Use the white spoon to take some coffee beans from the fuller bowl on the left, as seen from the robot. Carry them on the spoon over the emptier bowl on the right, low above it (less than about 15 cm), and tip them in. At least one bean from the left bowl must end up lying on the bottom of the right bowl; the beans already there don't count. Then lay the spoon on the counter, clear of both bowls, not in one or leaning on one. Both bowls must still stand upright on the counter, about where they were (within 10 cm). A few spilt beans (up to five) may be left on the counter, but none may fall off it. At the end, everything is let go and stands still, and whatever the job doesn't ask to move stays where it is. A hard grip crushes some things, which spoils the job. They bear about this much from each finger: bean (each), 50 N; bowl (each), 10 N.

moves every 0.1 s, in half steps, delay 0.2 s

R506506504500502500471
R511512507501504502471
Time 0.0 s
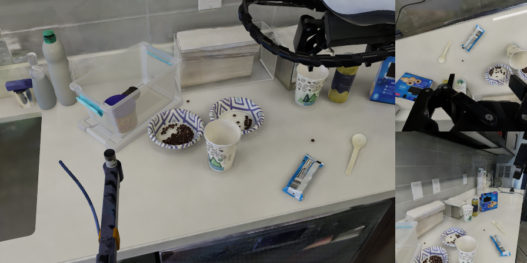C545 R561595383512597520401512502089e599532258

R527530518503510501474
R542544530503516503484
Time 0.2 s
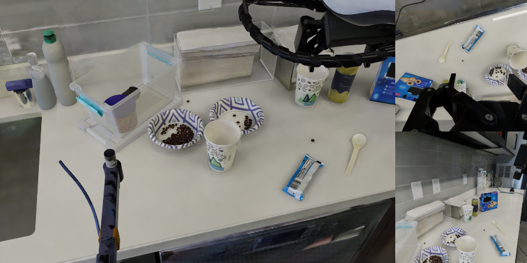C545 R561595383512597520401512502081e599532258

R556558540504522505494
R564566544506524504500
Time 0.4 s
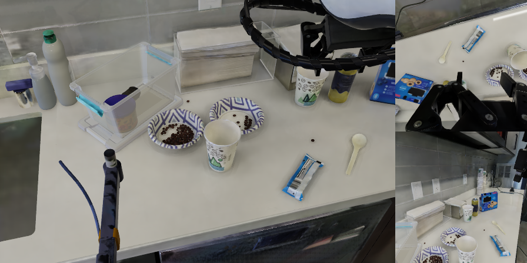C545 R562597384512597520401511504063e599532258

R564564544506524504500
R564564544506524504500
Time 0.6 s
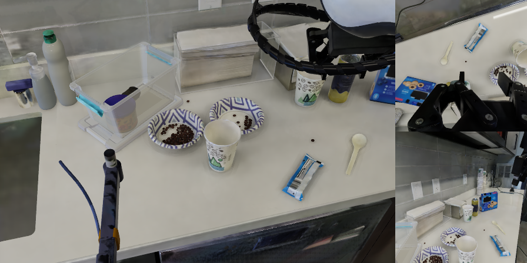C545 R566602386512597520401510509060e598531259

R565564543506526504500
R566564545507526502500
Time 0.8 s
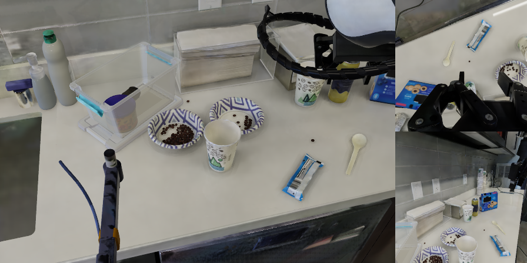C545 R570607389511597520401508514060e597531261

R550546534504520501500
R550546534504518501500
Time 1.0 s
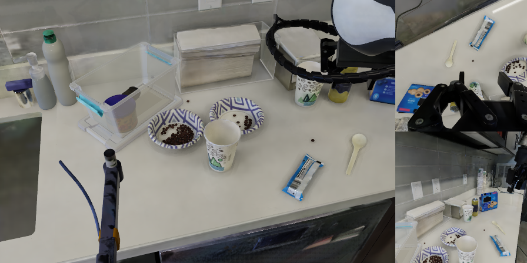C545 R575612392511597520402506520060e597530263

R553548537507520502500
R563558542507524502500
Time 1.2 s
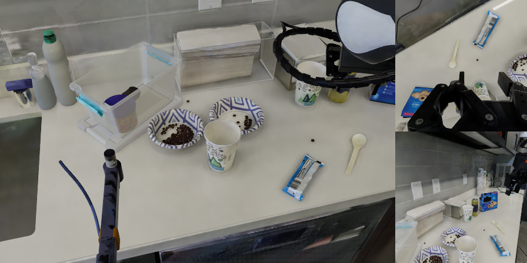C545 R579617394511597520404505526060e596529266

R551546531504518501500
R551552533504518501500
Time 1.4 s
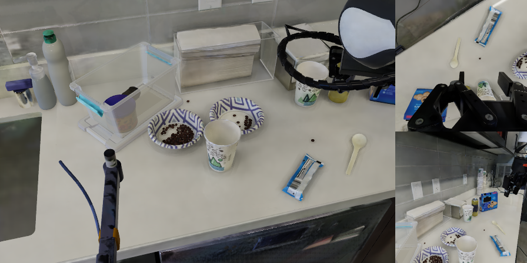C545 R581619396511597521404504529060e596529267

R550554536506518500500
R555562538509522501500
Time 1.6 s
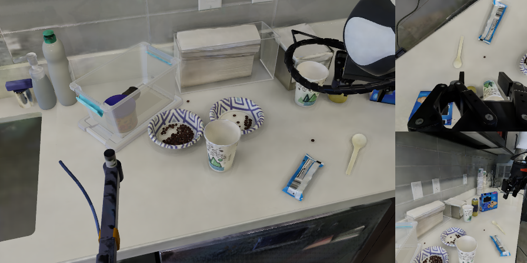C545 R585624398511597521406503534060e595528270

R557574536508520499500
R554584534510518499500
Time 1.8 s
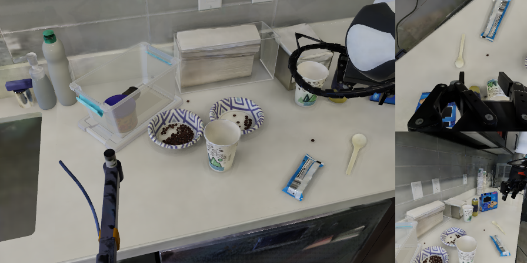C545 R588627401511597522407502538060e595528273

R546584531511514496500
R536588526513512495500
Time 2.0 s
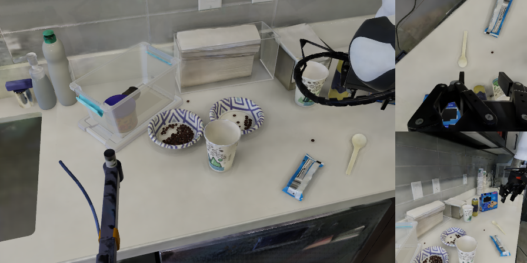C545 R592633403512596524409501542060e595527277

R529590522515508493500
R521592518516506492500
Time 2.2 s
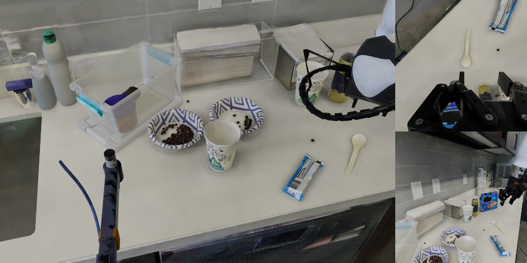C545 R596639405513596526411500545060e595527282

R517594513518504492500
R512592511517504494500
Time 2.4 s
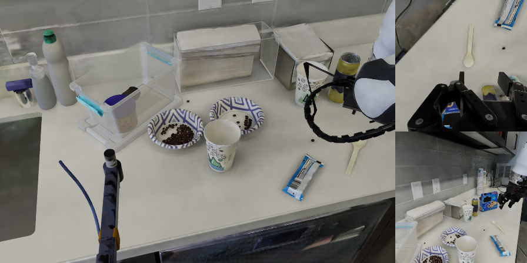C545 R598646407516594529411501546060e595527287

R510584509515502495500
R505564509512502498500
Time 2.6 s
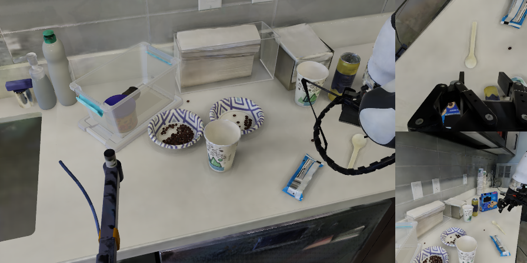C545 R599653407519592534412502547060e595527293

R505552513511502501500
R503538520511502501500
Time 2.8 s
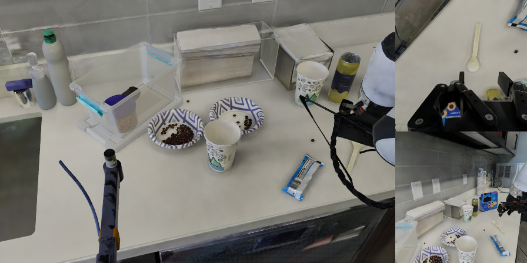C545 R600659407522590537412502547060e596527298

R501532523509502501500
R500528523509502501500
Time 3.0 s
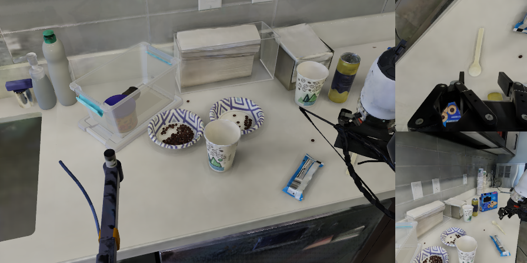C545 R601663406523589539412502547060e598528302

R499524522507502502500
R501518521506502500500
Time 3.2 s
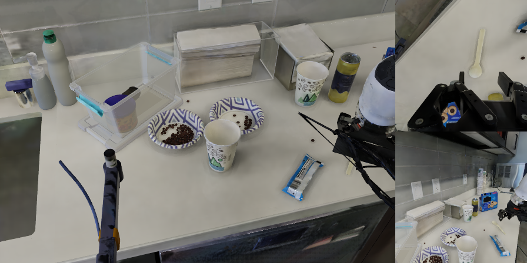C545 R601666406523589540412502547060e600528306

R505516520506502498500
R506516519506502498500
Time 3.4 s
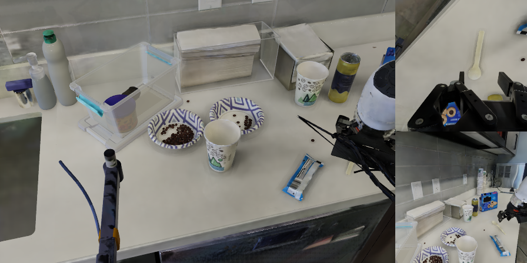C545 R601668407522588541412500547060e601529308

R508516518505502496500
R508512516506502498500
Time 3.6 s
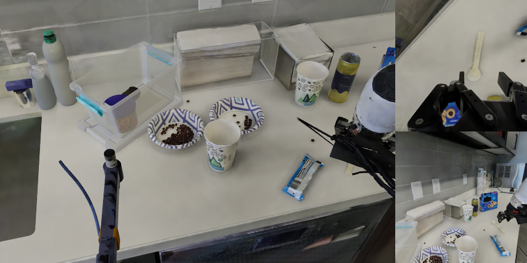C545 R601669407522588542412500547060e602529310

R506506517
R505502515
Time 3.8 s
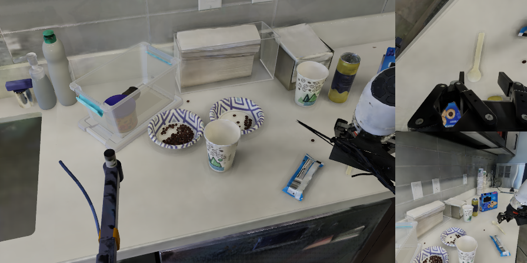C545 R601671407523588543412500547060e603530311

R507498515
R507498515
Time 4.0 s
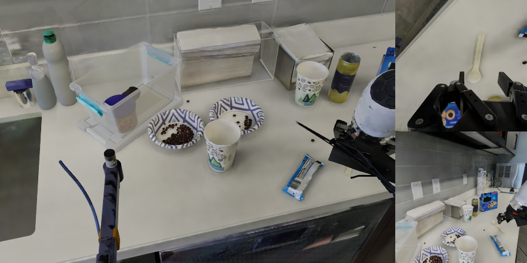C545 R601671407522587543412499547060e604530312

R507498515
R506498511
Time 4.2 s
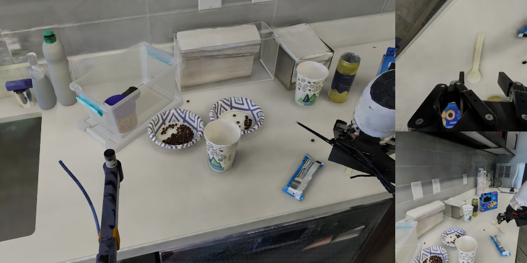C545 R601671408522587543412499547060e604530312

R503500508
hold
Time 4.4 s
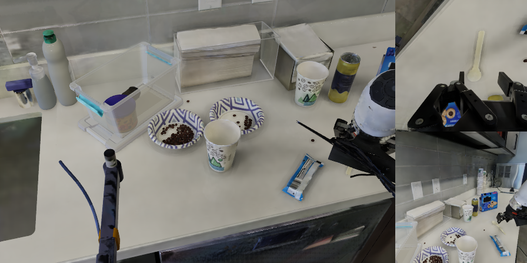C545 R601671409523587544412499547060e604530313

hold
hold
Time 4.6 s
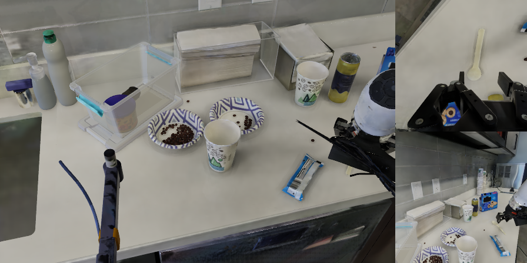C545 R601671409523586544412499547060e605530313

hold
hold
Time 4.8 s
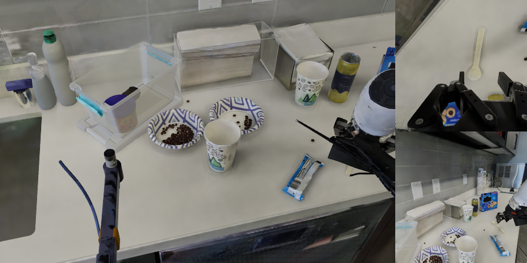C545 R601671410523587544412499547060e605530313

R503512501499500498473
R504524505499502498473
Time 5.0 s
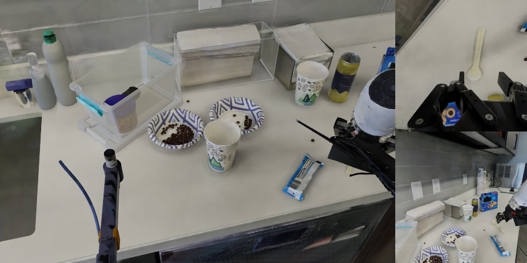C545 R601671410523587544412499547060e605531313

R505540509500502500477
R502548512499500503486
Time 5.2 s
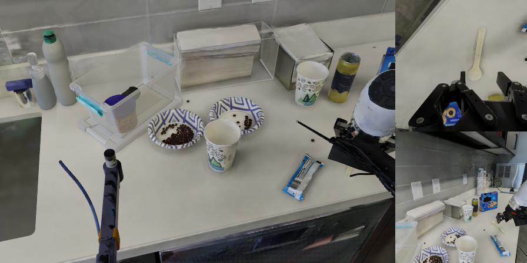C545 R602672409524586544412500548052e605531314

R501550515
R501546515
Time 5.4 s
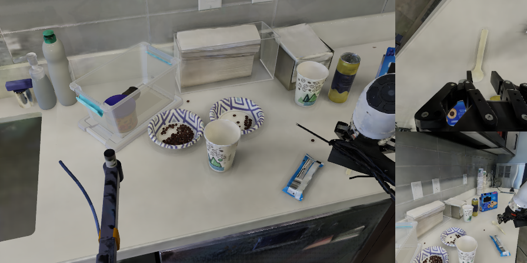C545 R603675410525586545412500548033e607532317

R499532511
R500528506
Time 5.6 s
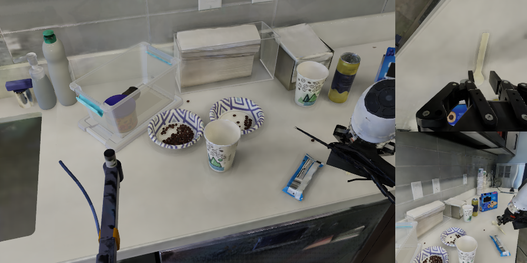C545 R603677411524586545412500548033e609533319

R501522504
R503522503
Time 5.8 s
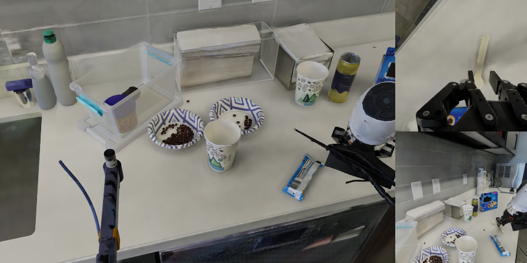C545 R602680412524586544412500548033e610534322

R503522501
R503520501
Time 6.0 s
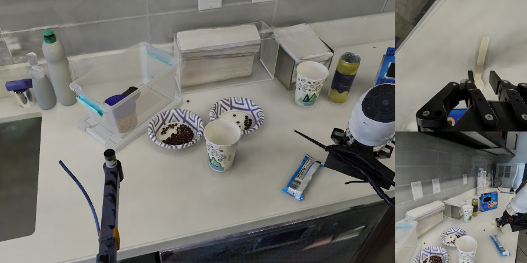C545 R602681412524586545412500548033e612535324

R502518499
R501518497
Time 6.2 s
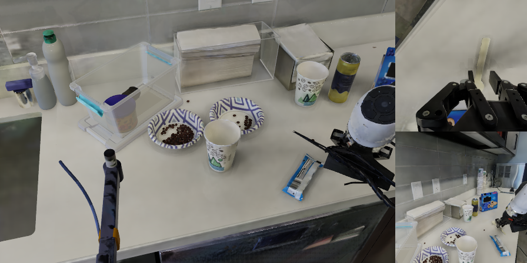C545 R603682412524586545412500548033e612536325

R501514497
R503510497
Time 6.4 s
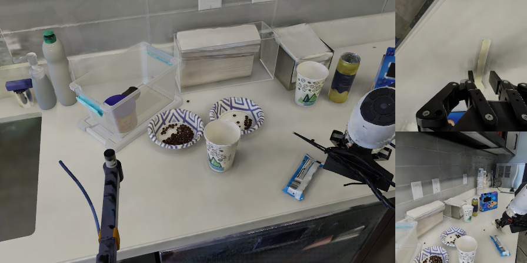C545 R603683412524586545412499548033e613537326

R501506497
R503504497
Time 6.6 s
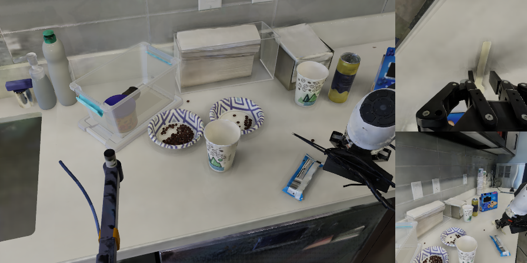C545 R603684412524586545412499548033e613537326

R503504497
R502504495
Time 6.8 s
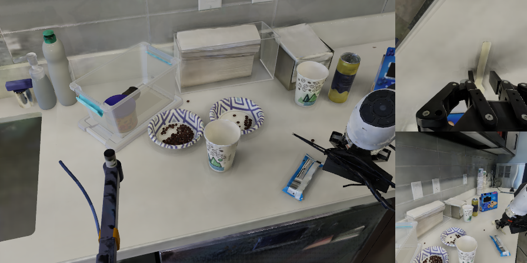C545 R603684413523586545412499548033e613537327

R502504495
R499502496
R497500497
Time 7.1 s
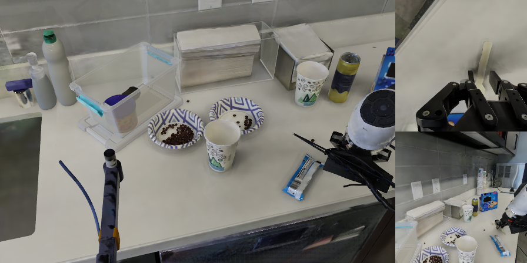C545 R603685412524586544412499548033e613537327

R495500498
hold
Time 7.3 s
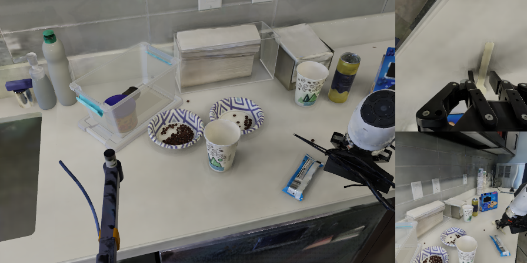C545 R603685412524587544412500548033e613537327

hold
hold
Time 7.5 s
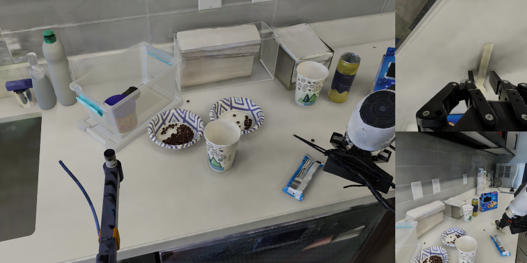C545 R603685412524587544412500548033e613537327

hold
R499498498500500500467
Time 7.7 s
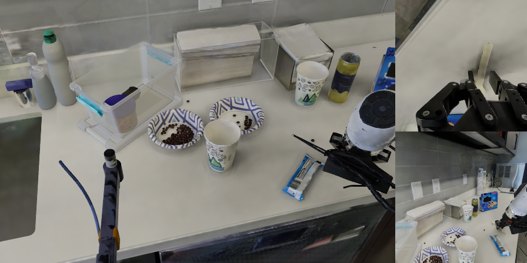C545 R603685412524587544412500548033e613537327

R499498498500500500467
R499498498500500500470
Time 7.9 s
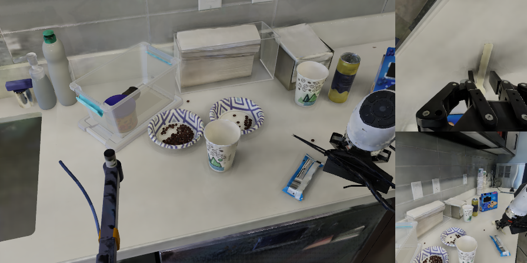C545 R603685412524587544412500548031e613537327

R499498498500500500480
R501498497500502500489
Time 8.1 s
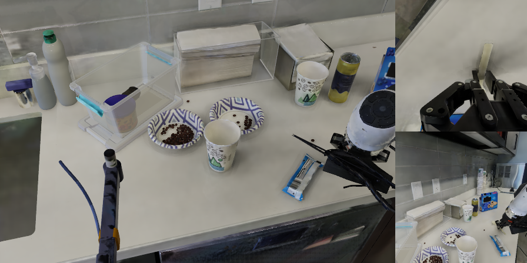C545 R603685412524587544412500548016e613537327

R501498497500502500489
R501498497500500500489
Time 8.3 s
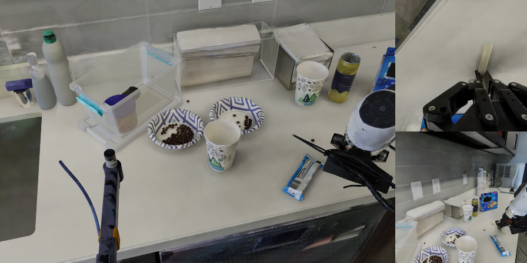C545 R603685412524587544412500548011e613537327

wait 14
R491490503498504501490
R480480505496506501490
R455452509491512505490
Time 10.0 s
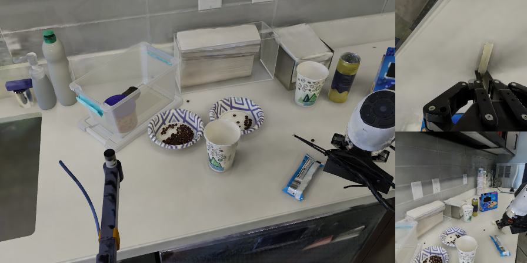C545 R603685412524587544412500548011e613537326

R431428513489514506490
R403416514487514506490
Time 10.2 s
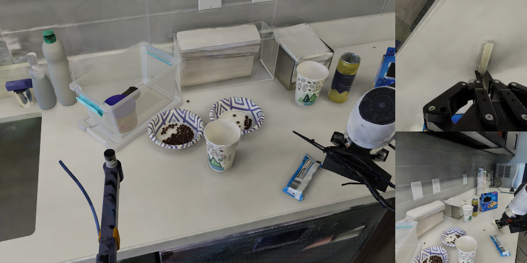C545 R602683412524587542414499551011e612537326

R389412510487512506490
R395432502487510506490
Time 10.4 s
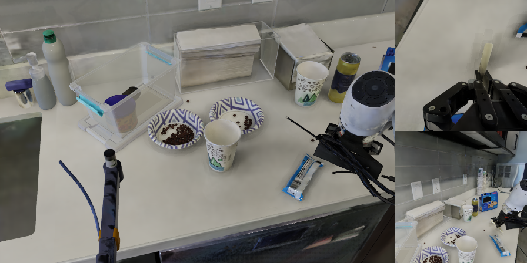C545 R594677415522590538418496557011e608534322

R408452495487508505490
R415468493487508505490
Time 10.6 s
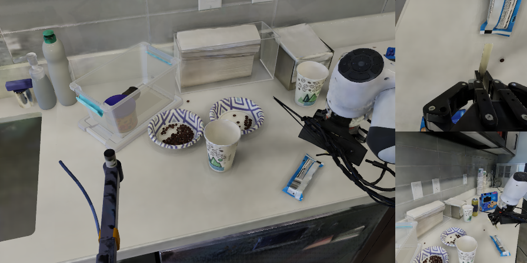C545 R587671416520591536419495559011e605533319

R418476496485506507490
R415478504485506507490
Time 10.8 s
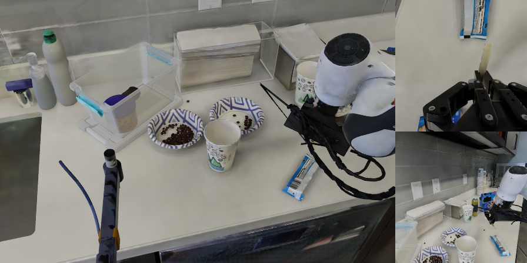C545 R579667416518592534421493561011e601531316

R411478507485506507490
R406476509484506508490
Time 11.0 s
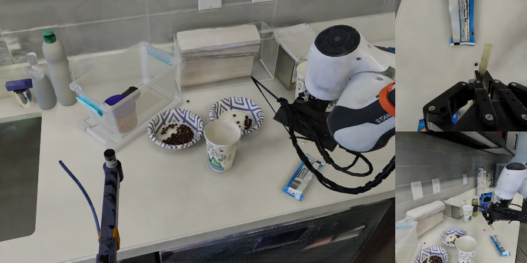C545 R571664416516594531423492564011e599531315

R402478510484506510490
R399480509483506512490
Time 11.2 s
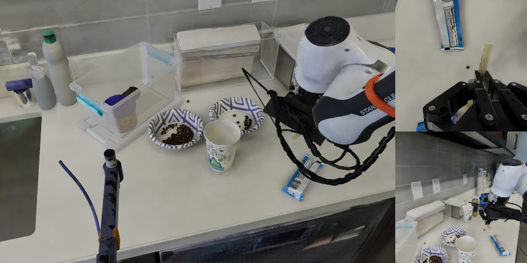C545 R565661417514594530425491566011e597531314

R399484509481506513490
R397486508481506513490
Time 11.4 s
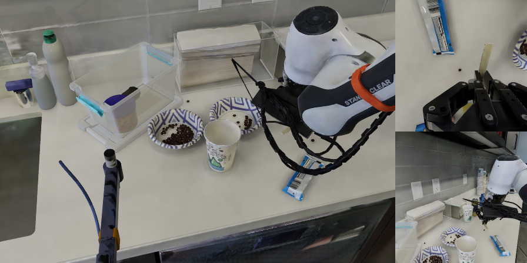C545 R559658418512595529427489568011e596531315

R398486509481506513490
R395486508480506515490
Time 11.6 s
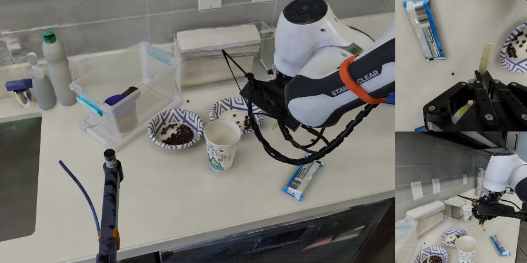C545 R552656419510596527429488569011e596531316

R393486507480508515490
R393486507480510515490
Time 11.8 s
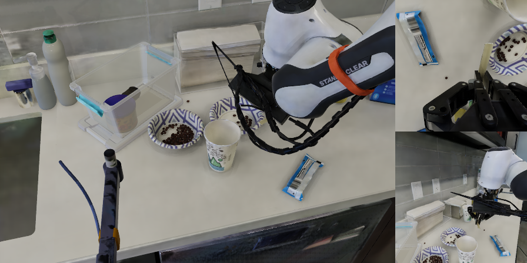C545 R547654419508596526430487570011e596532317

R390488506480510517490
R387490504479512518490
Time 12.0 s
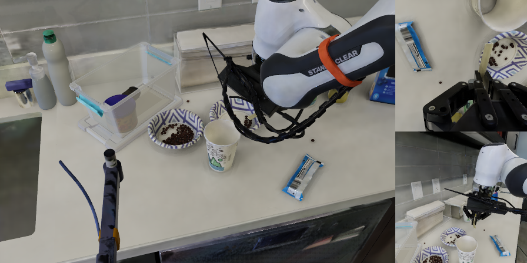C545 R540652420505597524431486571011e595533319

R393494503479512518490
R391500501479514520490
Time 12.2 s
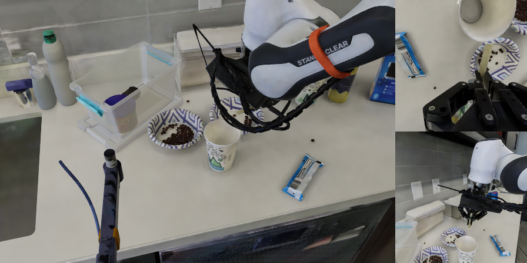C545 R533650421502598522433485573011e595534321

R388506500480514522490
R395512496480514522490
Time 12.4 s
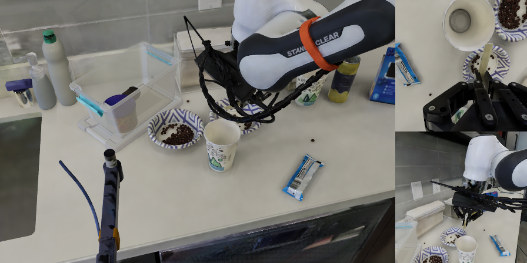C545 R526648422498598520436483575011e595535324

R392516494480514522490
R391516495481516524490
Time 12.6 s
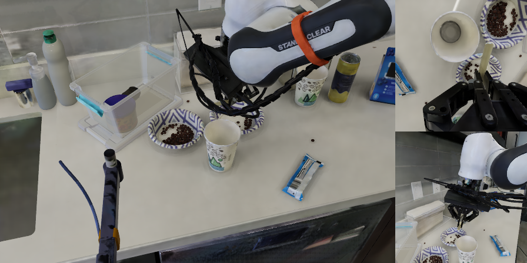C545 R519647423493598519439481577011e594537327

R398516497481514524490
R394516498481516525490
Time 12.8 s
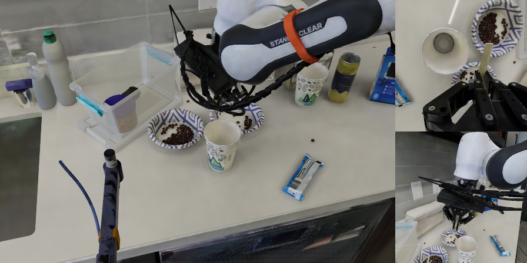C545 R513648422489598517442480579011e594538330

R389518502484516527490
R398518503483516525490
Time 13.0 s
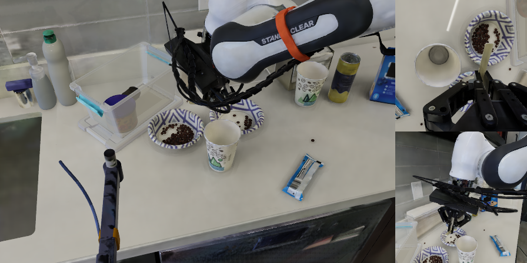C545 R506648422485598515446479582011e593540333

R393520503483516525490
R391522503484516527490
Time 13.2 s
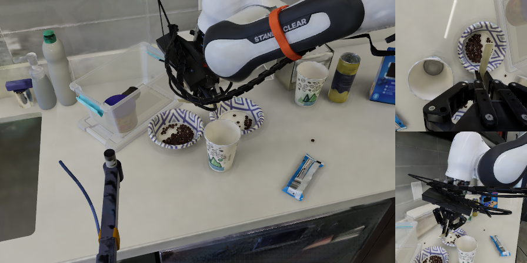C545 R498648422478597514451477584011e592543336

R402522504485514524490
R406534504485514524490
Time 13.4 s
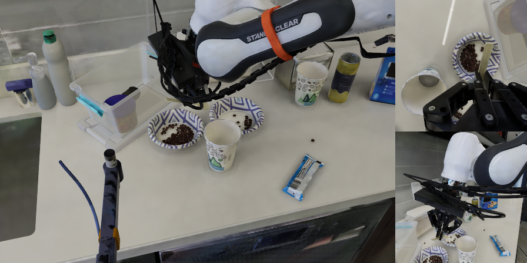C545 R493648422474596513455476586011e591544338

R410546508487516523490
R419562511488516521490
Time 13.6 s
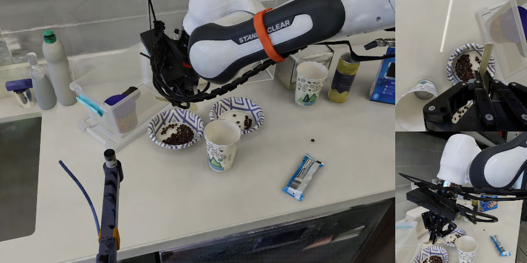C545 R487648423469594512459475587011e589547340

R429574509487514519490
R448564507487510513490
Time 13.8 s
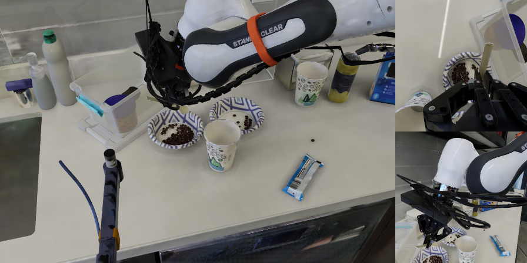C545 R480651423463592513464473589011e587550343

R456562507489510510490
R462554507492508507490
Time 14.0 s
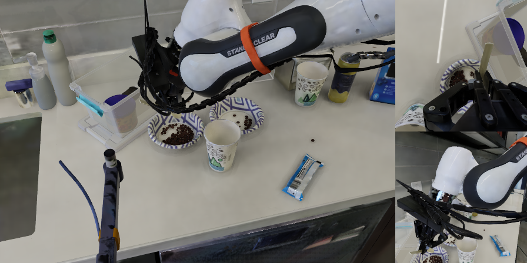C545 R477655424460591513467473590011e586553346

R464550506492508507490
R467542503493506504490
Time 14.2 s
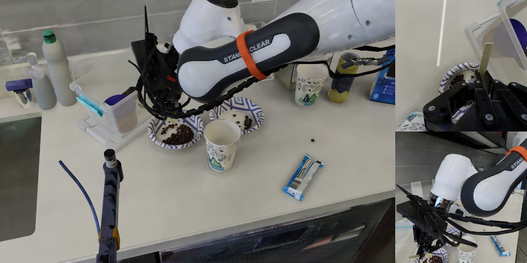C545 R476658424459590513469473591011e585554347

R471540501493504504490
R475538502494504502490
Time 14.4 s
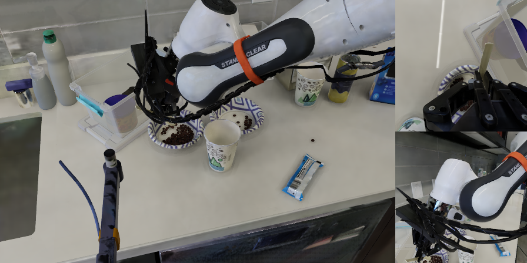C545 R474660425458590513470473591011e584556348

R477540501494504502490
R477540501494504500490
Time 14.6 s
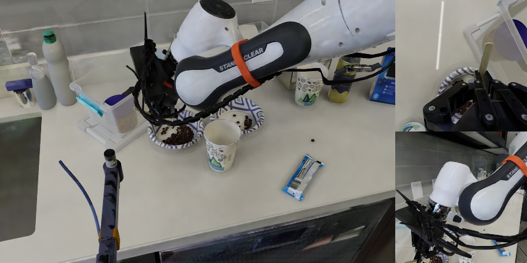C545 R473661425457589513471473592011e584557349

R478538499494502500490
R478536499494502500490
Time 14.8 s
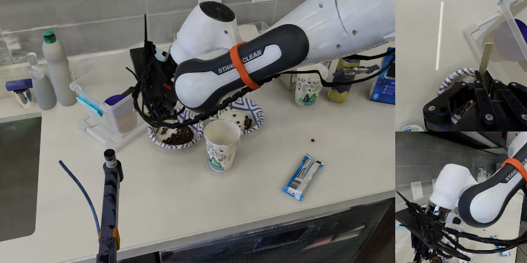C545 R473663425457589513471473592011e583558350

R479536501494502500490
R481532500494502500490
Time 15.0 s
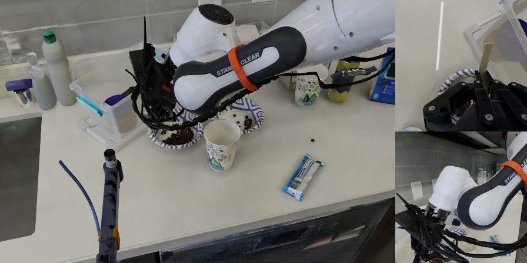C545 R472664425457589513471473592011e582559350

R483528499
R485524499
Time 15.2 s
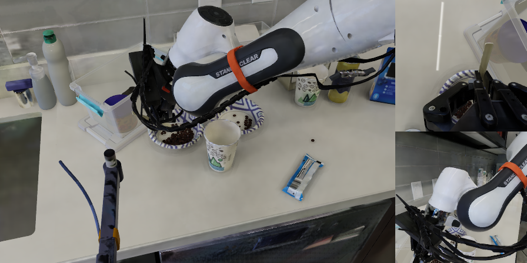C545 R472665425457589513471473592011e582559350

R485524501
R485522501
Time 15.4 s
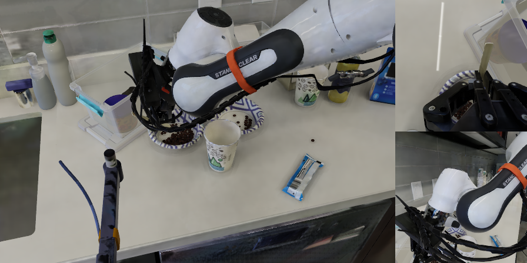C545 R472665425457589513472473592011e582560351

R485522499
R487522498
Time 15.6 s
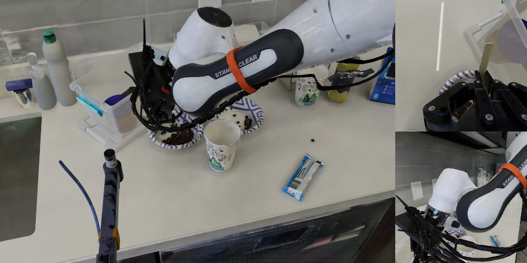C545 R472666425456589513472473592011e582560351

R491516499
R498508501
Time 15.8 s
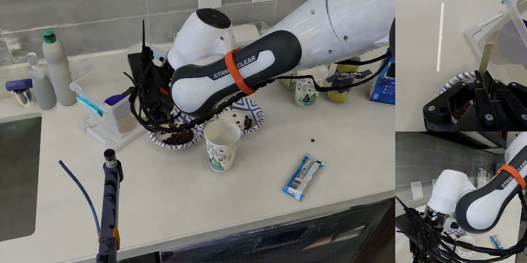C545 R471667425456589512472474592011e581561351

hold
R506498500
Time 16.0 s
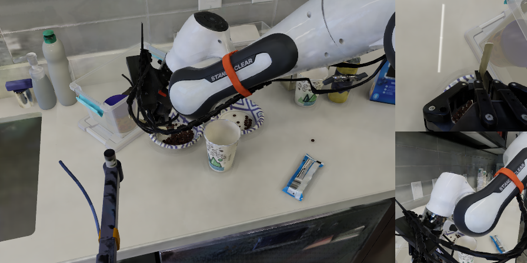C545 R469668425456589511473475593011e581562352

R506496498
R505496496
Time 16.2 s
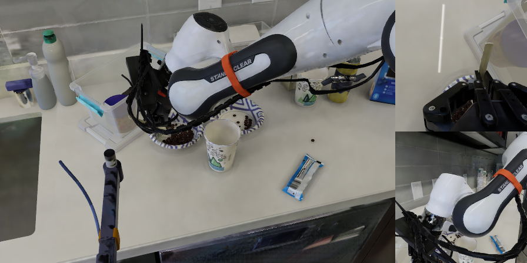C545 R469669425456589511473475593011e580563352

R503498497
R503496497
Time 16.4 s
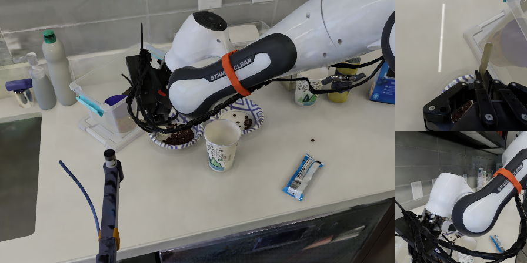C545 R469669425456589511473475593011e580563352

R503496497
R503496497
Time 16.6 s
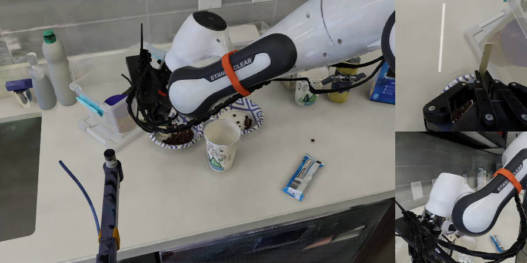C545 R470669425457589511472475593011e580563352

R503496497
R503496497
R503498497
R503498497
R502500495
R502500495
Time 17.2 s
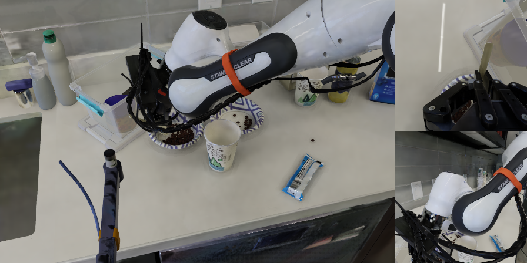C545 R470668425457589511472475593011e580563352

R502502495
R502502495
R501500497
hold
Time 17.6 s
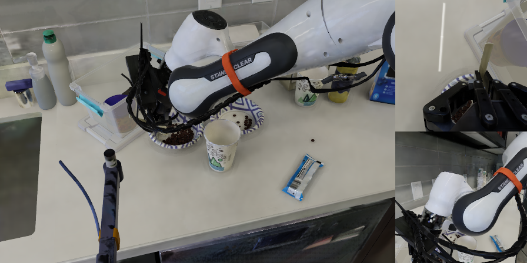C545 R470668425457590511472475593011e580562352

hold
hold
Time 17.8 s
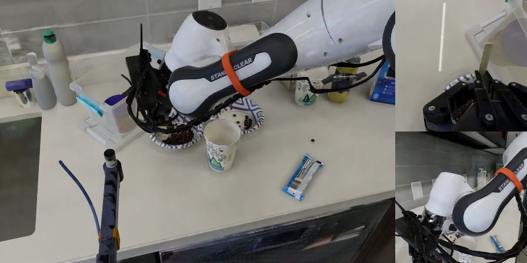C545 R470669425457590511472476593011e580562352

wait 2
R500504500
R500506500
R501512502501500497490
R503518501502500495490
R506520504503500490490
R510522505504500486490
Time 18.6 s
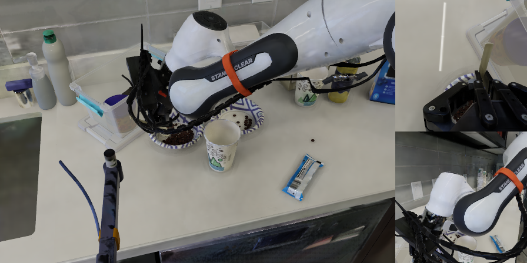C545 R470669424457590510472476593011e580562352

R512518504504500482490
R515514506504500480490
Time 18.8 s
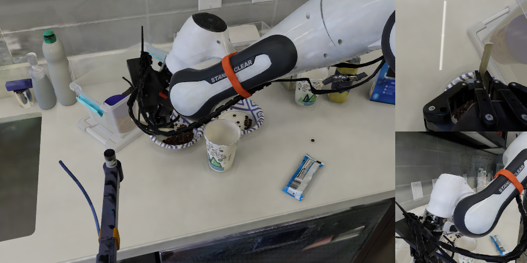C545 R471670424459590511472476593011e580562352

R515512507503500478490
R517512511503500478490
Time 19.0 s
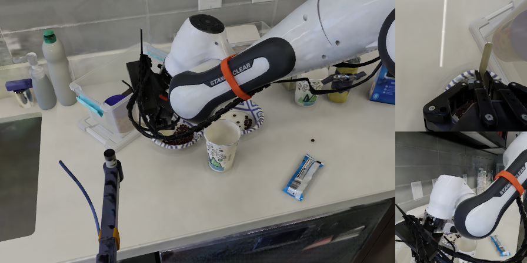C545 R473672424462592511471477593011e579562351

R517512513503500478490
R515512514503500478490
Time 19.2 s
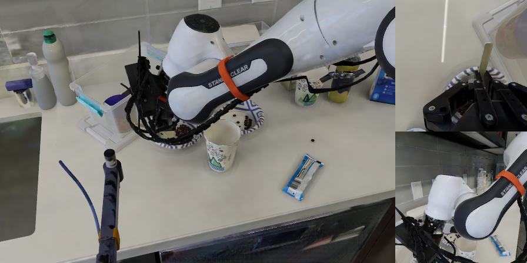C545 R474672424467594511470478593011e577561350

R515512514504500480490
R515512514506498479490
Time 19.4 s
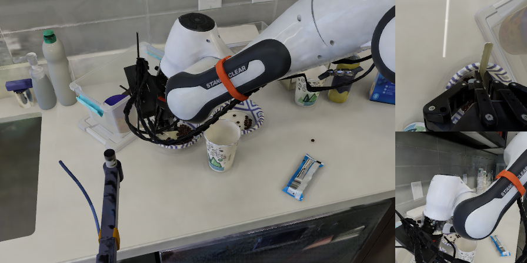C545 R476673424472595512469479593011e576561349

R515512514504498480490
R515512514504498480490
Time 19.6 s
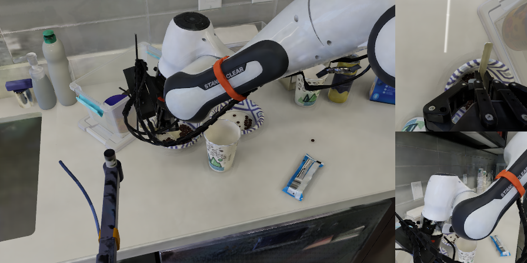C545 R478674424476596512468480593011e575560349

R513512513504500482490
R513510513505500484490
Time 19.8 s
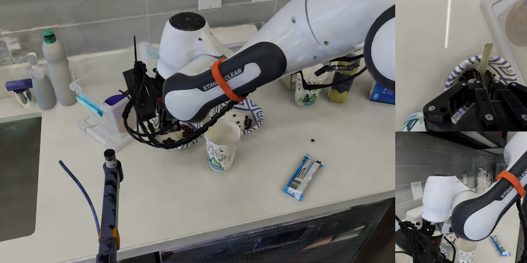C545 R479675424480597513467481593011e574560348

R512508511503498484490
R512504511503498484490
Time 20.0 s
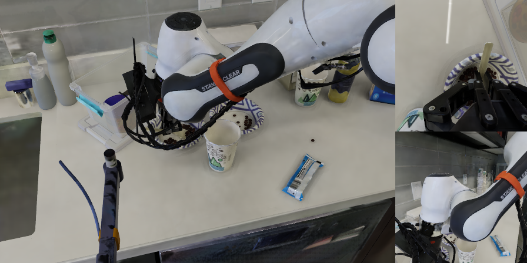C545 R481675425484598513467482593011e573560348

R510500509502496480490
R507498508502494476490
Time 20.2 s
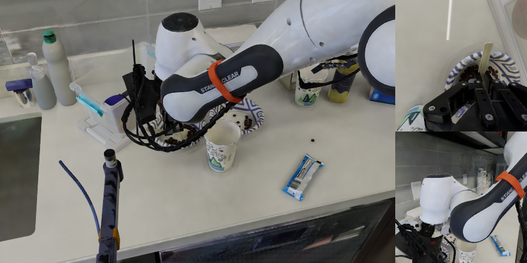C545 R483676425488598513466483593011e572560347

R503494503500488470490
R498490501498482469490
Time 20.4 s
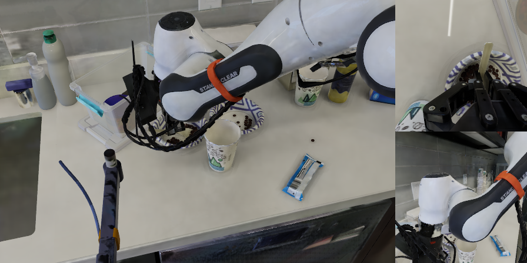C545 R484676425492599513465485592011e571560347

R495482498497478467490
R491480499497474467490
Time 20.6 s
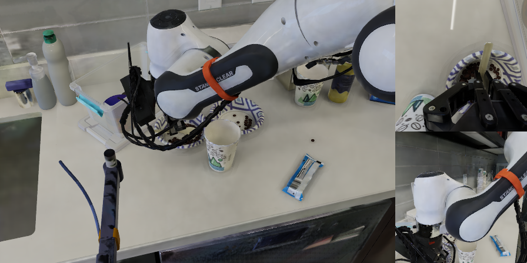C545 R486675424499599513462488592011e569560346

R489478499500472468490
R489478499500472468490
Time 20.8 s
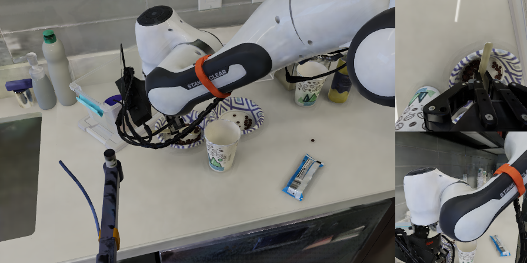C545 R486672423507599512459492591011e567560345

R488484502502476474490
R487490506501478478490
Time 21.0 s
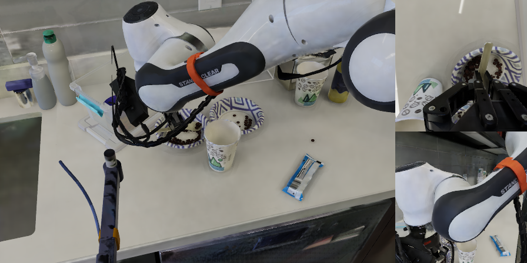C545 R487668421516598513453496588011e565560343

R487502511500482487490
R487510513497486492490
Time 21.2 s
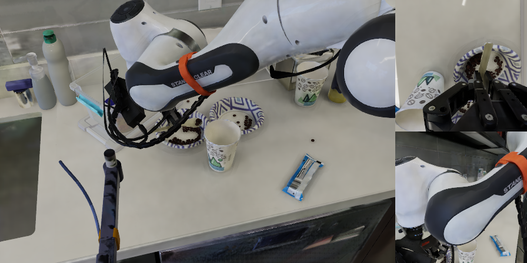C545 R487666420520597515450497587011e563560342

R489516512496488495490
R489516512497490497490
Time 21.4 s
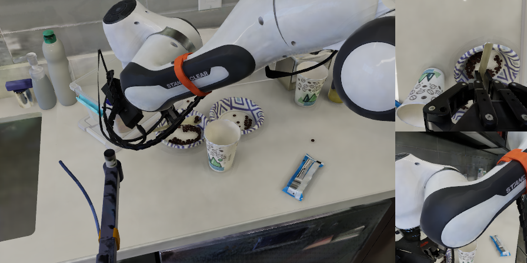C545 R487665420522596516448498586011e562560341

R487518511497490497490
R484518510497490497490
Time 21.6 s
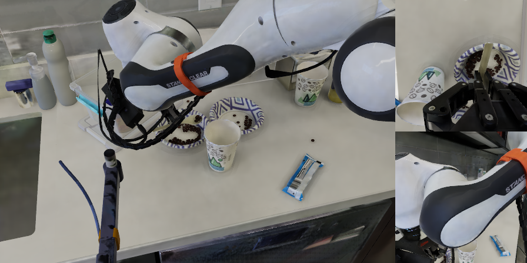C545 R487665421523596516448498585011e562560341

R484514510497492499490
R486510509
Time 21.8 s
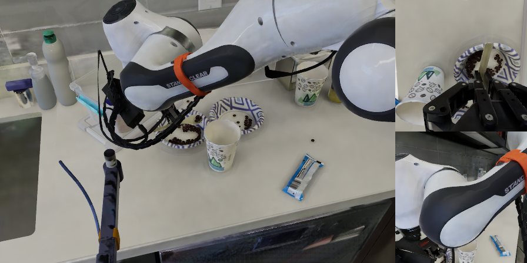C545 R487666421523596515447499585011e562561342

R492502507
R498496505
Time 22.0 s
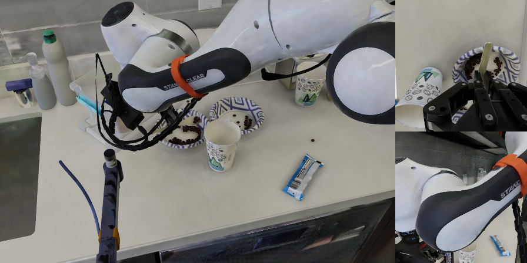C545 R486668421523596515445500583011e561563342

R501494502
R502494499
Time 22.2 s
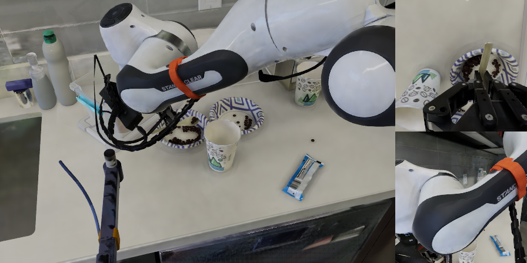C545 R485668422523596515444500583011e560564343

R501498497
R503498497
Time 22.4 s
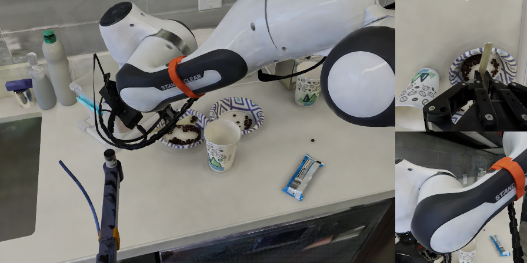C545 R485667422523596515444500583011e560564343

R503498497
R503498497
R503498497
R503498497
R503498497
R503498497
R509500501
R515500506500504500490
R532500521499510503490
R547502533498514505490
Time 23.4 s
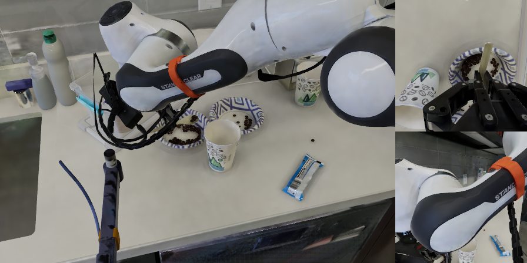C545 R485667422523596515444500583011e560564343

R564502544496520508490
R569504548495524510490
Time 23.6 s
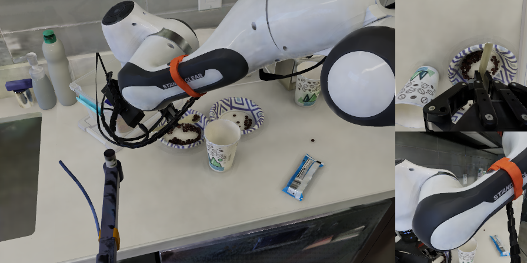C545 R488667425524596515446500584011e561564344

R569504548494526513490
R565506548494526515490
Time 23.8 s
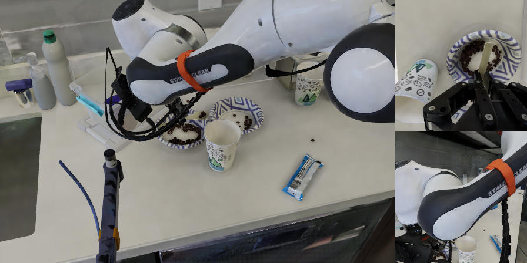C545 R493668428524596514449500586011e563564345

R554506541491520522490
R548508536489516529490
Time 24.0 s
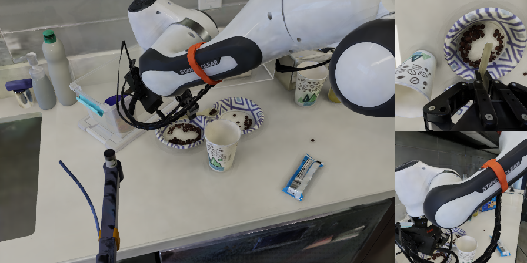C545 R499668432524596511455501589011e565564346

R540510524486510539490
R535508516484506546490
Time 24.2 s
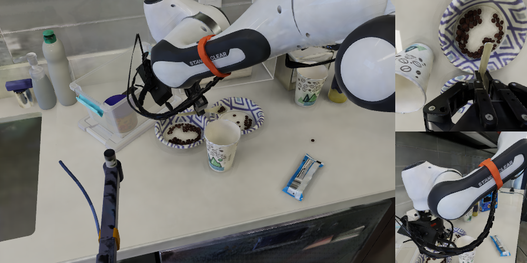C545 R504668436521597508460501592011e568564348

R525502504481502551490
R516494499481500551490
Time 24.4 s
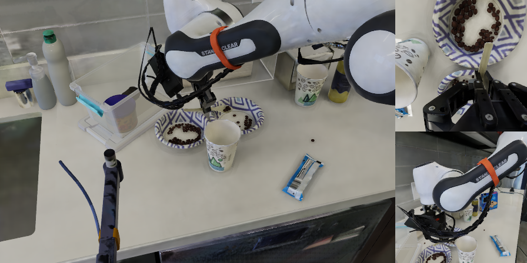C545 R508669439513599504462501593011e572563350

R509486495482500553490
R504482492482500553490
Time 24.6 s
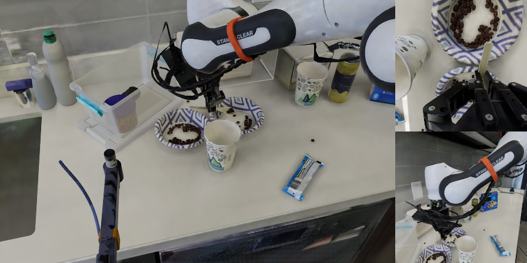C545 R511670441502600499463501593011e578562351

R502478495482502553490
R504476499483502554490
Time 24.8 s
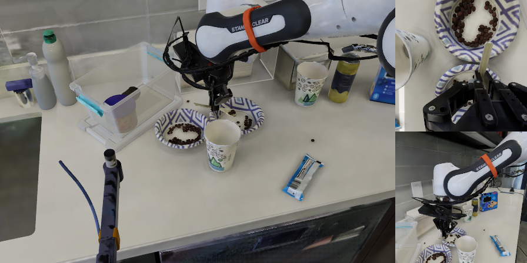C545 R513669441490599494462502593011e583562353

R503476501484502552490
R502480506485504549490
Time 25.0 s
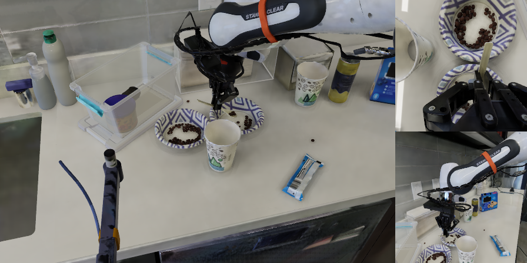C545 R514668441478597489462502592011e589561353

R498488507488504540490
R494492506492504532490
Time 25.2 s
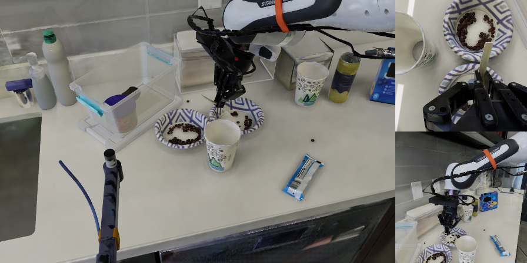C545 R516666441467593484462502592011e594561354

R486496503495502523490
R484494501497502516490
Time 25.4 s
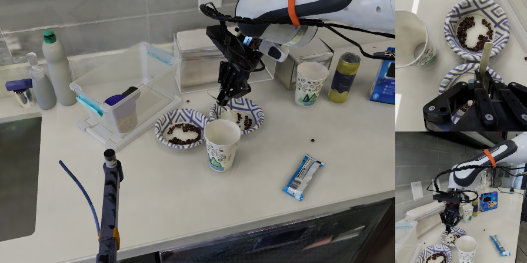C545 R517665441460590482462501592011e598562355

R482494502498504511490
R484494503499504509490
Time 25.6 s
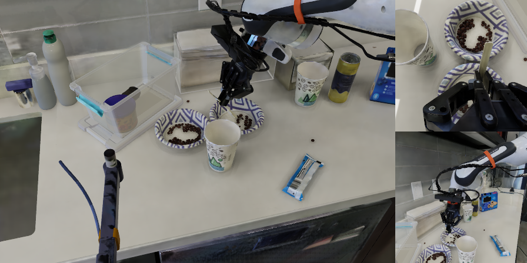C545 R517665441456588481462501592011e599563356

R487494505499504509490
R489494506498504507490
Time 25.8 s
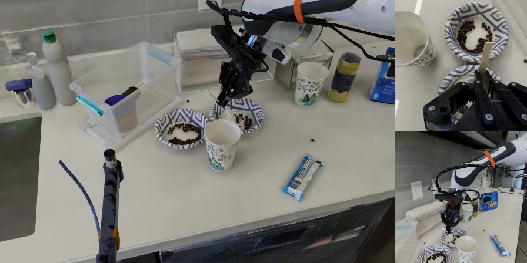C545 R517665441456587481461501592011e599563356

R494496506500504506490
R496498506499504504490
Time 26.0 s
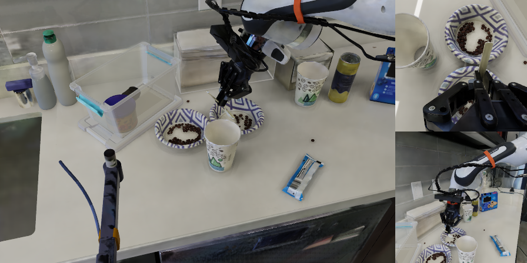C545 R516665441455587480462501592011e600563356

R498500505
R497502503
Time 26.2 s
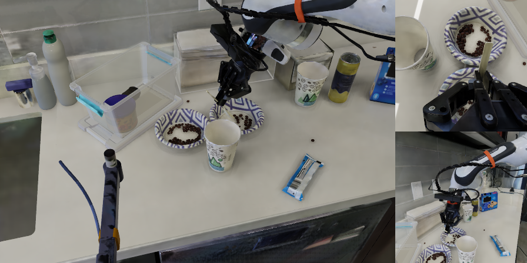C545 R515664441453586480463501593011e600563356

hold
hold
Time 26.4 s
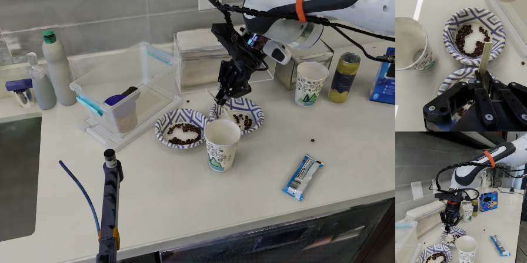C545 R515665441452586481463501593011e600564356

hold
hold
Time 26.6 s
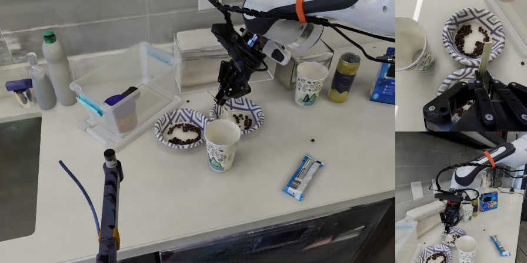C545 R515665441452586481463501593011e600564356

hold
R504498494506500498490
R506496487509500497490
R516492467519500494490
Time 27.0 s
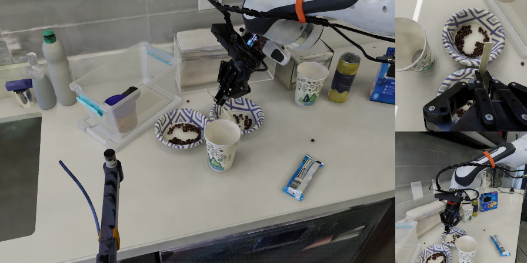C545 R515665442452586481463500593011e600564356

R528486446527500487490
R550474430530500477490
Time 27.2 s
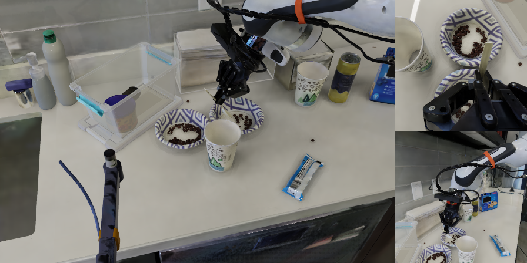C545 R514665442451586484464497593011e600563356

R568466422531502468490
R593464431526504459490
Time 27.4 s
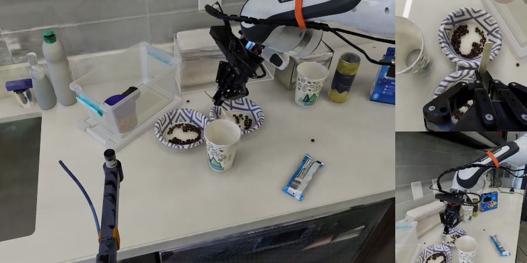C545 R514665441452587489464492593011e601559353

R613468442524506452490
R631484462518510447490
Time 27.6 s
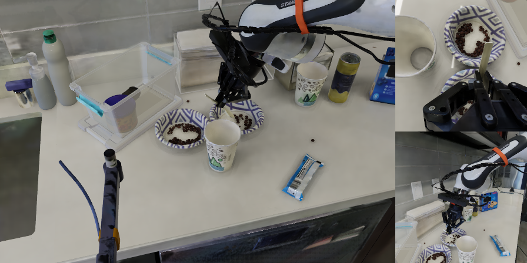C545 R516663437456590496464487592011e600553348

R631498476514512449490
R604504484509510459490
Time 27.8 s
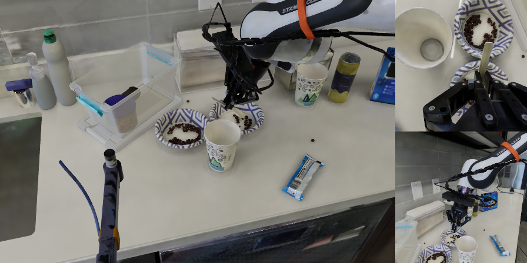C545 R523661433465594500462486591011e599547342

R600510489506510462490
R601514493504510461490
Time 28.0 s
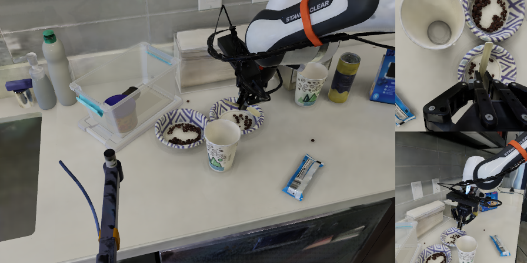C545 R531661432476597504462487592011e597543337

R592512492502510463490
R597514494504510461490
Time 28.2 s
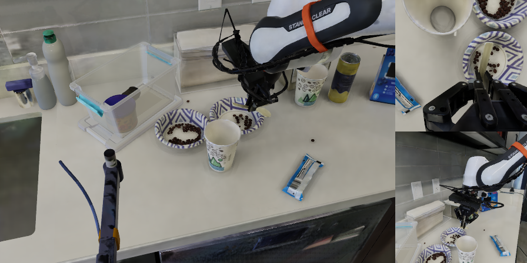C545 R537662432483598506463488592011e596542336

R600514496505510458490
R592510496504508463490
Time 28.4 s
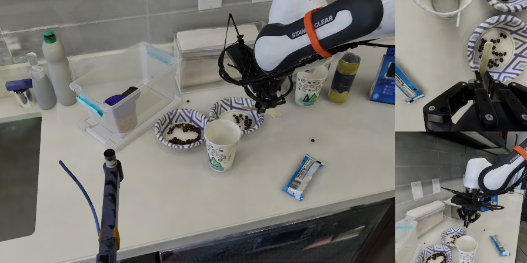C545 R543664433491599507463490592011e596542336

R591516501504508461490
R596520508505508458490
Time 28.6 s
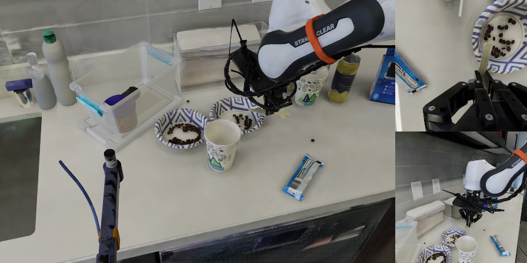C545 R549666433499600508464492593011e595542336

R584520510505508460490
R577532516507506459490
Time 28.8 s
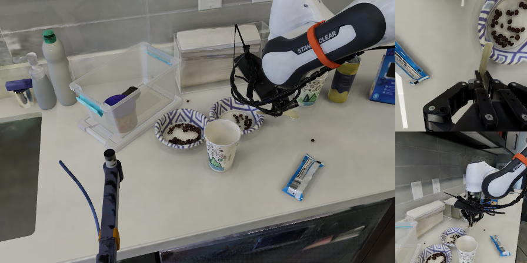C545 R555668434507599509464494593011e594542336

R568540521507506459490
R558540522506506462490
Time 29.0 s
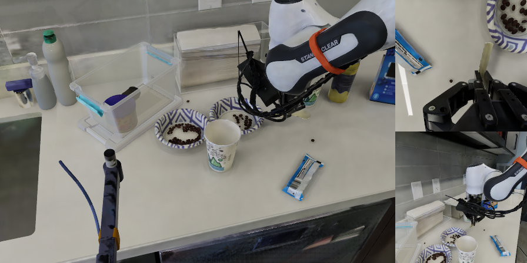C545 R561670434516598510464496593011e593543336

R544542523507504466490
R533538523509504470490
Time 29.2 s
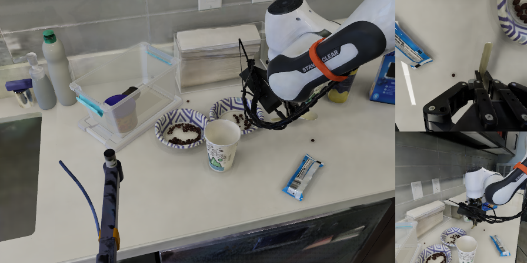C545 R565673434525596511464498593011e592544338

R526534521508504474490
R524526519509504476490
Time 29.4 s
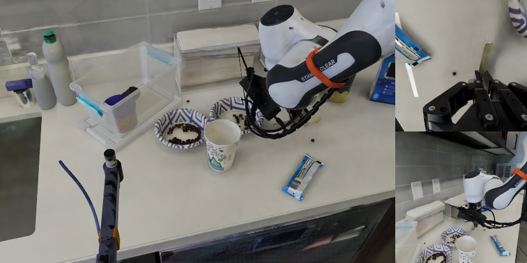C545 R568676435531594512464500593011e591546340

R521514518508504480490
R518510517507504483490
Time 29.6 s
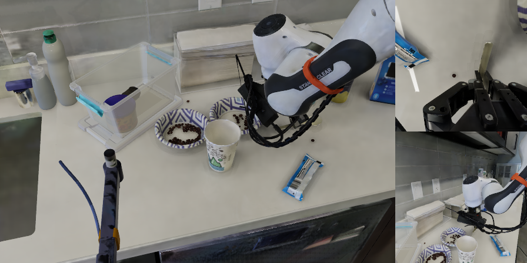C545 R568680435535593513464500593011e589548342

R516508516506504485490
R516508516506504485490
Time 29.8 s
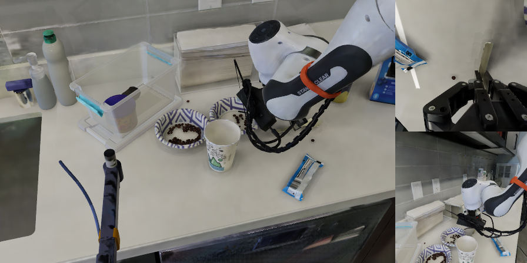C545 R569682435538592514465500594011e588549343

R516510516507504485490
R516508516506502487490
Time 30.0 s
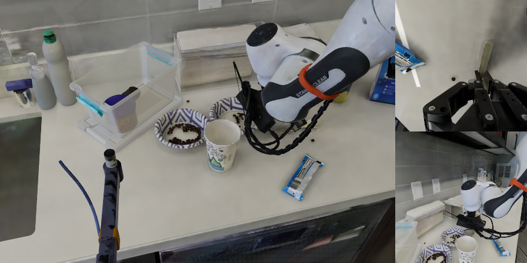C545 R569683435539591514465501594011e587550344

R513506514506502487490
R513504514505502490490
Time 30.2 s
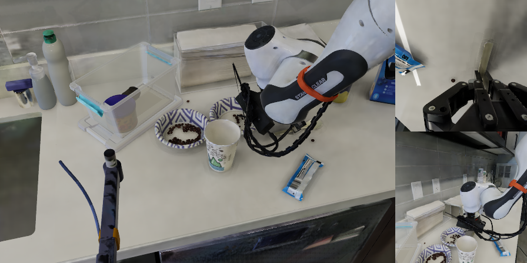C545 R569684436540590514465501594011e587551344

R513504514505502490490
R513504513506502492490
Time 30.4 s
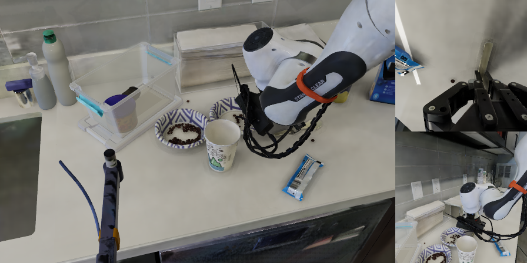C545 R569684436541590515465501594011e586551344

R515504512506502492490
R515504512504502492490
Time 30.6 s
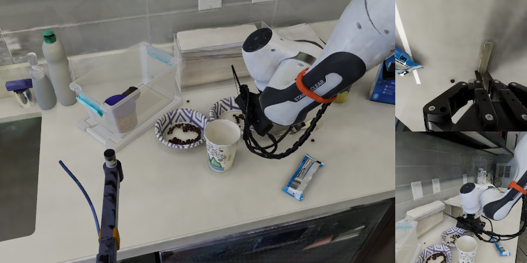C545 R569684436542590515465501594011e586551344

R515504512504502492490
R511502509504502492490
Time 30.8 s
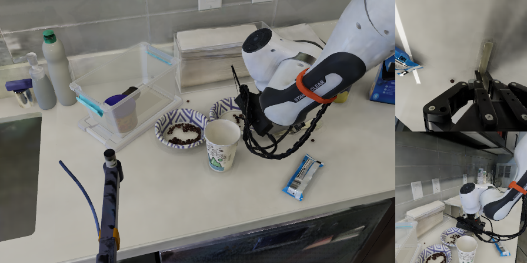C545 R569684436542589515465500594011e586551345

R506502506502502495490
hold
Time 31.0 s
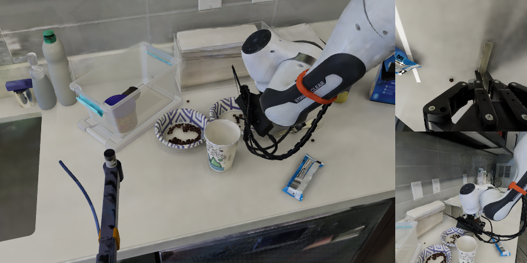C545 R570685437543589516465500594011e586552345

hold
hold
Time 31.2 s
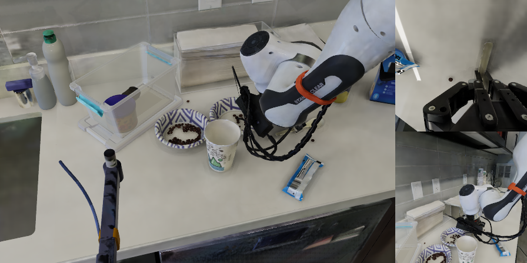C545 R571685437545588516466500594011e585552345

hold
hold
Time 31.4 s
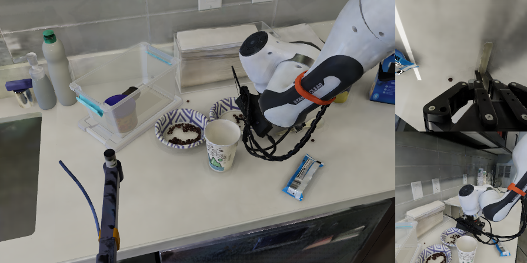C545 R571685437545588516466500594011e585552345

hold
R500498500500500500540
R500498500500500500540
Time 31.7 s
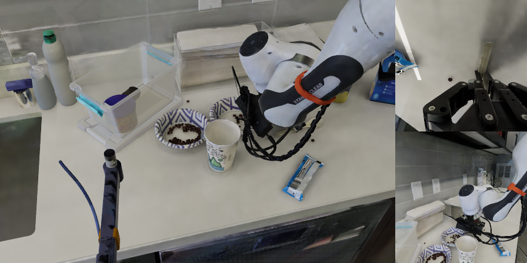C545 R571685438545588516466500594011e585552345

R500498500500500500540
R500496500500500500540
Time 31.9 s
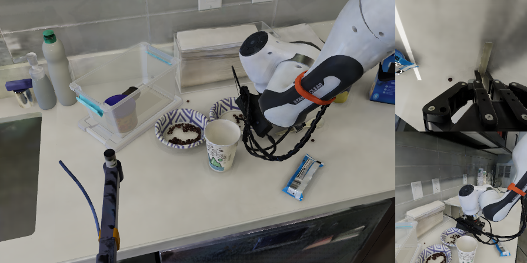C545 R571685438545588516466500594017e585552345

R500496500500500500540
R500494500500500500540
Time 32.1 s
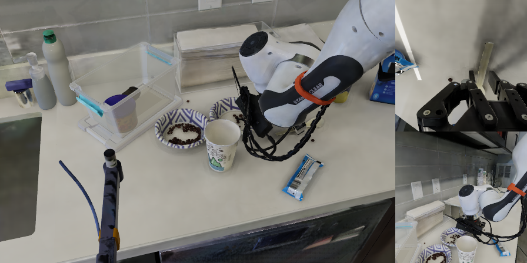C545 R571685437545588516466500594039e585553345

R499482498500500500540
R501472496500500500532
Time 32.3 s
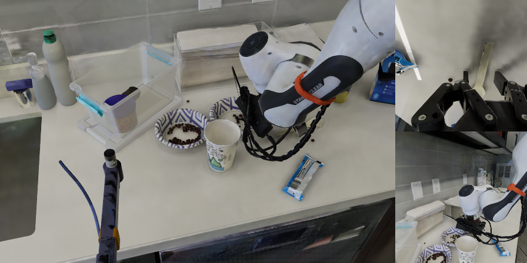C545 R571685437545588516466500594053e585553345

R501440491500500500523
R503410484498500501514
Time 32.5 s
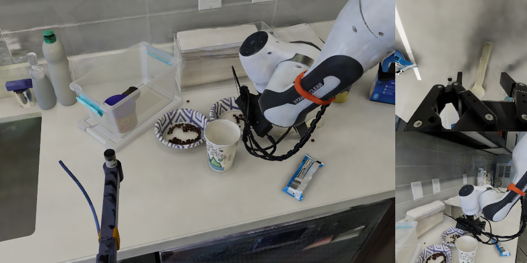C545 R571685438545588516466500594071e585552345

R500386477498500501505
R499376466
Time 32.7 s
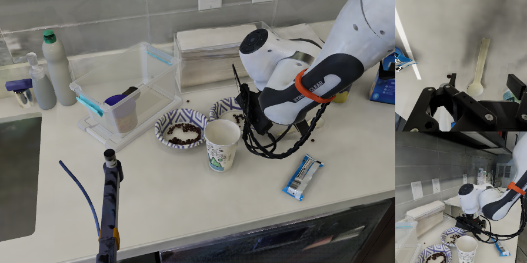C545 R571682439546587517467499594087e585551344

R499398460495498504500
R500424458493496504500
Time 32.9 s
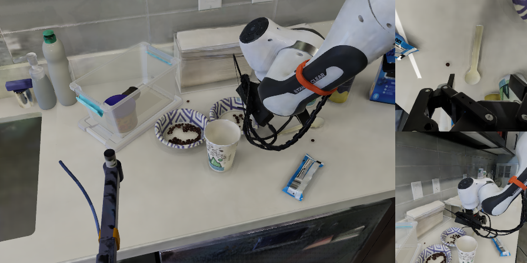C545 R571674440547587518467498595089e586548341

R504458461491496503500
R505482465491496503500
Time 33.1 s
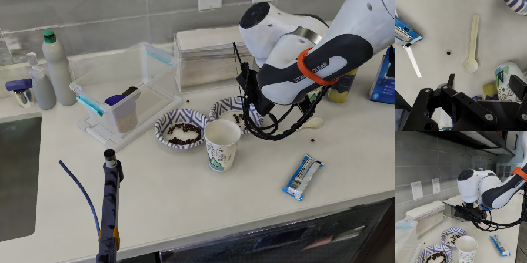C545 R571664439546586519467497595089e586544337

R502496468491498503500
R500500470491498505500
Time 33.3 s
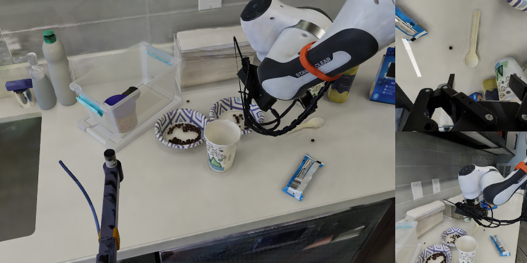C545 R571663438547586519467497594089e587543335

R499498473493498504500
R500496475493498504500
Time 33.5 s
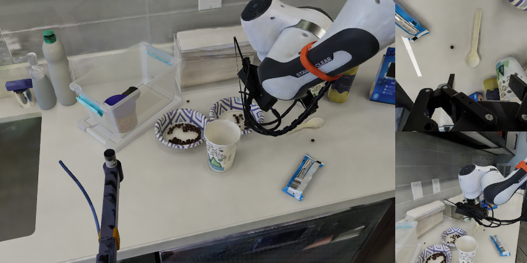C545 R571663438547586519467498594089e587543335

R500494481495498504500
R501494485
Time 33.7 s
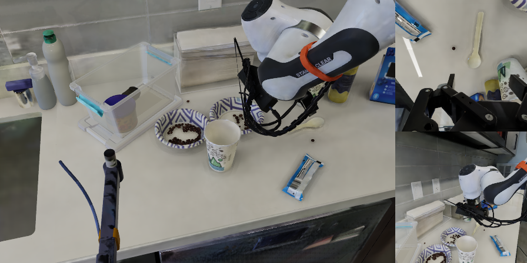C545 R571663437546587517467499594089e587543335

R501494491
R501498496
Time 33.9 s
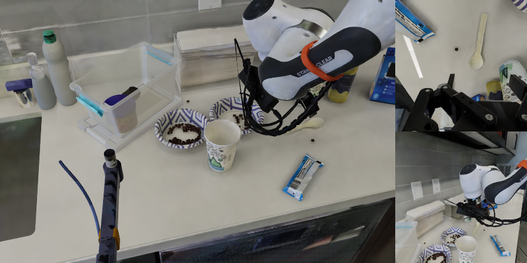C545 R571663435545588516467500594089e587542334

hold
R497504503
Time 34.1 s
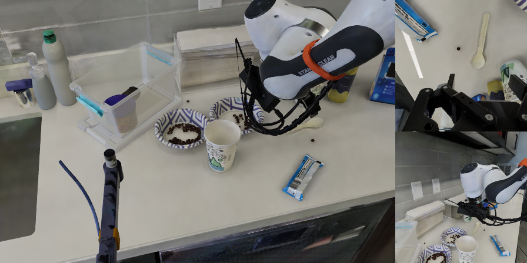C545 R571662434545588516467500594089e588541333

R498504505
R498504505
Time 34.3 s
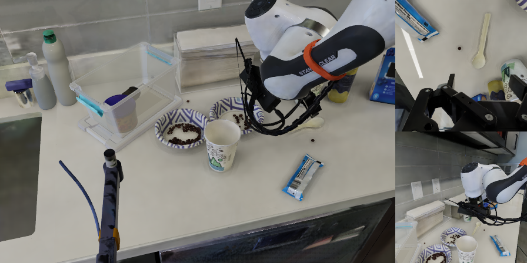C545 R572662434545588516466500594089e588541333

R498504505
R498504505
R498504505
R498504505
R498504505
R498504505
R499504504
R499502504
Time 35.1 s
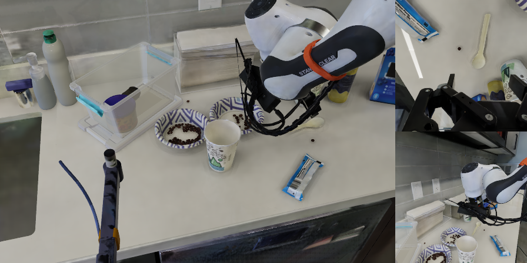C545 R571662434545588516466500594089e588541333

R499502504
R499500504
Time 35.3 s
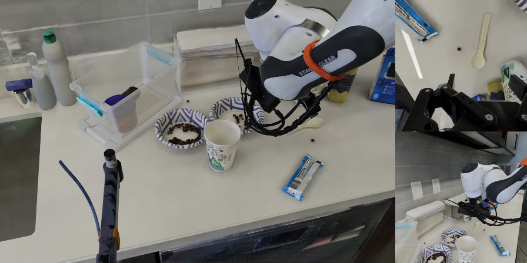C545 R571662434545588516466500594089e588541333

R499500504
R499498504
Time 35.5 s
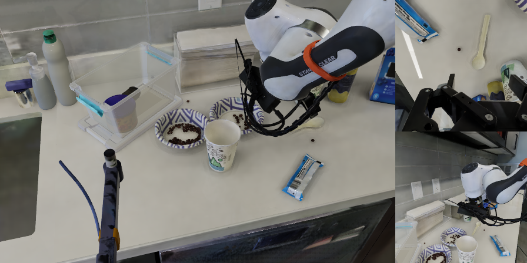C545 R571662434545588516466500594089e588541333

R501498504
hold
hold
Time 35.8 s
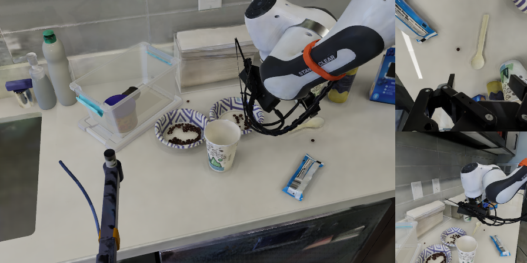C545 R571662434545588516466500594089e588541333

done
